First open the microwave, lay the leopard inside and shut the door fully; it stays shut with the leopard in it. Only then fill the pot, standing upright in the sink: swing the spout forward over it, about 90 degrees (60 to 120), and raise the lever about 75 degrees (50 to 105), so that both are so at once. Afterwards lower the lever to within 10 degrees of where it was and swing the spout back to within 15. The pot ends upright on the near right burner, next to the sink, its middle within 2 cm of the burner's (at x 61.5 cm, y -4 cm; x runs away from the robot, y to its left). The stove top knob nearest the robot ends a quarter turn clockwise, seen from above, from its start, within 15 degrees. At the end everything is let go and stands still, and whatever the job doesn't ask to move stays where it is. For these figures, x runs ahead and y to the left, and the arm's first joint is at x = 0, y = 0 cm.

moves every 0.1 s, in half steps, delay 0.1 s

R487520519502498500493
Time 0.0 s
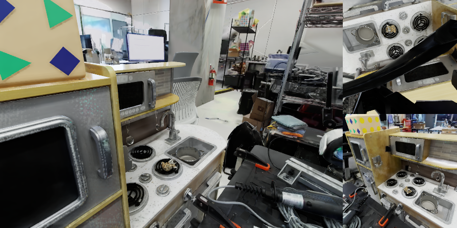C521 R520470366477596513422490439084e624406277

R474538537502494498493
R463556556504492498494
R466550552504492498500
R465552560504492496494
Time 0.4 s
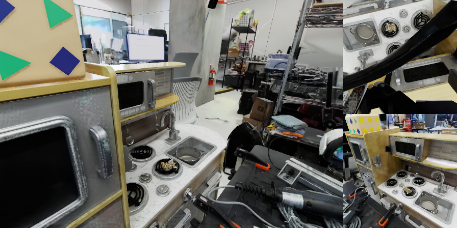C521 R517475370477596513423490437077e621405280

R463548564506490496494
R457550572506490496495
R467536562506492498500
R463540564506492496493
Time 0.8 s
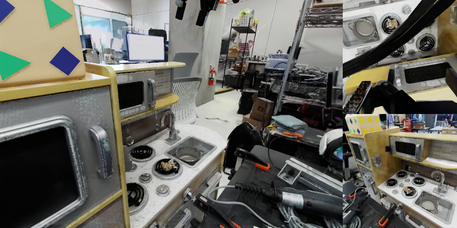C521 R512483377478597513425492435071e614403287

R461542568506490496493
R457548574508488496494
R465538562506490498500
R463542566506492498493
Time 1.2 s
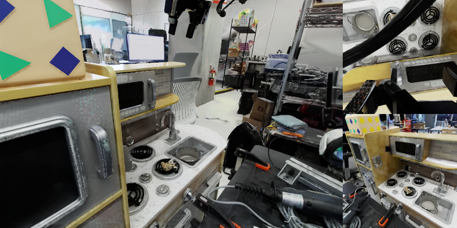C521 R507491384479597514427494432064e606403294

R461546568506492498493
R457550574508490496493
R465540562506492496500
R465546562506492498495
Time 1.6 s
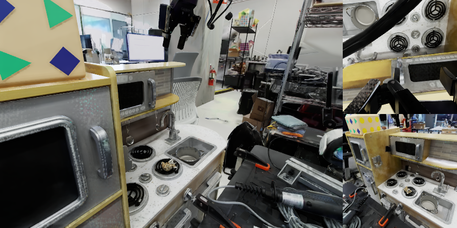C521 R502498391480597515429496430057e599405301

R465552564506492498495
R463560570508490498500
R471548557506492498500
R472556553506494500500
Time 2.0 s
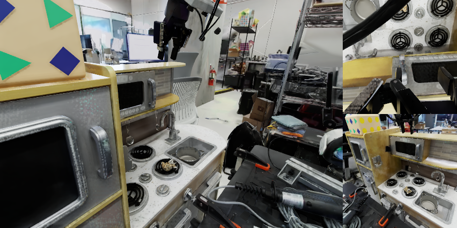C521 R497507398480597516431498428052e592407308

R474562551508494502500
R474566551508494502500
R480556543506494502500
R484550537506496502494
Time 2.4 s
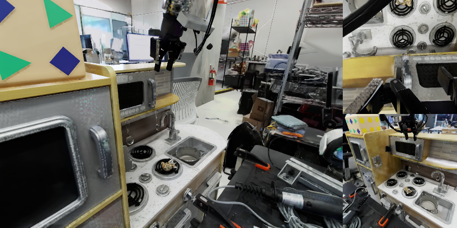C521 R494517403480596517432499427052e586410313

R485542531504496504494
R489536527504498504495
R489532525
R491526520
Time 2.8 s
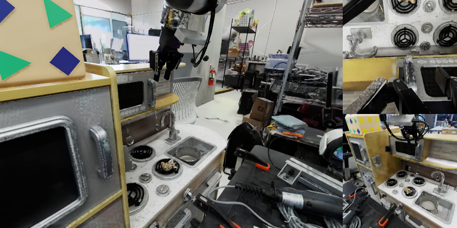C521 R493525406479596519433500426046e582413317

R491520518
R491516516504498504500
R491512516504498504500
R491512514
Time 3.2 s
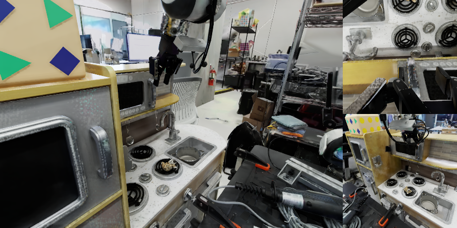C521 R492529407479596520432500426046e580415319

R493514514
R495510512
R495504512
R495498512
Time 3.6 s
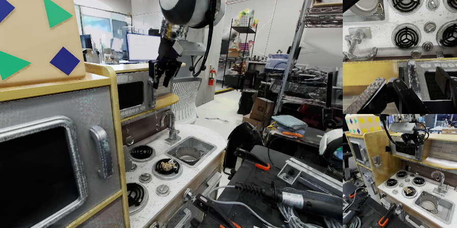C521 R492531407479596520432500426046e579416320

R494494510
R494494510
R494494510
R496496510
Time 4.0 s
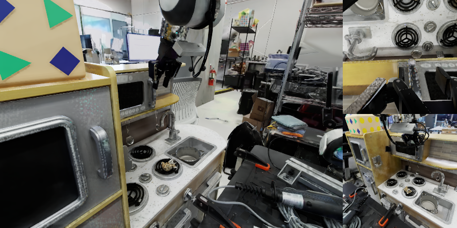C521 R492531408478595520433501426046e579416321

R498498506
R498500504
hold
hold
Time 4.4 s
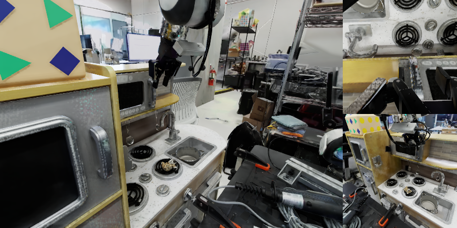C521 R491531409478595521433500426046e578416321

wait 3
R490506506
R481512515
R473520521
R467526526
R463528528
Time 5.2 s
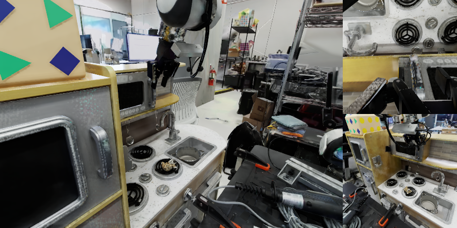C521 R489532411477595521433500426046e577418323

R461528530
R469520521
R478512511
R488504503498500500460
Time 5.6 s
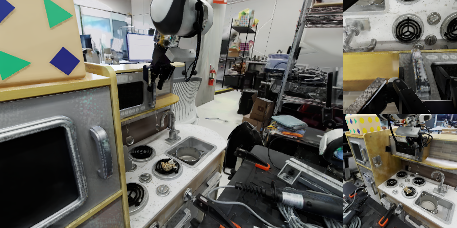C521 R485536415477595521433501426046e573421326

R494500498498500500460
R496496496498500500460
R498498494498500500465
R498498494498500500474
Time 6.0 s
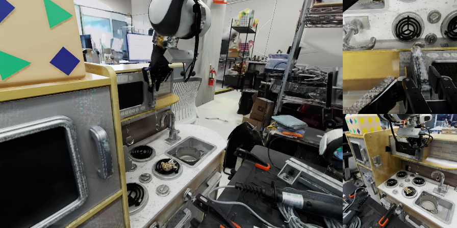C521 R484536416477595521433500426022e572422327

R500500500
hold
hold
R500500500500500500514
R509500488498502500482
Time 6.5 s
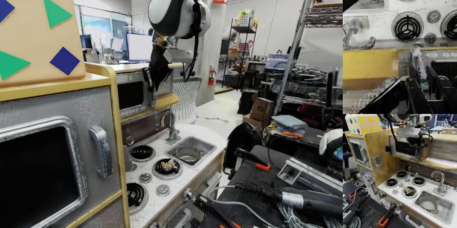C521 R484536416477595521433500426019e572422327

R521500477498504498482
R538500454496510496476
R555500431496516496482
R568500407496524494482
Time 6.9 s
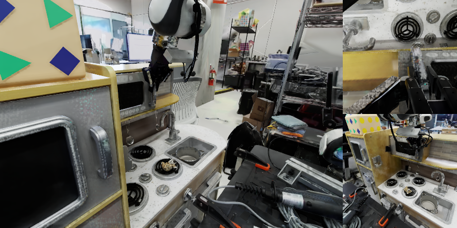C521 R485536415477595521432499427019e573422326

R575500390496528494481
R569500391498526494490
R565500385498526494490
R559500379498526494490
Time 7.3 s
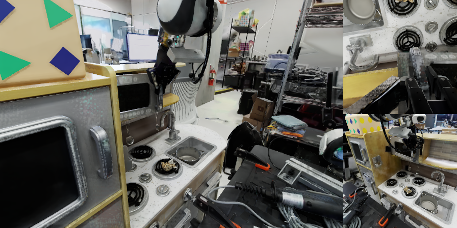C521 R492536405482596521423499437019e576417320

R551498388498524496490
R545498382498526498490
R540498376496526498490
R535498382498524498490
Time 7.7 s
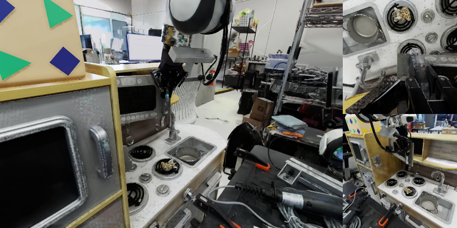C521 R498536394487597522414500448019e581412313

R528498377496524498490
R522498371496526498490
R518498377496524498490
R510498373496526498490
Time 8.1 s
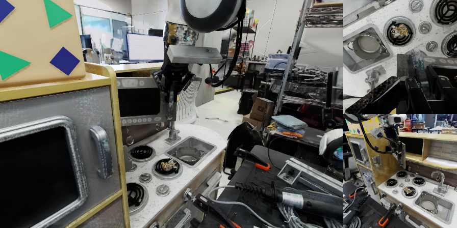C521 R502536381491597521408500461019e585409308

R504496372498528498490
R501496382498526498490
R492496380498528500490
R487496382498528502490
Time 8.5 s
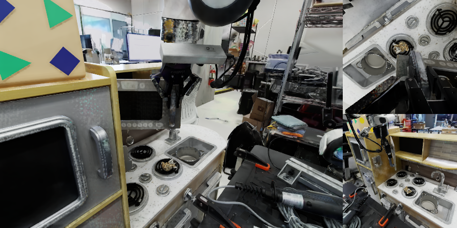C521 R503536367496598520403501476019e589407304

R483496393500526502490
R479496401500522502490
R478496413500518502490
R479496427502514502490
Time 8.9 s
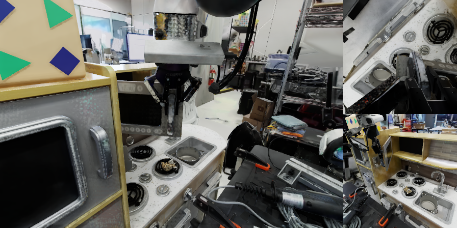C521 R502537354499598518400501492020e591406301

R481496437502512502490
R484496453502506502490
R484496461502504502490
R486496465502504502490
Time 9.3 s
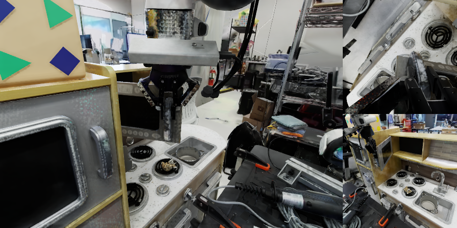C521 R500537347501599517400501500020e591406299

R484496465502504502490
R484496463502504502490
R484496463502506502490
R484496465
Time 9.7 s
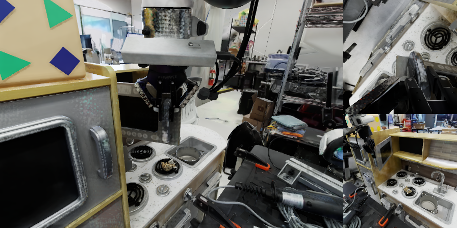C521 R500537344501599517400500503020e591406299

R487496471500504500490
R489496476
R491496480
R491496482
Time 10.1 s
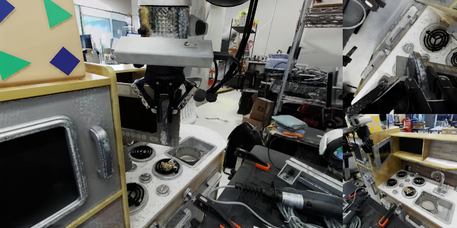C521 R499537342501599517400500506020e590406298

R491496484
R493496486
R494496490
R496496494
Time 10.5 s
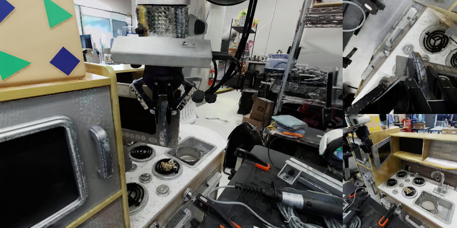C521 R498537341501599517400500506020e590406298

R498496500
R500496502
R500496504
R500496504
R500496504502498500522
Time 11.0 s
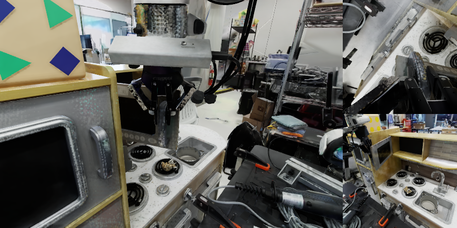C521 R498537340501599517400500506020e590406298

R500496504502498500522
R500496504502498500522
R506500506502500500516
R514506507500502498508
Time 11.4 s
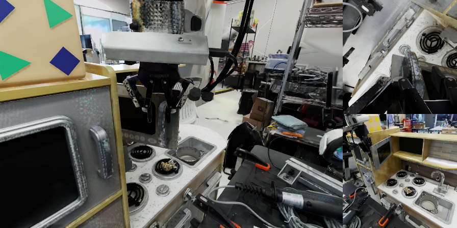C521 R496535339500598517400499504039e590406298

R518510507
R516508507
R514508505
R512506505
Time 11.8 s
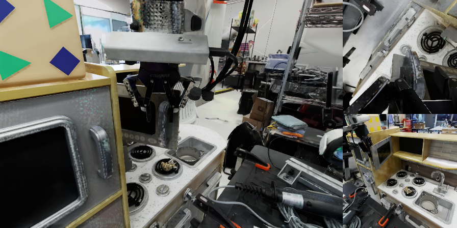C521 R497535340501599517400500504042e590406298

R506504502
hold
hold
R500452490494492508500
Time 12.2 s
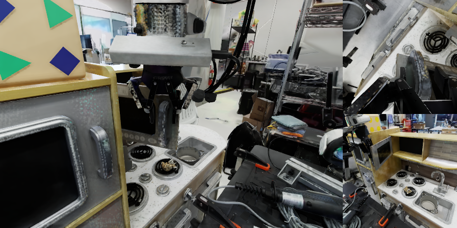C521 R498536340502599517400501505042e591406298

R503404480489486513500
R511372485483476515500
R524356493479468515500
R535388522480458511500
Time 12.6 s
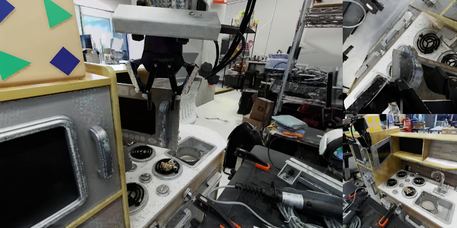C521 R497525340496599513400497497042e598404296

R542428546484452509500
R532468537488464505500
R528492543490464502500
R524498549490460500500
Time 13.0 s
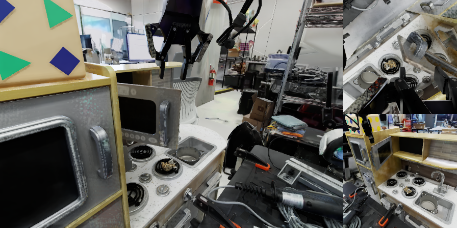C521 R503513347490599506403491476042e609403294

R516500539492468500500
R516494553492464500500
R517490561492458502500
R508490550492466500500
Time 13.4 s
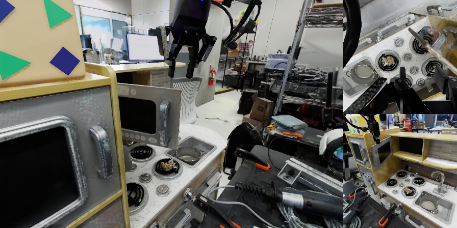C521 R508513355489599502409490459042e610403296

R507498560494464502500
R505506566494458502500
R503520574494452502505
R504532582496448502505
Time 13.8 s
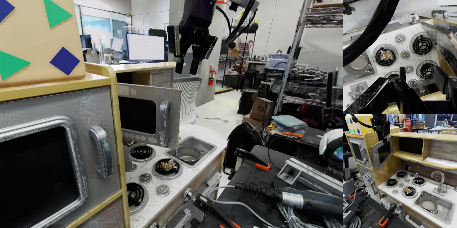C521 R512512364487599498420488441043e610404298

R498548582498446504510
R492560580502446504506
R486572579504446506511
R480578579506448508506
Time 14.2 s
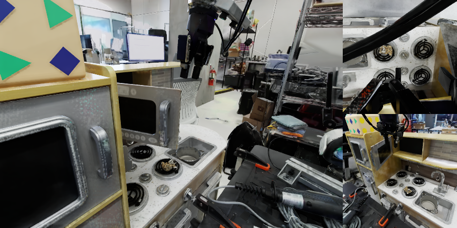C521 R515518374486599494439486422054e603404302

R477562561504462506505
R477562563506464506506
R477564567506460508506
R479550557506468508505
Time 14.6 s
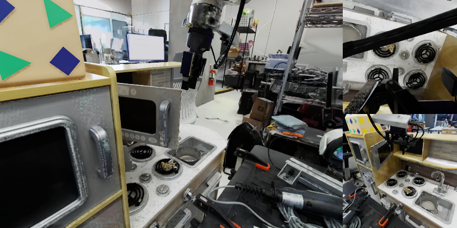C521 R515528382484598492459486410063e594407307

R481560561506466508506
R479568563508462508506
R477558555506468506505
R475570555506468506505
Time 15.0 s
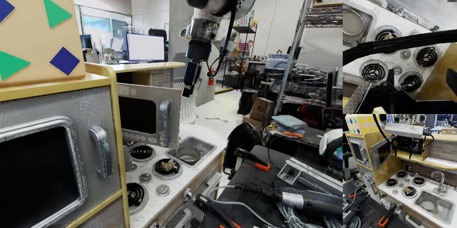C521 R516535388483598491477488403072e586409311

R473578555506464508506
R470576551506468508506
R470586549506468508507
R468594546506468508505
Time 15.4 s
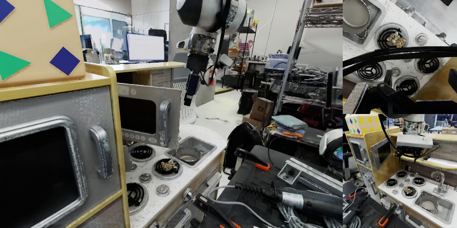C521 R516545394482598490494489401078e579414316

R466600544506466508500
R468578536504476506500
R467582530504480506500
R463586524504482506500
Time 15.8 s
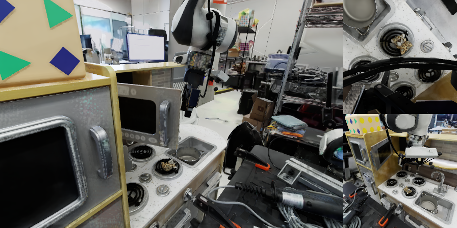C521 R515557397482598489510491401083e572420323

R461596520506482508500
R465582518504486506500
R465588514504488506500
R462590512504488506500
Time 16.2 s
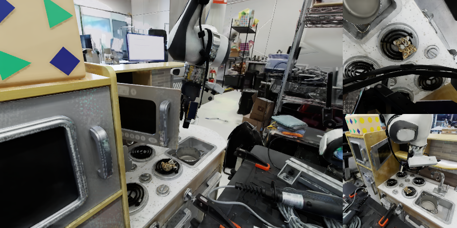C521 R513568398482598489519493402083e567426328

R460596508504490506500
R462584508502492506500
R464578508502494506500
R466568510502494506500
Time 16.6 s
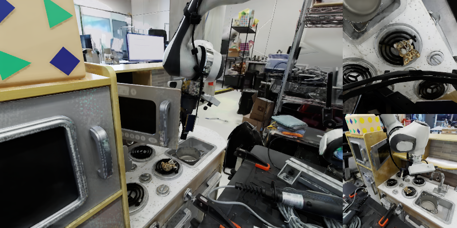C521 R511579398482598489525494403083e563433332

R468560509502496506500
R470554509502496506500
R472548507502498506500
R474542507502498506500
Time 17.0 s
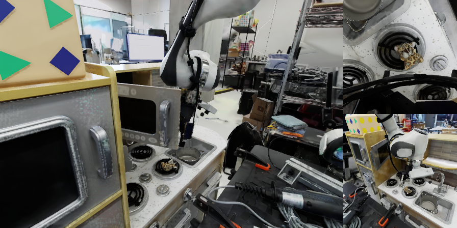C521 R510586398482598489529495404083e560438335

R474536507502500506500
R474534507502500506500
R476532505502500506500
R476534505502500506500
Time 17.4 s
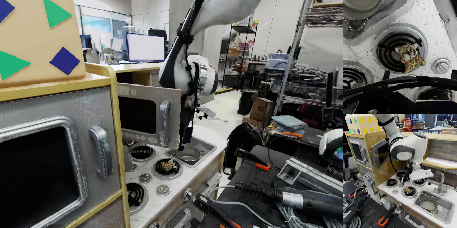C521 R509590398482598489531495405083e559441337

R478528505
R480524505
R480518507
R480514507
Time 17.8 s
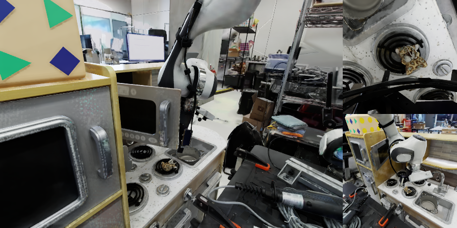C521 R508592397482598490532496405083e559442338

R480514505
R480514505
R484514503
R490510502
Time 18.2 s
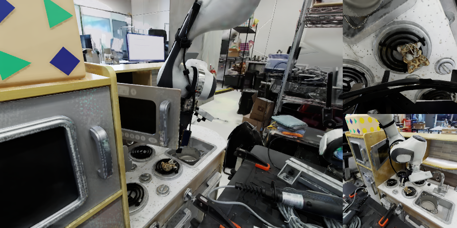C521 R507593398481598490531496405083e559443338

R496506502
hold
hold
R500496500
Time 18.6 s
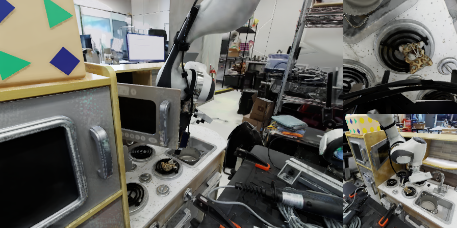C521 R506595398480597490531497405083e558445339

R500496498
R502496498
R502496498
R502496498
R502498498
R502496498
R502496498
R502498498
R502498498
R502498498
R502498498
R502498498
R502498498
R502498498
R498526490
R493550482
R491566480
R489578486
R490576494
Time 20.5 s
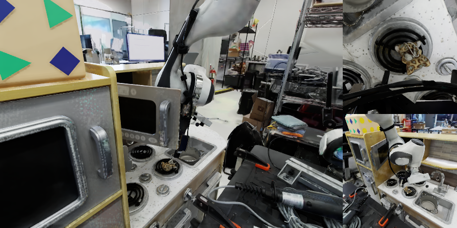C521 R505598395480597489531496405083e557446340

R486568505
R482558511
R483548513
R485542513
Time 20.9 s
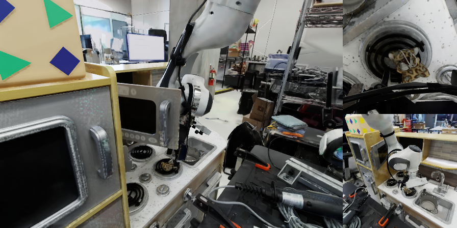C521 R505606393481598489531496405083e556451341

R485538513
R487538513
R486538511
R486540511
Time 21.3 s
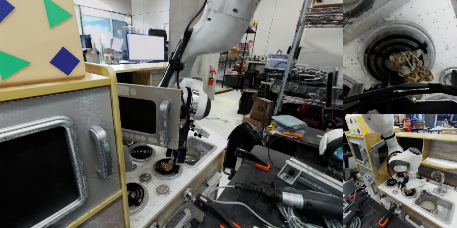C521 R504609393481597489531496405083e555454342

R488534511
R488528511
R490524510
R490520510502500502460
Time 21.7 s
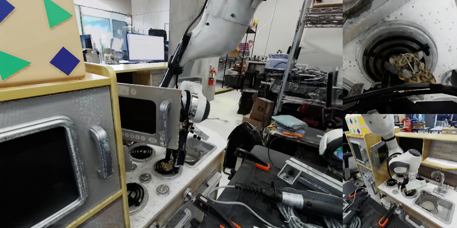C521 R503611393481597489531496405083e554456343

R492518510502500502460
R492518510502502502460
R494518508500502500460
R496514506500500500460
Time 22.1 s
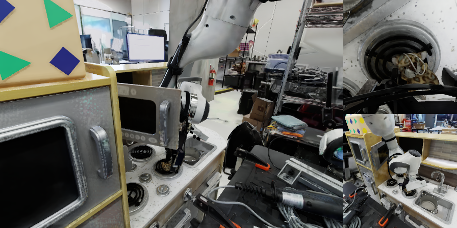C521 R503612394480597490531496405058e554457343

R496508504500500500460
R498504502500500500460
R500500500500500500465
R502496498500500500474
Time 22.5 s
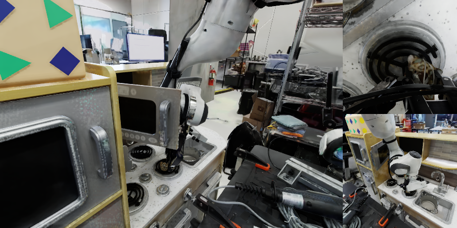C521 R502614395480597490531497405026e554459344

R502496498500500500474
R502496498500500500474
R502496498
R502496498
R502496498
R502496498
R502496498
R502496498
R502496498
R502496498
R502496498
R502496498
R502496498
R502496498
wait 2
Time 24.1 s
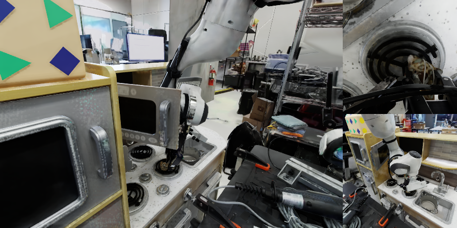C521 R502613395480597490531497405026e554459344

hold
R502464502498508502490
R506426506496518504490
R506390510494528508490
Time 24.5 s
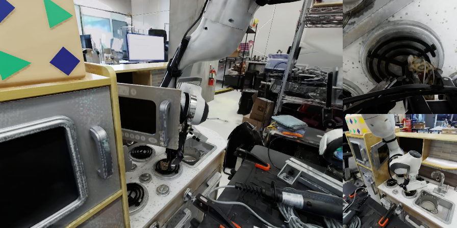C521 R502612395479597490530497405026e555457343

R506364508492536510490
R502356502491542514490
R500358494491548516490
R495370488489550519490
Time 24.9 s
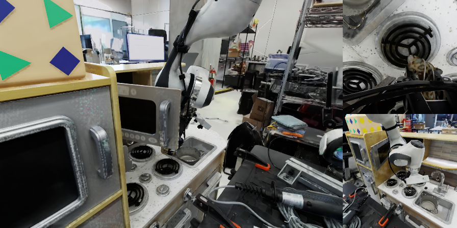C521 R502594399471596494514498401026e560445341

R493380486491550518490
R490388490491550518490
R488394493493552518490
R482394497493552520490
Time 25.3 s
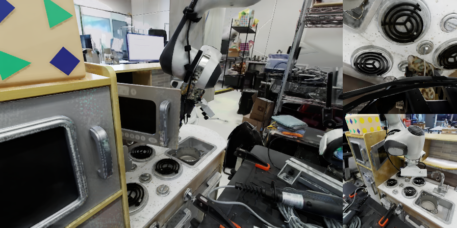C521 R500576398460592499490494401026e568432336

R476394499495550520490
R460396502497548524490
R446396506501546528490
R430414509505536530490
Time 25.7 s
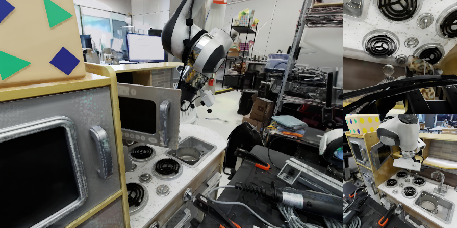C521 R496561399451587509466491406026e573424331

R419432514511526530490
R413448524513518527490
R403464534517512525490
R394476545519508523490
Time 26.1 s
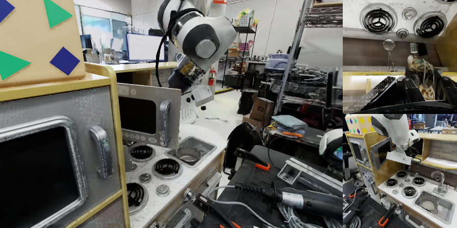C521 R487549397441578521455490411026e574422328

R388488549521506521490
R382506555517504515490
R379518562513502513490
R389522563510500510490
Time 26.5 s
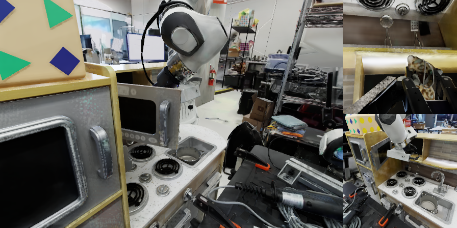C521 R475545400435570530452493412026e570425328

R399528565506500508490
R411530562506500504490
R423528560
R432526553
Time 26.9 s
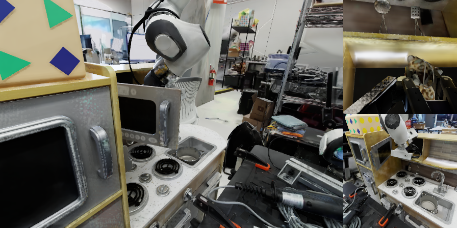C521 R463547405433567531453494412026e563432331

R438522545
R449518532
R457520528
R465522526
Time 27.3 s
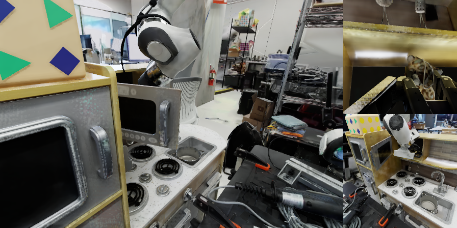C521 R458549409433567532454495412026e560437334

R467526524
R467528524
R467528524
R469526523
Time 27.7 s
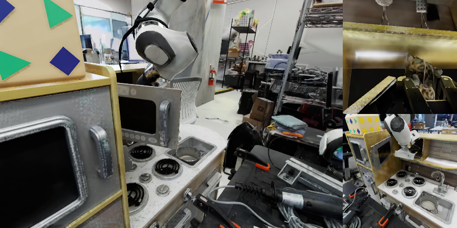C521 R456551410433567532453495412026e558440335

R471522521
R475516519
R477512517
R479510517
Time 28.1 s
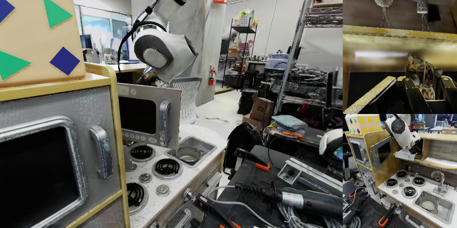C521 R455552411433567532453495412026e557442335

R479510515
R479510515
R483510513
R488508511
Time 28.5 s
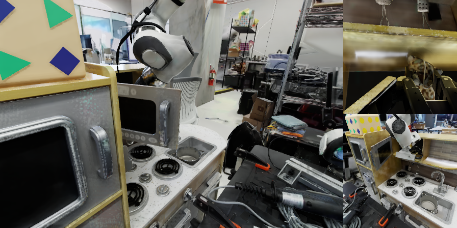C521 R454553412433567532453495412026e556443335

R494506508
R498500506
R502498504
R502496500
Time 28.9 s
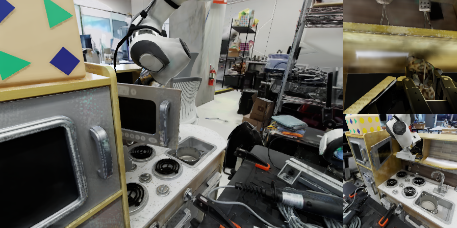C521 R452554413433567532453495412026e555445335

R504496498
R502498496
R502498496
R502498496
R502498496
R502498496
R502498496
R502498496
R502498496
R504498496
R504498496
R504498498
R502496498
R502496498
hold
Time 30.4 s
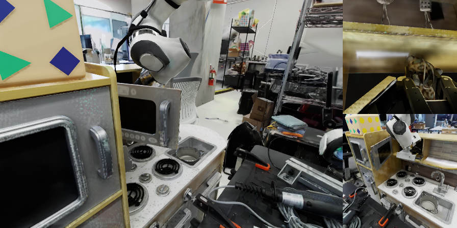C521 R453554413433567532453495412026e555445335

R500498500498500502533
R500500500498500502533
R500500500498500502533
R500500500500500502526
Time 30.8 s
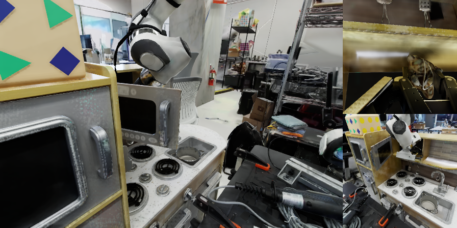C521 R453554413433567532452495412038e555444335

R498500502500500502517
R498500502500500502509
hold
hold
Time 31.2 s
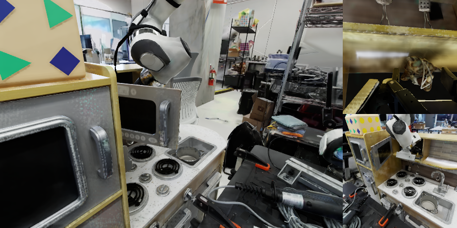C521 R453554413433567532452494412059e555444335

hold
hold
hold
hold
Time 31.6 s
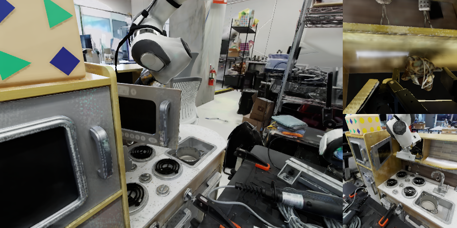C521 R453554413433566532452494412059e555444335

hold
R533478482498494492500
R568456465495488486500
R598432449489488480500
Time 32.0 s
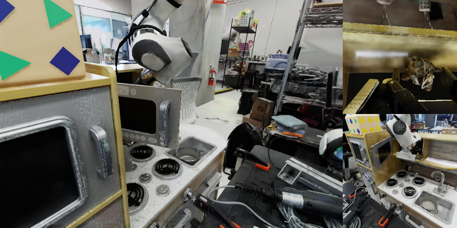C521 R454553413433567531454495411059e556442335

R617412437485490479500
R609404433481496477486
R589420434481500481486
R581422428477504479489
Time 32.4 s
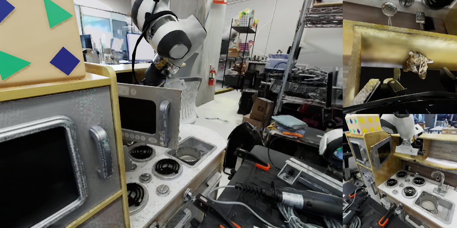C521 R467543409438575524458494409053e566430331

R563444443481506483500
R568432445477510479488
R548446456481508483487
R556428453475512479489
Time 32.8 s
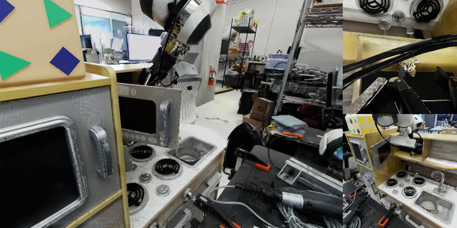C521 R476534401445582516456489411039e574419321

R563414439473516475487
R571402427471522471489
R562408415477526475483
R550424408485530479492
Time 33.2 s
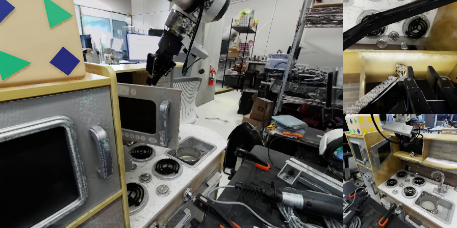C521 R486524394457590507449482416022e582411313

R540442406491530480493
R528462405497530482500
R520474405501532486500
R514478407503532488500
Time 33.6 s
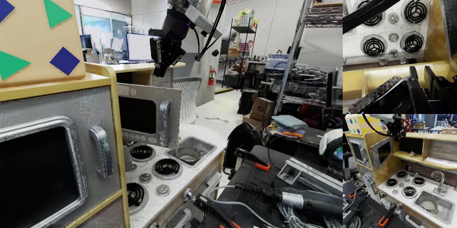C521 R493516380468595505436483425014e593406304

R510480405506532490493
R506478406506532490493
R506476406508532490494
R504474408508532490500
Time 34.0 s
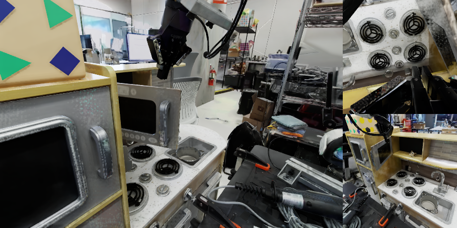C521 R496515365477597509425488435006e600404298

R504474408510532490500
R504474410510532492500
R502482412510532492493
R502490420510530492493
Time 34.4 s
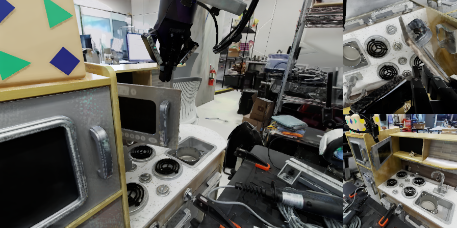C521 R498514350485598513415494447006e605403292

R499496432510526494495
R494496454508520496500
R489506478508514500500
R486512497508508502500
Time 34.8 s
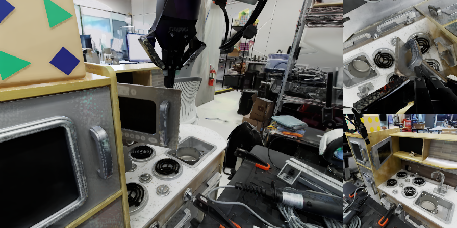C521 R501515339492598515410499457000e608403289

R482516505508504504500
R476518507508502504500
R470516507508502506500
R468516509506502506500
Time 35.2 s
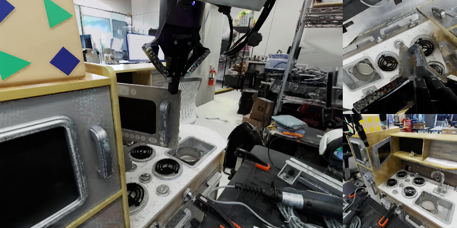C521 R503518338494599516409501459000e607403289

R466516510506502506500
R464516512506502508500
R464512512508502508500
R466506512508502508500
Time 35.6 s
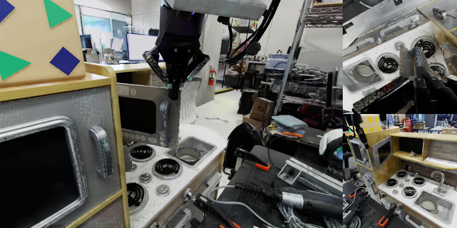C521 R503521338495599516409501460000e606403290

R466500510506500506500
R466496510506500508500
R464494510506500508500
R464494510506500508500
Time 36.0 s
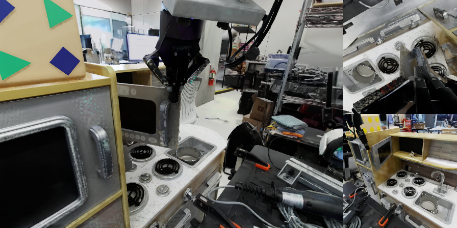C521 R503523338494598516408501460000e605403290

R470496507506500504500
R478498505
R484498505
R490498504
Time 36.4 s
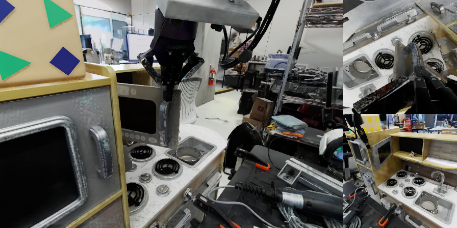C521 R500522339492598519409500459000e604403290

R496498504
hold
hold
R504500498
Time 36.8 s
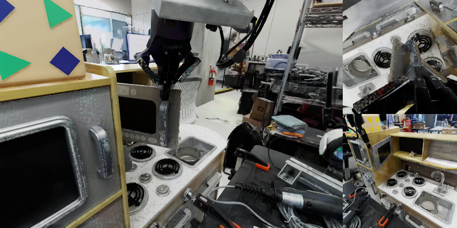C521 R498522340492598519408500460000e603403291

R504500498
R504500498
R504500498
R504500498
R504500498
R504500498
R504500498
R504500498
R504500498
R504500498
R504500498
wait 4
R509498528500498502500
R515498557502496502500
R517498573502494502500
R516500591504488504500
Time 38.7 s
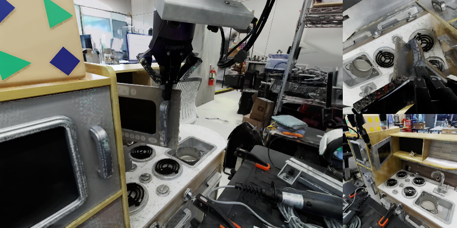C521 R500522342492598519408501460000e603403291

R509502600504484506500
R502504592504484506500
R494508596504482506500
R485510601504482506500
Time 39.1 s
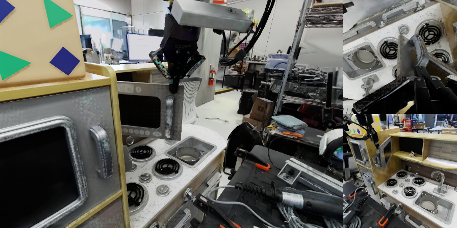C521 R503521354490597521410501455000e603403293

R478510595504482504500
R471510601504482504500
R465510606506482506500
R463510600504484506500
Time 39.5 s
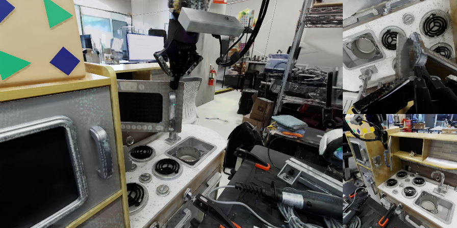C521 R503521366488597522414501449000e600404297

R459512602504482506500
R453512604504482506500
R452512598502484506500
R445512601504484508500
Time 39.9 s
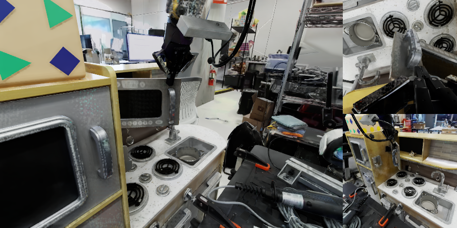C521 R500522378485596524418501443000e595405302

R441514603504482508500
R442514595504484508500
R436514597504482506500
R430514599504482508500
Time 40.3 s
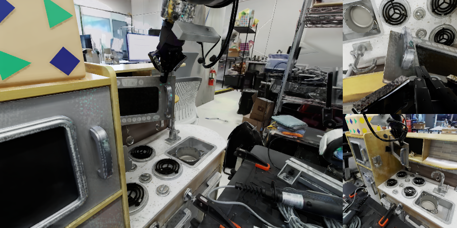C521 R495522389481595524422501437000e589408308

R432512593504484508500
R430514589504484508500
R426514584504484508500
R429514573504484508500
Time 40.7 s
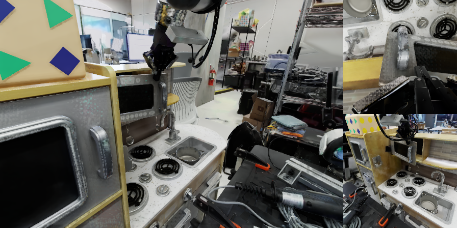C521 R488522400478594524427500432000e582412314

R433514565504486508500
R442512555504488506500
R450512546502490506500
R458510538502492506500
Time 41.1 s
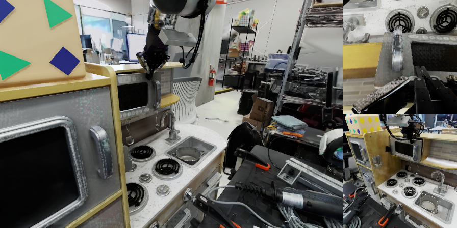C521 R481523406475594525431501428000e578415319

R466510534500492506500
R471510531500494504500
R475510529
R479510525
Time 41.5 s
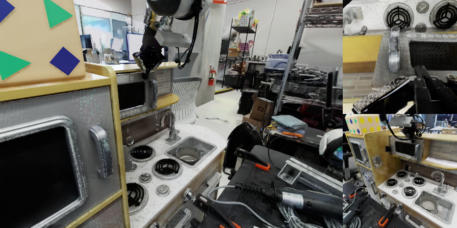C521 R477523409474593525432501426000e576417321

R483510521
R487510517
R489510517
R512510495
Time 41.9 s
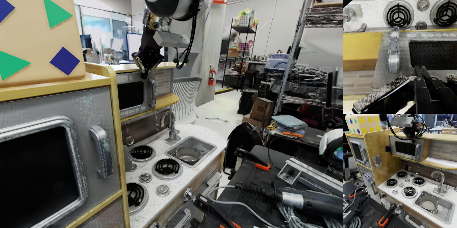C521 R476523410473593525433501426000e575418322

R535510476
R556512465502496504500
R570510459504496506500
R574506459504494508500
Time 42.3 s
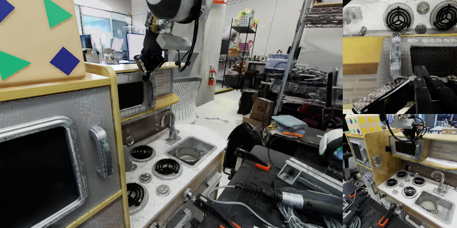C521 R479525409473593524434500425000e576418322

R572504465504494508500
R563504471506494508500
R555504477506494506500
R545504480506494506500
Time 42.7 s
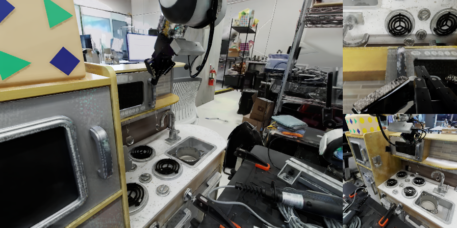C521 R487527406470592525436499423000e580414319

R537502484504496506500
R533500486504496506500
R532498489506496506500
R532498489506496506500
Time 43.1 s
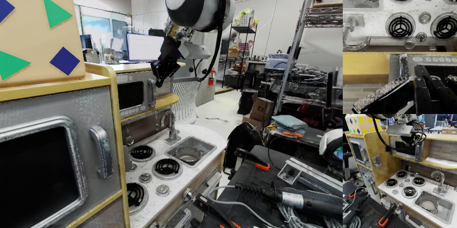C521 R491529404468591525438499422000e582413319

R532498489506498504500
R526496489
R520494491
R516492491
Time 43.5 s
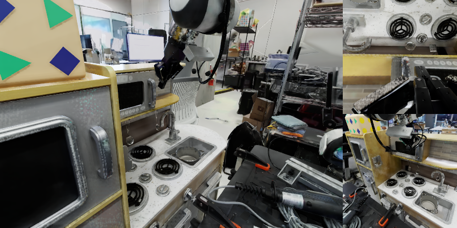C521 R493530404467591525439499421000e584413318

R514492493
R514492493
R514492495
R512492493
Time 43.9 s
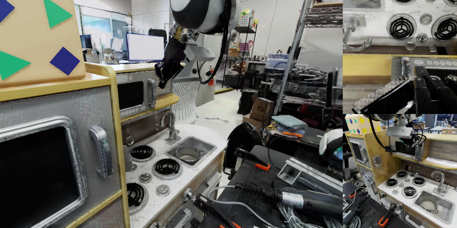C521 R493530404466590526439500421000e584412318

R510494496
R506496496
hold
hold
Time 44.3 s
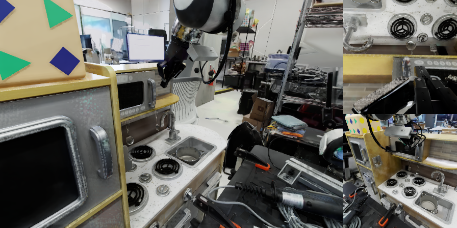C521 R495529403466590527439500421000e585412316

R496502502
R496502504
R496502504
R496502504
R496502504
R496502504
R496502504
R496502504
R496502502
R496502502
R496502502
R496502502
R498502502
hold
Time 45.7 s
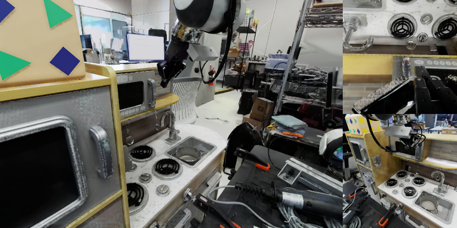C521 R495529403466590527438500421000e585412316

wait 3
R500500500e500500500
R502502502e498502502
R502506506498500502500e496504506
R502512510496502502500e492506508
R503518516494502502500e489510515
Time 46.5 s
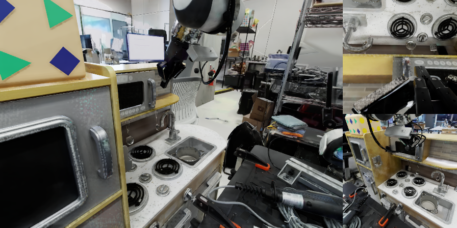C521 R495529403465590526438499421000e585412317

R503524520494502502500e485512517
R505530526492502502500e481516521
R507534530492502504500e477518523
R507538532492504504500e473520525
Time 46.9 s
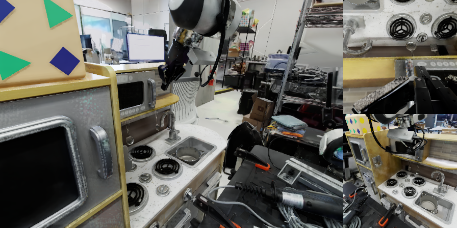C521 R495532406463590524437495422000e583413319

R507542532492504504500e471524525
R505546530492504504500e467526526
R503550530492502506500e463528526
R501552532492502506500e461532526
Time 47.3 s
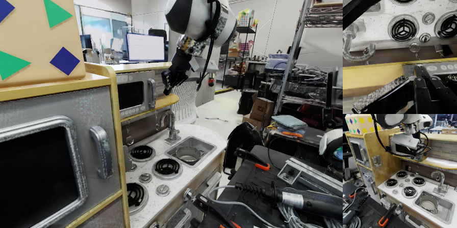C521 R497538410461589522435490424000e580416323

R502554534492502506500e459534526
R502556534494504508500e457536526
R502558536496504510500e455540526
R500558534498504510500e455542524
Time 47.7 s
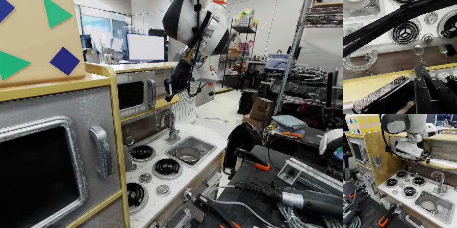C521 R499547415457588520434484427000e575421327

R500558536502504510500e453544524
R498558536504504510500e453546522
R496558538506504510500e453548520
R496558538508504510500e453550518
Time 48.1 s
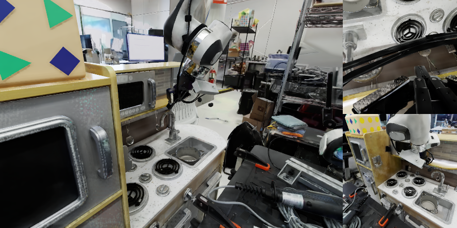C521 R500556419453585521432480429000e569427331

R496556540510506510500e453550516
R494554540512506507500e453552514
R494550542514506507500e453552512
R492548542518506505500e454552508
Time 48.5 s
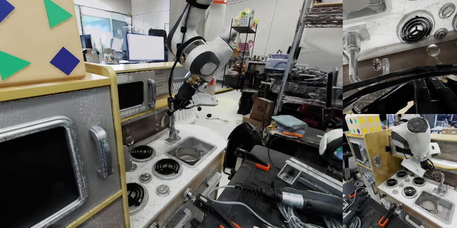C521 R501565423449582527430479431000e564433334

R492544542520506505500e456552506
R492542542520506503500e458552504
R492538544522504503500e458552504
R492536544522504501500e460550502
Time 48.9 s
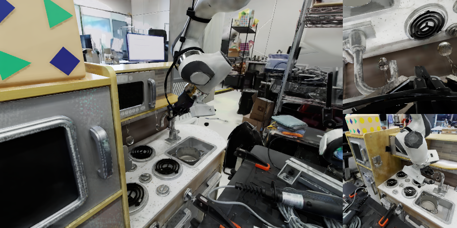C521 R500572427448578536428482433000e558440336

R494532542522504501500e462548500
R494528540522506499500e466546498
R492524540522504499500e468544495
R492520538522504497500e470542495
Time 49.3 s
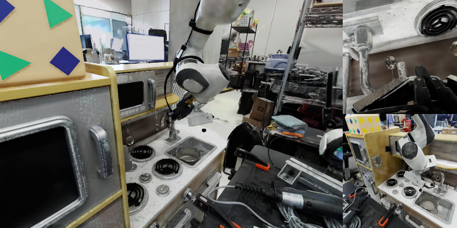C521 R500578432448573545425488434000e554447337

R492516536520504497500e472538493
R493514532520504497500e474534493
R493510530518502497500e478530493
R495506526516502497500e480526493
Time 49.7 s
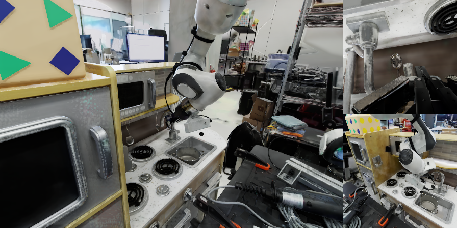C521 R499582435450569553423494436000e551452337

R497502524514500495500e484520493
R497498520512500497500e486516491
R497494516510500498500e488510491
R499492512508500498500e490506490
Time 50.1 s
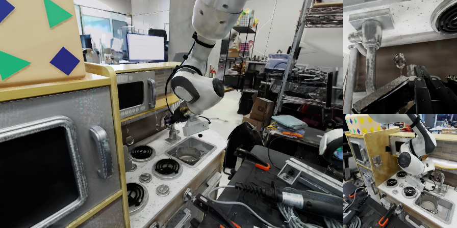C521 R498583438452567557422497437000e550455337

R498492510
R498490510
R500490508
R500492506
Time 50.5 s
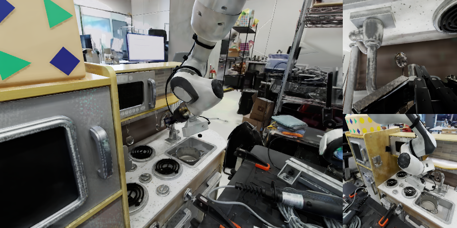C521 R498583438452566558422499437000e549456337

R500494502
hold
hold
hold
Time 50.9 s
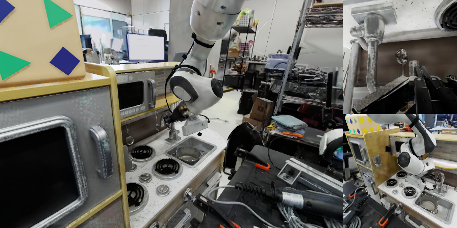C521 R498582439453566559422501437000e548456336

hold
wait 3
R490506510498500502519
R483514525498500502519
R474520537498500502537
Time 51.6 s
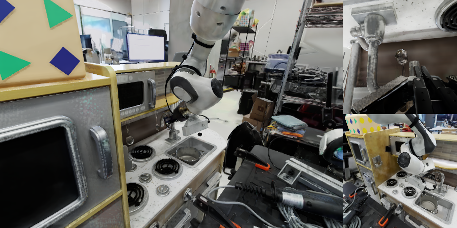C521 R498582439452565559423501437006e548457336

R468528546498500500528e489564519
R466532546496500500527e489570519
R468534544496500498518
R470532541496502496510
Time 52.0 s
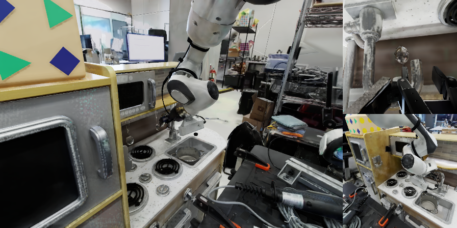C521 R494585444451564559423499436041e547462338

R474528541
R483520533
R491514524
R497510516498502498460
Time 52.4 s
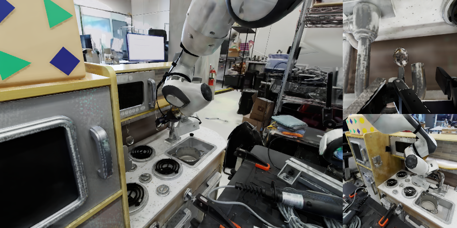C521 R490588448451565558423499436046e546469339

R500506510496502498460
R500504508496502498460
R500502506496502498465e500510504
R500502506498502498474e500508502
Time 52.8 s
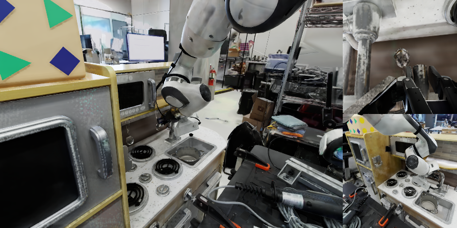C521 R490588449451565558423499436023e546471340

R498502504500500498480
R500502504500500498480
R500502504500498498480
hold
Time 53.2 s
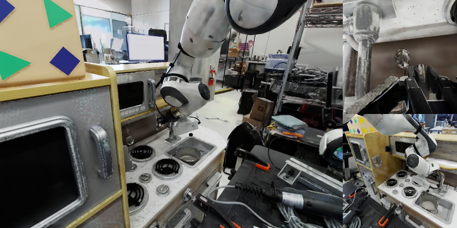C521 R490589450452566558422499437020e547471340

hold
hold
hold
R502500500502494500490
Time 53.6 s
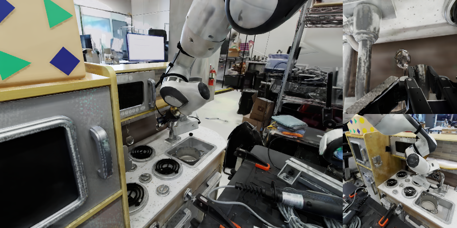C521 R490589450452567558422499437020e547471340

R504500498502490500490
R506500494502480500490
R509500488502472502490
R515500481500464502490
R523498475498462502490
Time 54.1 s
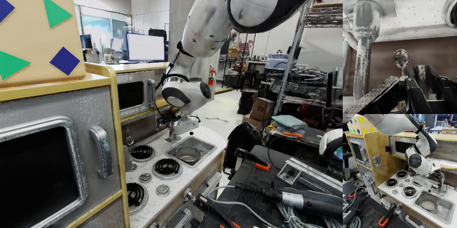C521 R489589450449567554427500431021e548471342

R529498469498460502490
R534498466498458502490
R538498466496458502490
R540496466496458500490
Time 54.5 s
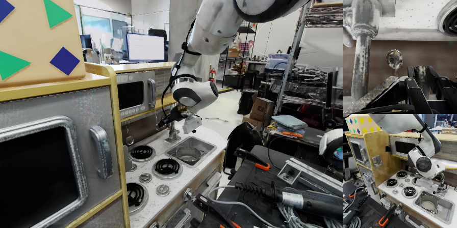C521 R490589448439567543442499418021e552467345

R543496468496460500490
R543496470498460500490
R545496472498462500490
R545496474498462500490
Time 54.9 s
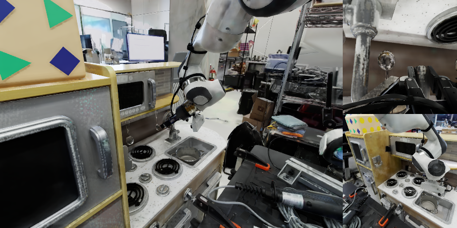C521 R493589445431567528461498408020e556464348

R547496478498462498490
R549496480498462498490
R547496482498462498490
R547496486498462498490
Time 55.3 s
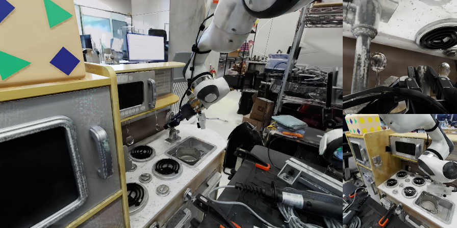C521 R497589442428568512481497402020e559464351

R545496488498462498490
R546496490498462500490
R546496494498462500490
R544496496498462500490
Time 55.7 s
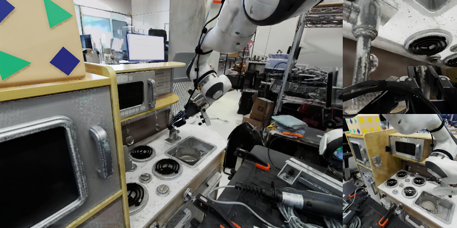C521 R501589441428569497501497400020e562466354

R544496498498462500490
R544496500498462498490
R544496502498462498490
R542496504498460498490
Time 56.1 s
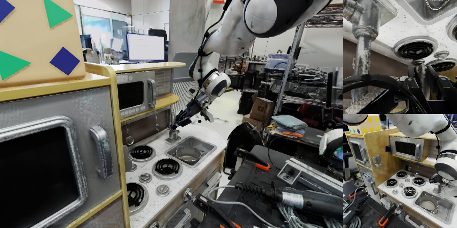C521 R505588440430570483520496402020e565471357

R542496506498462498490
R538496506498464500490
R532496507498470500490
R532496509498472500490
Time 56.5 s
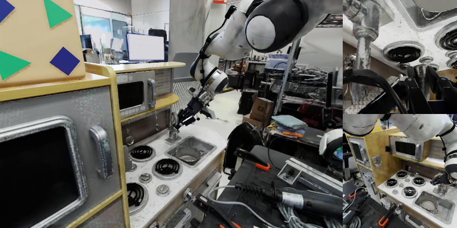C521 R509588441436571470538495407020e569478360

R530496509498472498490
R529496511498472498490
R527496511498474498490
R520496509498484498490
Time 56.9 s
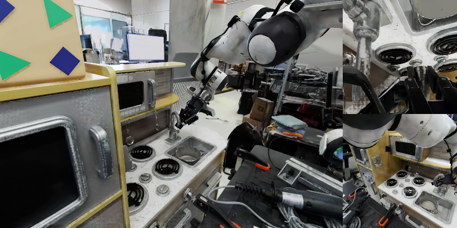C521 R512588441441571462550495414020e573485363

R516498507498492498490
R512498505
R510498504
R508498504
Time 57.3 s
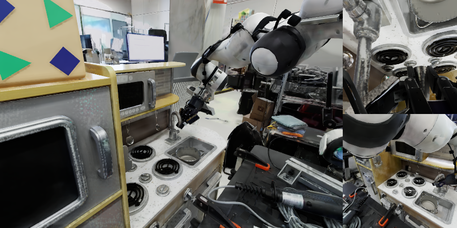C521 R513588442443571458555495417020e576490364

R508498504
R508498504
R508498504
R508498504498502498522
R508498504498502498522
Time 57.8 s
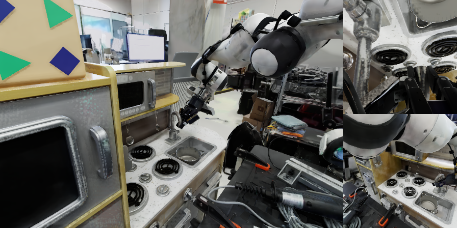C521 R514588442443571458555495417020e576491364

R508498504498502498522
R504496498498500500515
R496494494498500502506
R492494490
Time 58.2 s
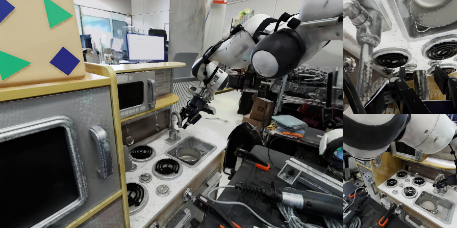C521 R516589443444572459554495416043e577491364

R492492490
R492494490
R496496492
R498498494
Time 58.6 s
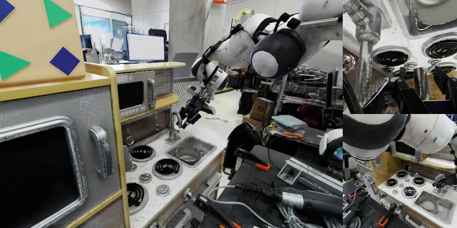C521 R515588443443571459554495416042e577491364

hold
hold
R523488513500514500500
R539474530500530500500
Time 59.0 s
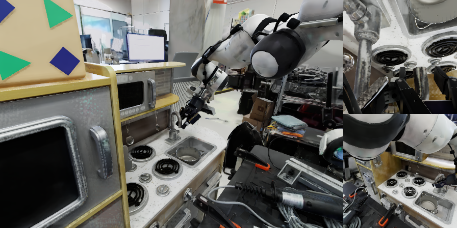C521 R514588442443571459554494416042e576490364

R550468542498544500500
R552462544498550500500
R544472536494554502500
R533482526490554502500
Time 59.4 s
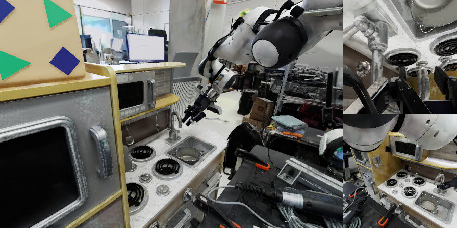C521 R522586449436570469537494407042e576484364

R525496521488554503500
R519504517486554503500
R515508517486554503495
R513506519486552505495
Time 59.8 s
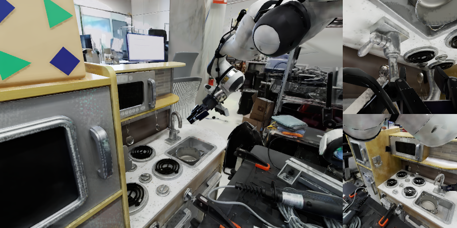C521 R527586454428568483512489401041e576478364

R511504522486552505494
R509504524486552505500
R503504528486552507500
R499504530486552507500
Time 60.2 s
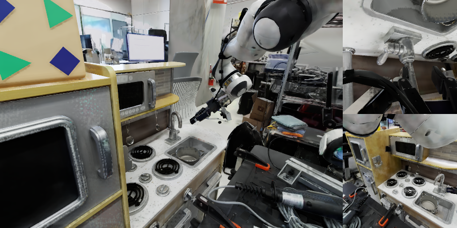C521 R530588459424565498487482402035e575475363

R484506537484552509500
R470508541484552511500
R446510549485546513500
R430514553485540515500
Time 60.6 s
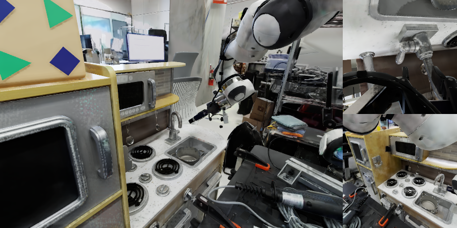C521 R529590465423562513464474410035e575475363

R432518551489532513500
R429524559491528512500
R431528561491528512500
R435528561493526512500
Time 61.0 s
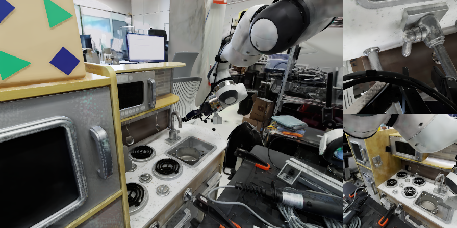C521 R520591470422558522452466419035e573480363

R450524548494518508500
R458524540496512506500
R466524536498510504500
R468522534500510504500
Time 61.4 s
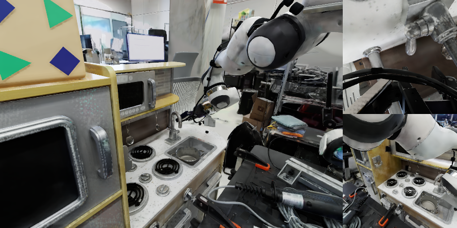C521 R513594475421556526447461425035e573488363

R471520531500508504500
R475518527500506504500
R479516525502506502500
R483516523
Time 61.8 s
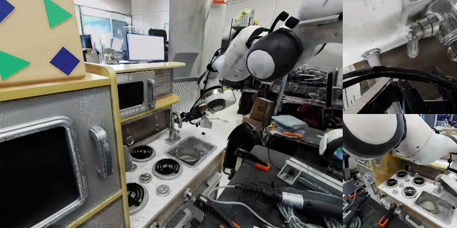C521 R509597476421555527446460426035e573495362

R483516523
R483514521
R489510521
R495506518
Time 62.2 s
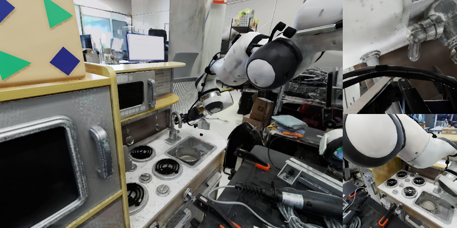C521 R507599477421555528446460426035e573499362

R499502518
R501500518
R501500516
R503500516
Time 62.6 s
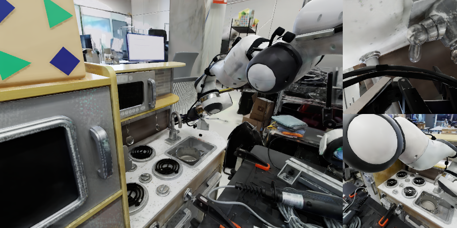C521 R506599478421555528446460426035e574501361

R501500512
R500500506
hold
hold
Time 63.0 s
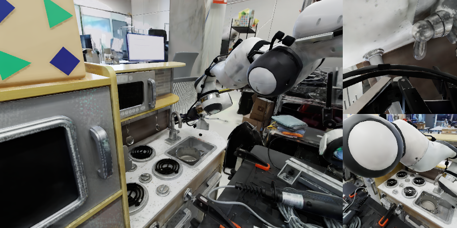C521 R507599479422555530444460427035e575503361

hold
hold
hold
R500504498
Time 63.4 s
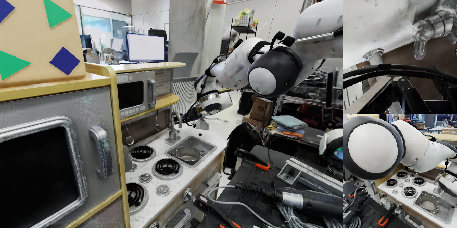C521 R506599480422555530445460427035e575504361

R498508496
R498514494
R496520492
R494524492
R492526492
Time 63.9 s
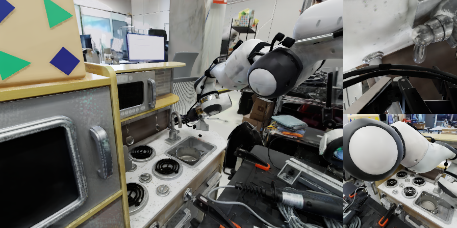C521 R506601479422555530444460427035e575505361

R494520494
R494518496
R494516496
R494514498
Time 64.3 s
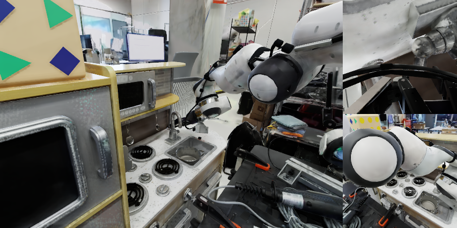C521 R505604477422555529444460427035e576508360

R494514498
R496510498
R496508498
R498506498e512516499
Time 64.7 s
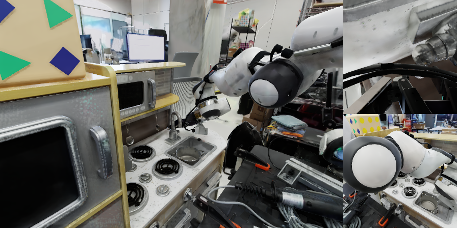C521 R505606477422555529444460427035e576510360

R498504500e512514499
hold
hold
R496502498
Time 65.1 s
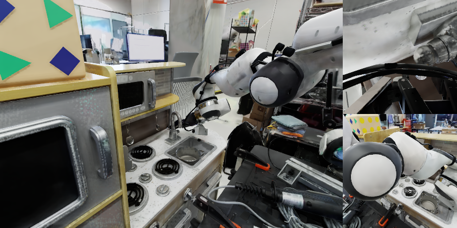C521 R505607477422555530444460427035e578511360

R496504496
R496504496
R498504496
hold
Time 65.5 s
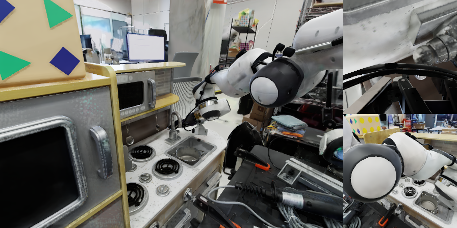C521 R505607477422555530444460427035e578511360

hold
hold
R498500498500498500465
R498500498500498500465
R498500498500498500467
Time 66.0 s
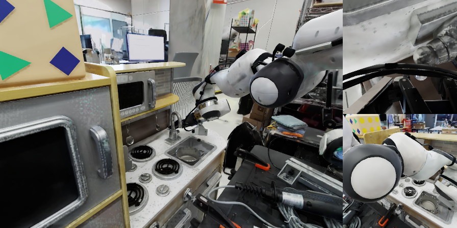C521 R505607477422555530444460427028e578512360

R500500500500498500476
R502502500500500500479
R502502500500500500479
R502502500500500500479
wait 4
R502498500502498500490
R504496500504498498490
R506490498506494498490
R508484498510492496490
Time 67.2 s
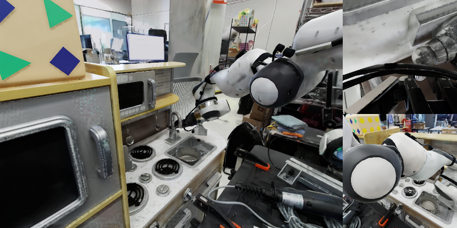C521 R504607477421555529445460427021e578511360

R512476493512488493490
R516468491514484493490
R521462487516482491490
R527456483516480491490
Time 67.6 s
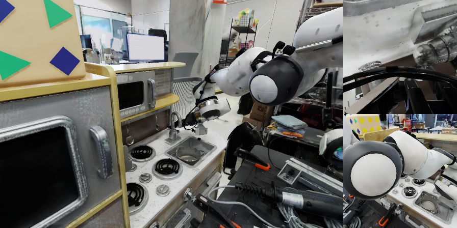C521 R504606477421555529448467421021e577509361

R533456478516478491490
R539456474514478491490
R547458470514478491490
R552460466512476491490
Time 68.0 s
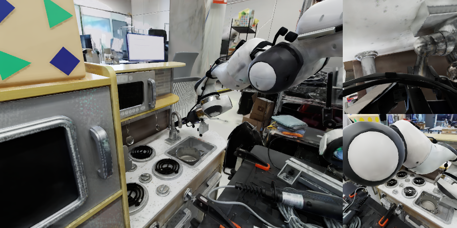C521 R506602475420555526456477413021e576503362

R547468470508482494490
R549474468506484494490
R549478470506486494490
R547480470504486496490
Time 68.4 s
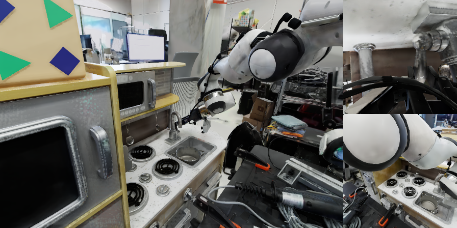C521 R509600473420555523464485408021e576496363

R549484470502488496490
R549486470502488496490
R549488470502488494490
R549490470502488494490
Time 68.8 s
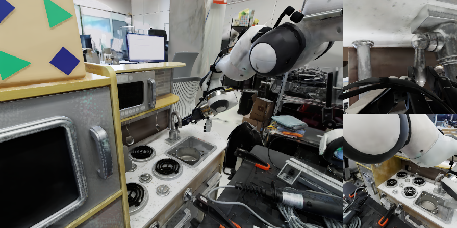C521 R511599472419555520469489406021e577493364

R549492470502488494490
R545494474500492496490
R541494476498494496490
R537494478
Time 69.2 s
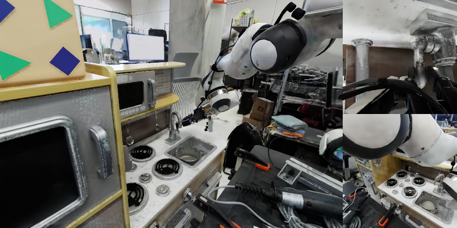C521 R512598470419555518473493404021e577491364

R537494480496498496490
R535494480494498496490
R535494480494500496490
R535494480494500498490
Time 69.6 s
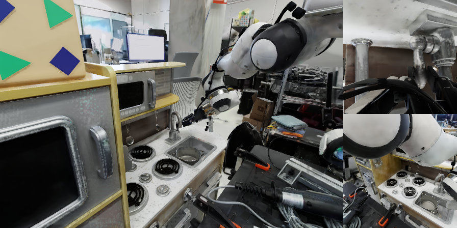C521 R513598470419556518474493404021e577491364

R535494480494500498490
R521494487492504498490
R510494496488506499490
R498498504484514501490
R487500513480520503490
R477506519476528505490
R469510525474532507490
R467516528474534509490
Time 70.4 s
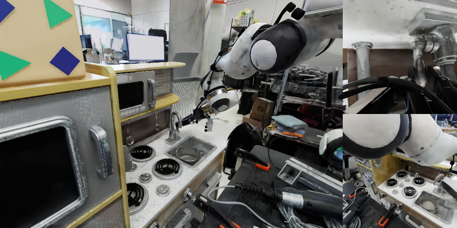C521 R512598471420557519468487406021e576492364

R467522528474534511490
R469528525476534511490
R471530523477532513490
R479526517482526511490
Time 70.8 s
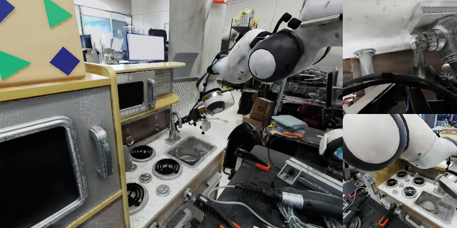C521 R508601474421557523457476413021e576497363

R483524515484524511490
R486524511484522511490
R490520508486518509490
R492518508486518509490
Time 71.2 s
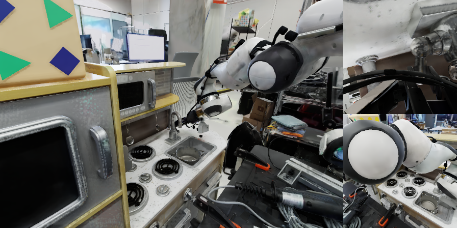C521 R506603475421556526451469418021e576503362

R492518506484518509490
R492518506484516509490
R494518506486516509490
R496516504488512509490
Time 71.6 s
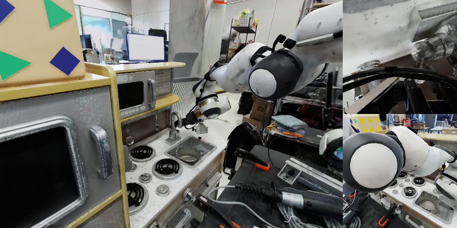C521 R505605476422556528448465422021e577508361

R498514504490510506490
R498512502492508504490
R498512502494508504490
R498510502496506502490
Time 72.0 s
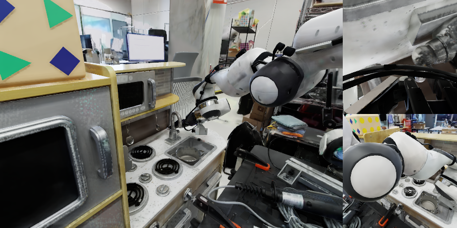C521 R504607476421555528447462425021e578511360

R500508502496506502490
R500506502496506502490
R500506500496506502490
R500506500496506502490
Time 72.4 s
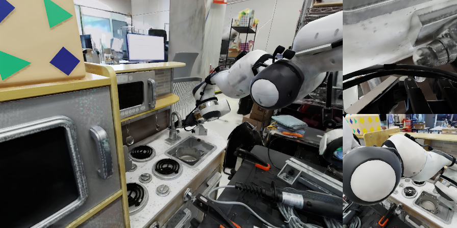C521 R504607477421554528447462425021e578513360

R500506500496506500490
R500506500496506500490
R500506500496506500490
R500506500496506500514
R500506500496506500513
R500506500496506500513
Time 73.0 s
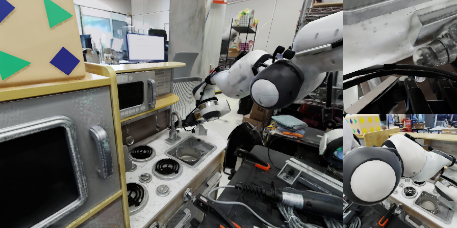C521 R504607477421555529446462425024e578513360

R498504498496504502507
R494502494
R494502494
R492502494
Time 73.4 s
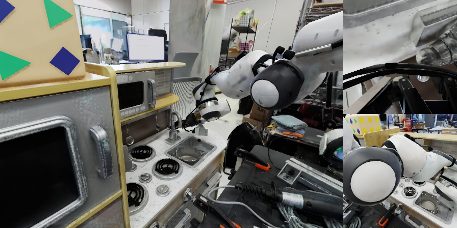C521 R505607477422555530444461427034e578513360

R494502494
R494502494
R494502494
R494502494
R498488498
R500476502
R510452506500496498500
R523428511
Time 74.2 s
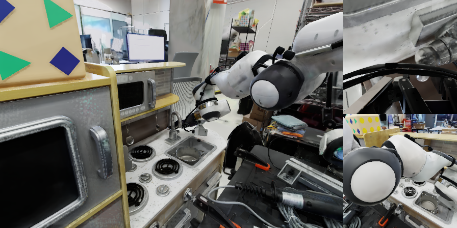C521 R505607477422554530444460427033e578512360

R550418498502490492500
R573416481505484488500
R585426466505482484500
R594436446505486482482
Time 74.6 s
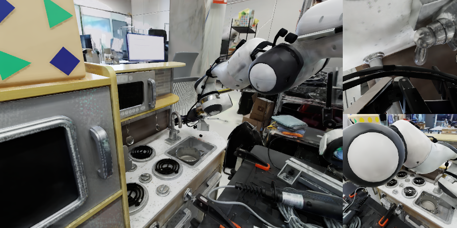C521 R508600478422556529446463424033e577502362

R595444430507488482482
R596448417507490482484
R573452427505492488493
R550440416504498492487
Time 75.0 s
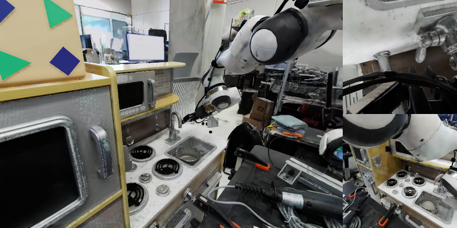C521 R519597474426561528446471421015e575485364

R530430407504502494487
R519422395504506494487
R516432413504506494494
R504438408502506494500
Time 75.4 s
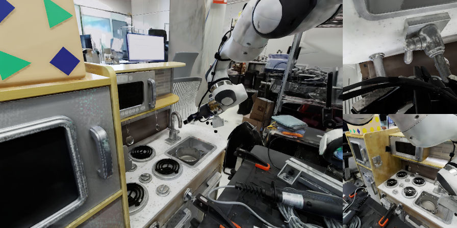C521 R523592464428563529445474421002e573471361

R493444402502504496500
R494454414
R482460415506506496490
R470466419510508496498
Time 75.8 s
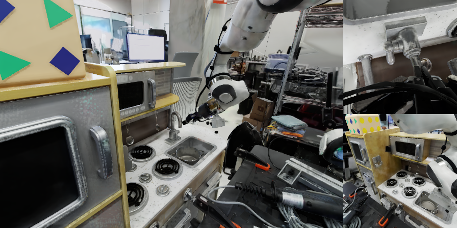C521 R519589454430564531442475422002e569460357

R451468426512510493498
R437472431512510493500
R428472451514510491500
R422474468514510491500
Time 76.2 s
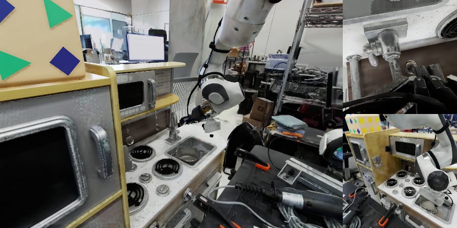C521 R510588445433564538437479425000e565456352

R435474489512510491500
R446476508512508493500
R463480522510506494500
R475486531510506494500
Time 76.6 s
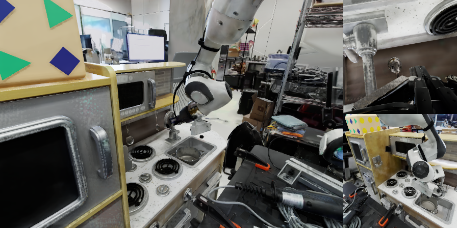C521 R498586440437565543433484427000e558456347

R483492533508504496500
R487494531508504496500
R495494524506502498500
R501492518506502498500
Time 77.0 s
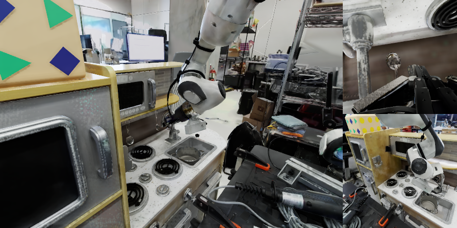C521 R494586443439565546432486428000e556459346

R524494503
R544496492
R546494490
R551488484502498496516
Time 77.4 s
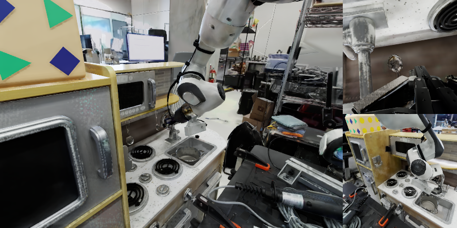C521 R496588443440565547431487429000e556460346

R549480480502496496516
R545474478502496496514
R541468478502494496505
R531464483504494498500
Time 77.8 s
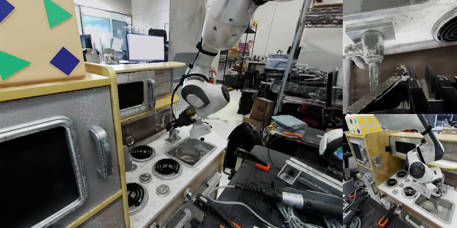C521 R501591441443567547430489430016e556459346

R529464483504494498519
R527464483502494498519
R527466481502494496517
R527466481502492496508
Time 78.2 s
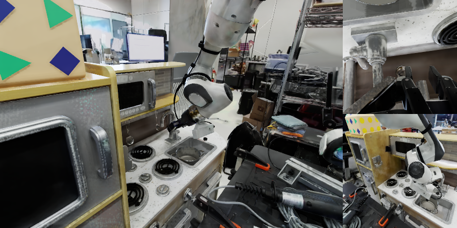C521 R504591439444568546430490429031e557457346

R529468481502492494500
R527468483502492496500
R523468485502494496500
R520470489502494498500
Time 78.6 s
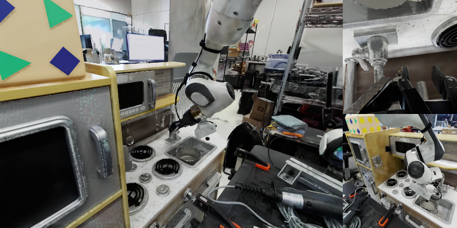C521 R506590438444569545431491429035e558455346

R516470491502494498500
R514470491502494498500
R514470493
R512472493
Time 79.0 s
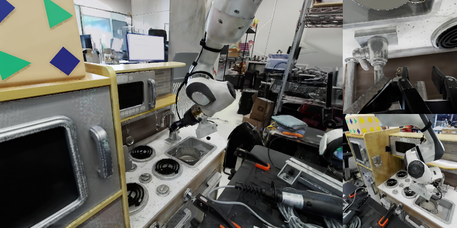C521 R506589437444570545431491428035e558454345

R510480496
R506490496
R504498498
R500504500
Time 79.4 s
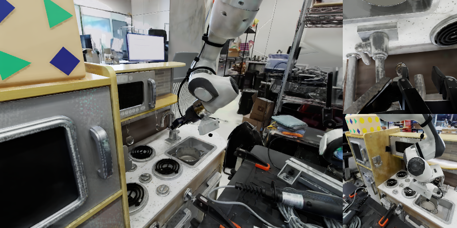C521 R508586436444570545432492427035e559451344

R496506502
R496506502
R496506504
R496506502
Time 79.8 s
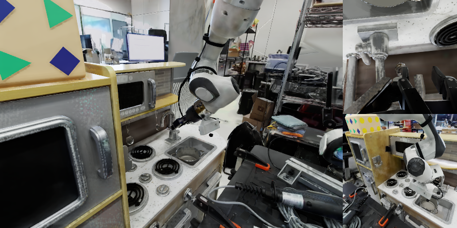C521 R508586436444570544432492427035e559450344

R496506502
R496506502
R496506502
R498506504
R498504504
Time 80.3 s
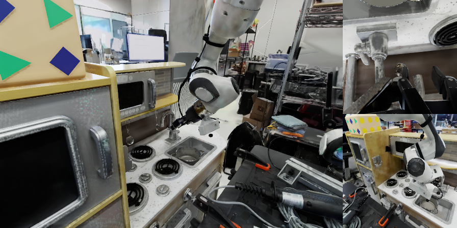C521 R508586436444570544433492427035e559450344

R498502506
R498502506
R498500504
hold
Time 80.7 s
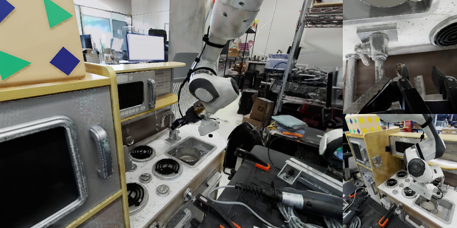C521 R508586436444570544432492427035e559451345

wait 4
Re500500500
R502502500e500500500
R502504500498496498500e502502502
R502506500496494498500e504504506
R502508500494492498500e506504508
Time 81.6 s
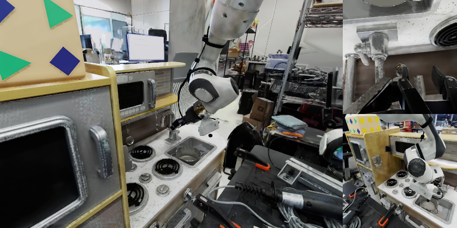C521 R508587436443570544434493426035e559451345

R500508502492492498500e506506510
R500510502490490496500e509510512
R500512502488488497500e509512514
R502516504486486495500e509512516
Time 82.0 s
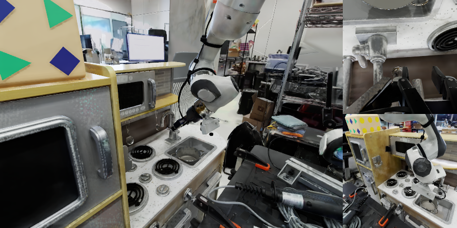C521 R508588436442572538438492422035e561452346

R504518504486486493500e511514516
R504520504486486493500e511516518
R506520504484486491500e513516519
R508522504483484489500e513518519
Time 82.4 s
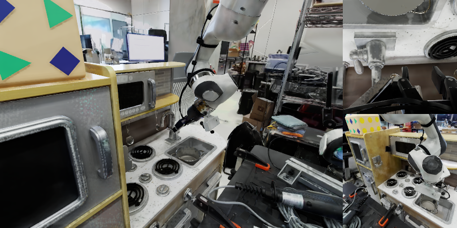C521 R510590437443577528446490417035e563453349

R510522504483484487500e515518519
R512522505485484487500e515518519
R514522505485486485500e517518521
R516522505485486485500e517520521
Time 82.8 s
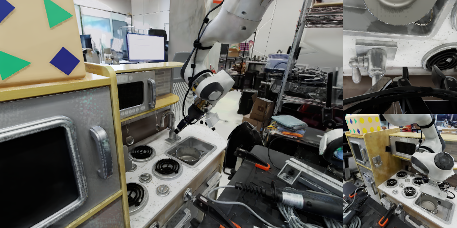C521 R512592438447583517454489412035e565455352

R520522507485488483500e519520521
R522522509487488481500e519520521
R524522509487490481500e519520521
R525522511489490478500e519520519
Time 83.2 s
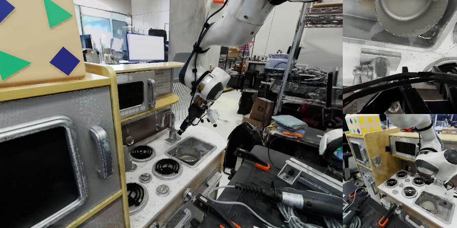C521 R516595439455589508461489409035e568457355

R527522511491492478500e519520519
R527520513493492478500e519520517
R529518513493494478500e517518517
R529516515495496478500e517518515
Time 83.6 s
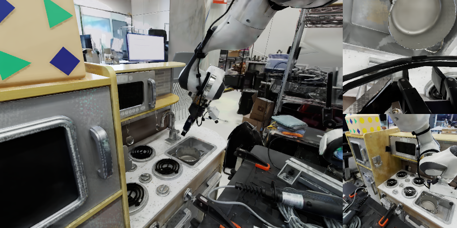C521 R521597442466594504466492406035e572460358

R529516515497496480500e517518515
R527514515497498480500e515516513
R527514513497498482500e515516511
R525512513499500484500e513514511
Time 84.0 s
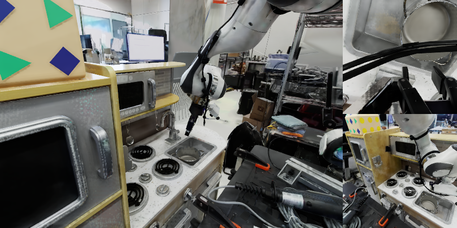C521 R526599445476597503470496405035e575461360

R521512511499500486500e510514510
R518510509499502486500e508512508
R514510505499502488500e506512506
R510508504498502490500e504510504
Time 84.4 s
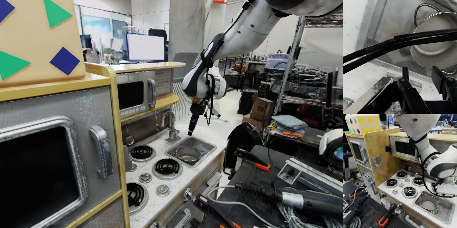C521 R529600447483598505472500404035e577463361

R506508500498504494500e502508504
R504506496496504496500e500506502
R502506494496504498500
R500506494496504498500
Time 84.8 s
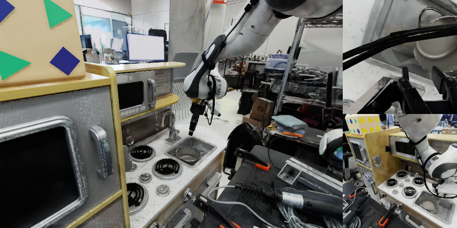C521 R531600448486599505473501404035e577463362

R500506492496504498500
R500506492496504498500
R500506494496504498500
R500504496
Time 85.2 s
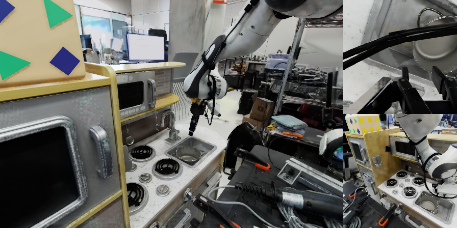C521 R531601448486599504472500404035e577463362

hold
hold
hold
hold
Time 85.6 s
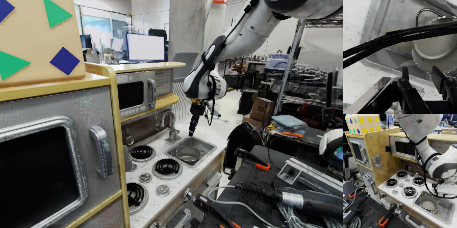C521 R531601448486599504471499404035e577464362

R500528500
R500558500
R500568500
R500582502
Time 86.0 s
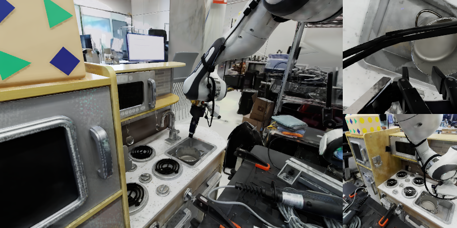C521 R531604447487599503471499404035e577466362

R498580508
R497570512
R495560516506500500500
R493550516506500502500
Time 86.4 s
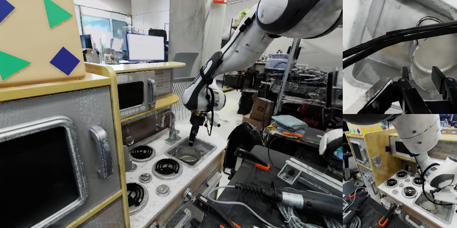C521 R532616445487599501471497404035e576475364

R493540516506500502500
R493532514506500502500
R493522514506500502500
R495518512506500502500
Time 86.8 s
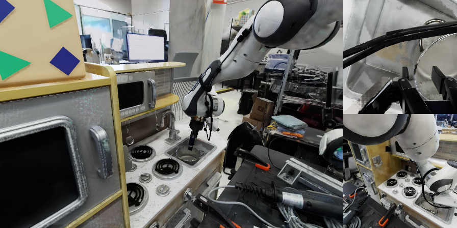C521 R531622446487599501471497404035e576481364

R495518512506498502500
R494520510506498502500
R494522510506498502500
R494518508506500502500
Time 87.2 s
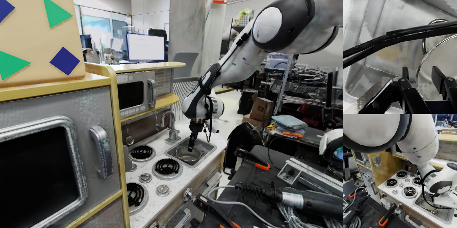C521 R531624446487599501471497404035e576484364

R496512508506500502500
R494506508506500502500
R494502508
R494500508
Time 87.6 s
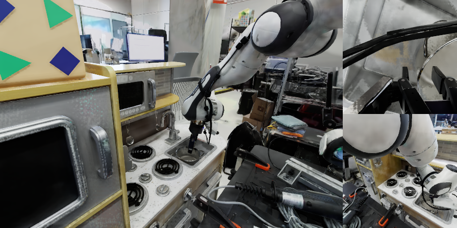C521 R531626446487599502471498404035e576486364

R496500508506500502465
R496502504504498500465
R498502502502498500467
R500502500502498500477
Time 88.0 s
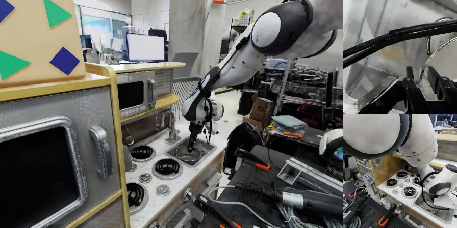C521 R531626447487599503470499404019e576486364

R500500500500498500485
R502500500500500500493
R502500500500500500494
R502500500500500500494
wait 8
R502482500
R502462500
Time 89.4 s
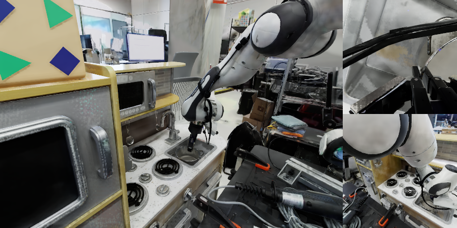C521 R530626448487599504471500404007e576486364

R502424498498500500494
R504388496494500500494
R506360490490500500495
R507342482486500501495
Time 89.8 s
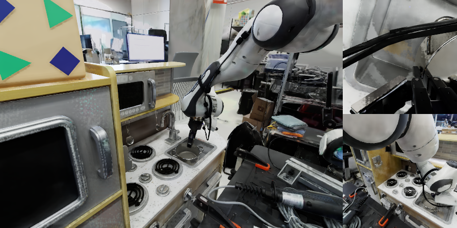C521 R530619450486599505471501404005e576481364

R494352454484500501496
R479368429484500501496
R462412404486500501496
R451448388488502501496
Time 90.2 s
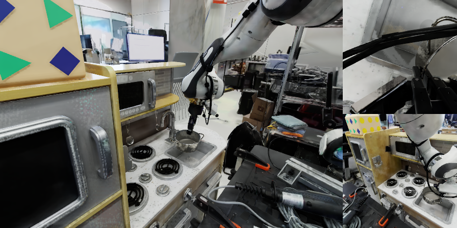C521 R528600449485599503472498404005e577467362

R449474388490502500496
R447486392494504500496
R447488400496504500496
R452484408496506500496
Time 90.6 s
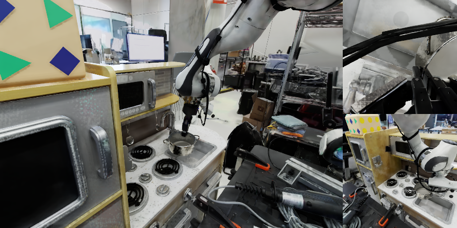C521 R519598436485599499473495404005e573459358

R448480410496506500496
R448476414496506500496
R452476418496506500496
R467476437498506500496
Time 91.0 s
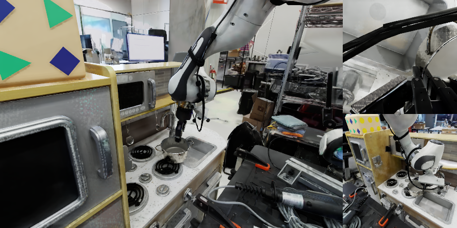C521 R511599425486599499473495404005e569457355

R476488449498506500496
R484500461498506500496
R488506466498506500496
R491504474498506500496
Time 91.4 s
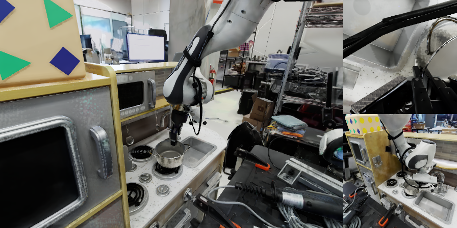C521 R507600418486599499473495404005e566455352

R491508480498506502496
R491510486498506502496
R494514490498506502496
R492512490
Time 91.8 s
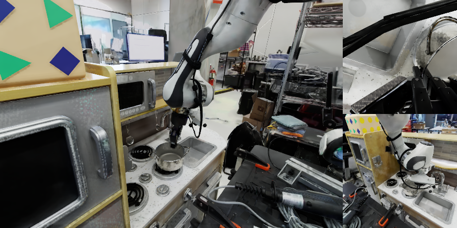C521 R507602417486599499473495404005e565456352

R490512492
R488512495
R488512495
R488512495
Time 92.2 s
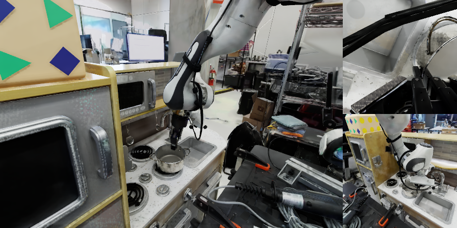C521 R507604416486599499473495404005e565457352

R488512495
R488512495
R488512495
R488512497
R490510496
R492510496
R492510496
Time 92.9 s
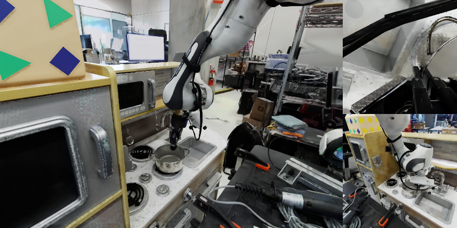C521 R506604416485599499472495404005e565457352

R494510496
R494508496
R496508496
R498508496
R498508496
R498508496
R498508496498500500529
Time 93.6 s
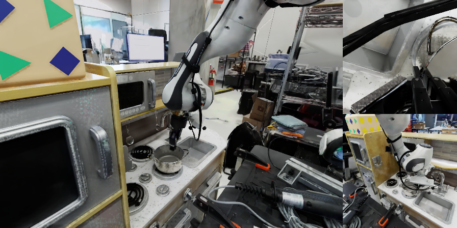C521 R506604416485599499471495404005e565458352

R498506496498500500529
R498506496498500500528
R498500502500500500519
R498490506500500500510
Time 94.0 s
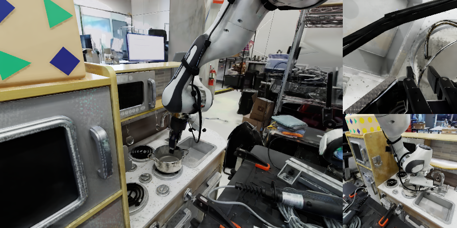C521 R506607415485599498471494404027e564459353

R498486506
R500488502
R504490498
R506492496
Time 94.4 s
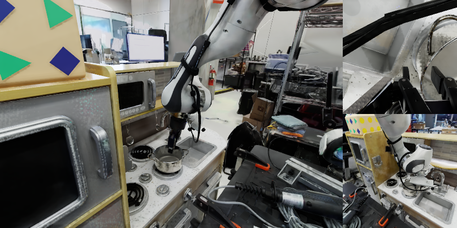C521 R505606416485599499471494404034e564460353

R506492496
R506494494
R506494494
R506496494
R506468496
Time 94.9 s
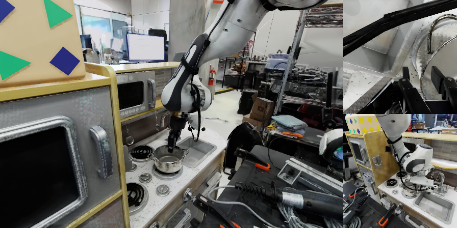C521 R505605416485599498471494404034e564459353

R506440496
R506416492502488498500
R505402488502474498500
R502420464504460496500
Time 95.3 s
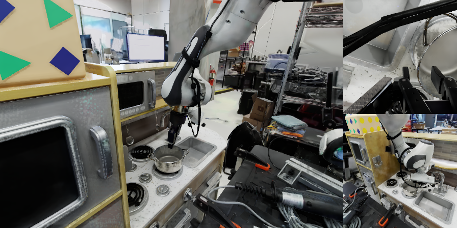C521 R504598416485599498473494404034e565454351

R499444442504450496500
R496472422504446496500
R494490410504442496500
R492498408506442496500
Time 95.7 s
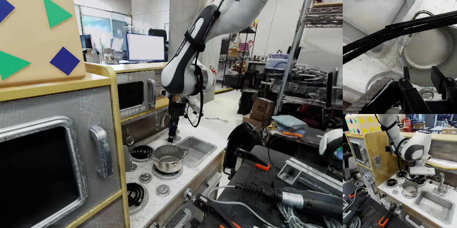C521 R503589409488599496494495400034e567445348

R488498410508442496500
R486496415510442498495
R482494417510442500495
R482494419510442500495
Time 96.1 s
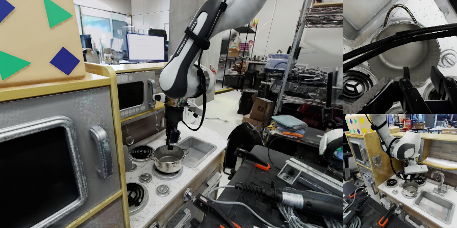C521 R502589395492600494521496402030e567441344

R482492419510442500500
R482494421510442500500
R482496423510440500500
R483504431508440502500
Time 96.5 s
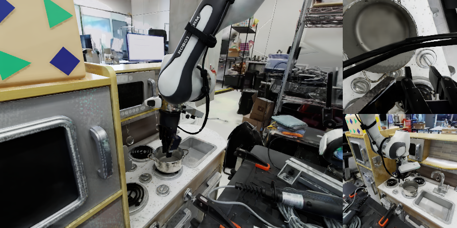C521 R500589382496600495547497412028e565438340

R483514439508442502500
R486530455508442502500
R488546466508442502500
R487566481508442502500
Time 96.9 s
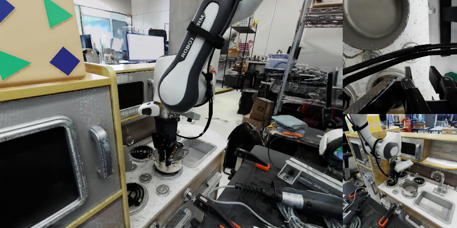C521 R499591372500600496570497428028e563437337

R486584491508442502500
R486594501506452502500
R482594509506464504500
R479584515506474504500
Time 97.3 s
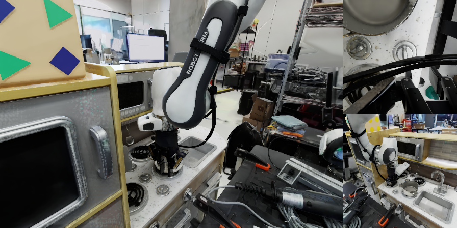C521 R501599367502600497585497448028e560442338

R475574517506482506500
R475562517504486506500
R475552517504490506500
R477546517504492504500
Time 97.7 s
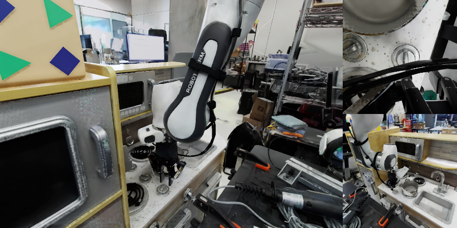C521 R501607367502600498588497453028e557448340

R477540517506492504500
R479538517506494506500
R479538515506494506500
R481538515504494506500
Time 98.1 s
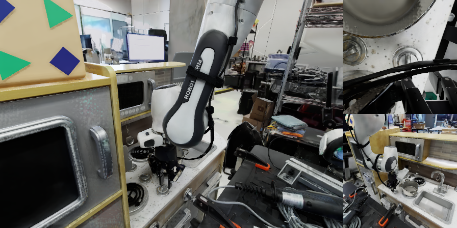C521 R500611368502600498589497454028e556451341

R481536515504494504500
R481530515504494504500
R481524515504494504500
R481522513504494504500
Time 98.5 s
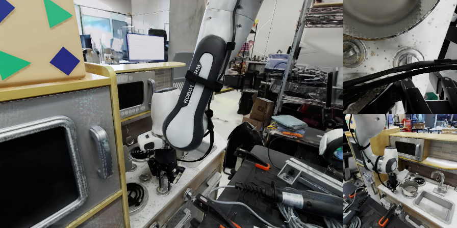C521 R500613368502600498589497454028e555453342

R483520513504494504500
R484518511504494504500
R488514507504496504500
R494508504
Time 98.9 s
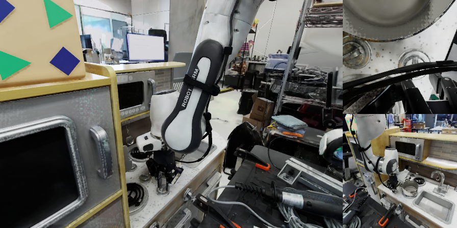C521 R498615369501600499590499456028e554455342

hold
hold
R502494500
R502494500
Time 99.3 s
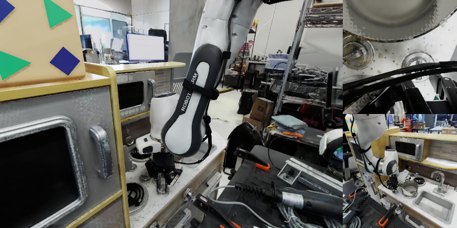C521 R497616370500600500590500457028e553456341

R502494498
R502496498
R502496498
R502496498
R502496498
R502496498
R502496498
R502496498
R504496498
R504496498
R504498496
R504498498
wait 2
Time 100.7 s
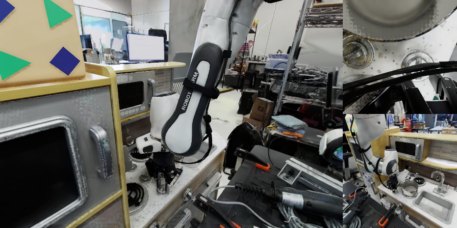C521 R498615370500600500590500457028e553456341

hold
hold
R500500500498500500472
R500500500498500500472
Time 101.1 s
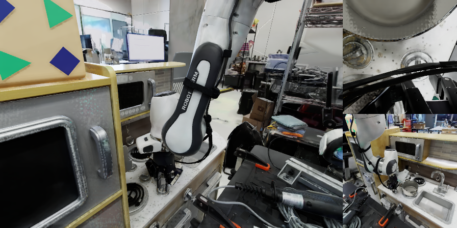C521 R498615369500600500590500457027e553456341

R500500500498500500475
R498500498498500500484
R502502496498500498491
R502502496498500498491
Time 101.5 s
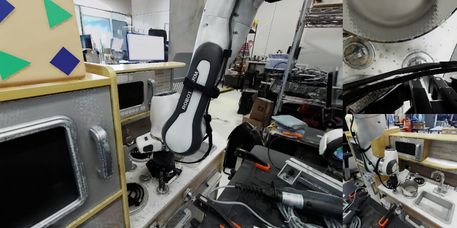C521 R497615370500600500590500456009e553456341

R502502496498500498491
R502502496
R502502496
R502502496
R502502496
R502502496498518498491
R502502496498536498491
R502502496498570498491
R502502496500596498491
R502502496500618498491
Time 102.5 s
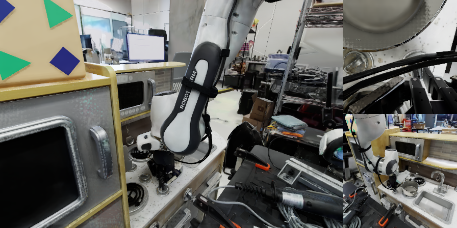C521 R497615370500600499579500439009e553456341

R502502496502630498491
R502502496502638498491
R504502496504640498491
R504502496504632498491
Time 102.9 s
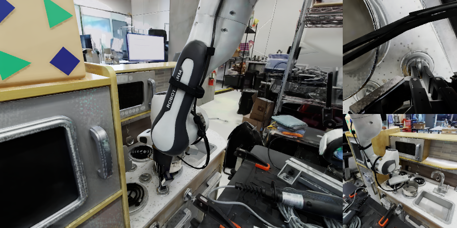C521 R497615370500600498526498403009e549455336

R504502496504622498491
R504502496504602498491
R504502496504584498491
R504502496504554498491
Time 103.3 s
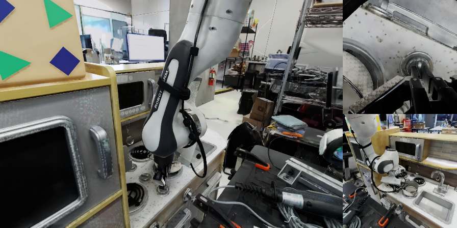C521 R497615370499600499467499406009e545455331

R504502496502532498491
R504502496502516498491
R504502496502510498491
R504502496502506498491
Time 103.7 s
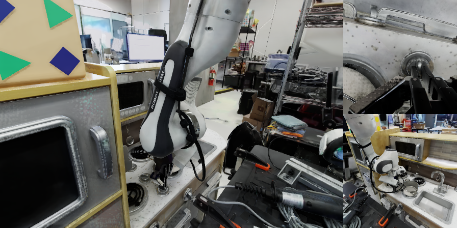C521 R497615370499600499452499412009e544456329

R504502496
R504502496
R504502496
R504502496502504498515
R504502496502504498515
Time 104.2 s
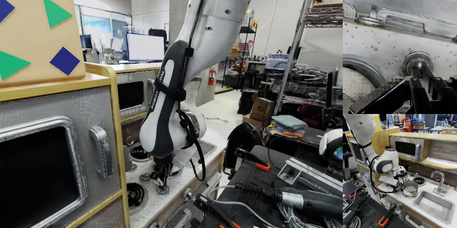C521 R497615370499600499452499413009e544456329

R504502496502502498515
R502502498502502498507
hold
R496500504
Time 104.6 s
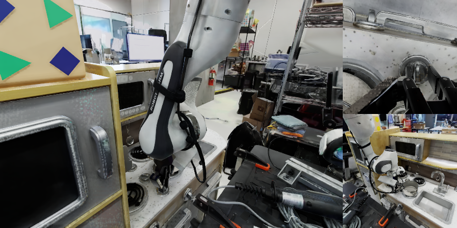C521 R498615369500600499451500413024e543456328

R498500504
R498500504
R498500504
R496502502
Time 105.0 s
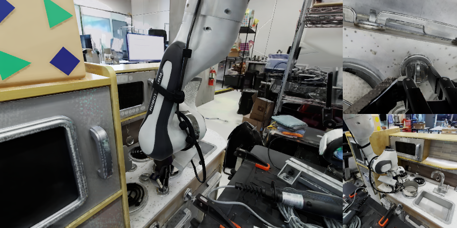C521 R498615369501600500450500413024e543455327

R496502500
R496482500
R496462500
R500418498
R506378494
R519348481502498502508
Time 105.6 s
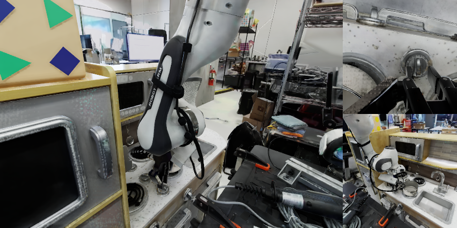C521 R497611371500600500450500413024e544452326

R532332466504494506508
R554332449508490510525
R554380451506490508518
R566386449510486510516
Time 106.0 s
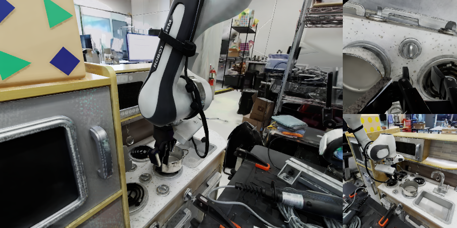C521 R497590369497600502451500413039e551436319

R552426466510486508507
R539452478510488506500
R526474489508490504500
R514488499506490502500
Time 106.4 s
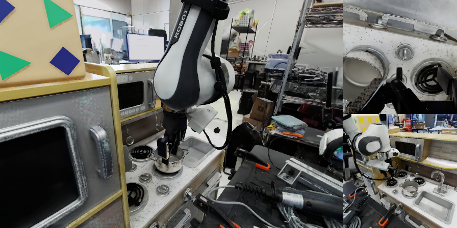C521 R503579363493600504452501412051e559425315

R510494504506490502500
R506494506506490502500
R504494506504494502500
R504494504
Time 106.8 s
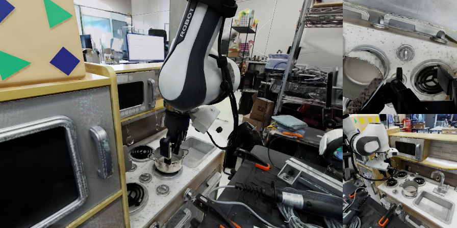C521 R504578363493600506455502411051e560424314

R502496502
hold
hold
hold
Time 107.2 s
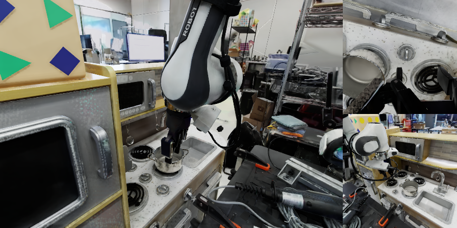C521 R505578363492599507456503410051e561424314

hold
hold
R496502498
R496502496
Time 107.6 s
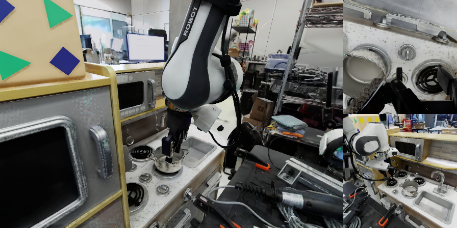C521 R505578364492599507456503410051e561423314

R496502498
hold
hold
hold
hold
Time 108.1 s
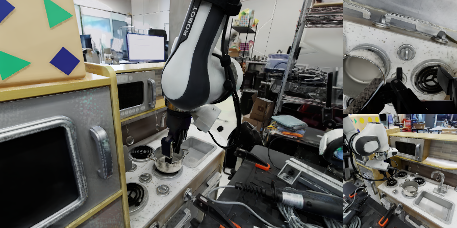C521 R505578363492599507456503410051e561423314

hold
hold
hold
hold
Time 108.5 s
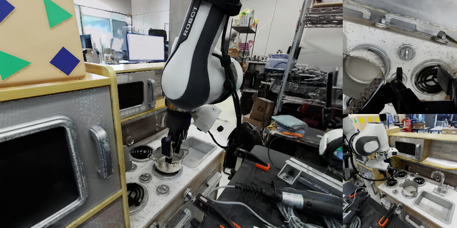C521 R505578363492599507456503410051e561423314

hold
hold
hold
hold
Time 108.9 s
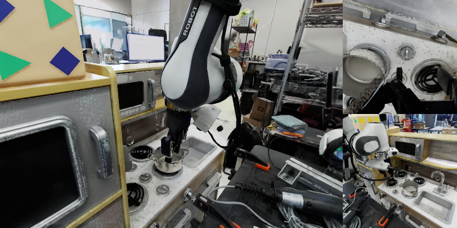C521 R505578363492599507456503410051e561423314

hold
hold
hold
hold
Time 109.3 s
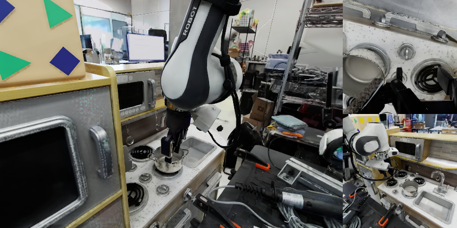C521 R505578363492599507456503410051e561423314

done
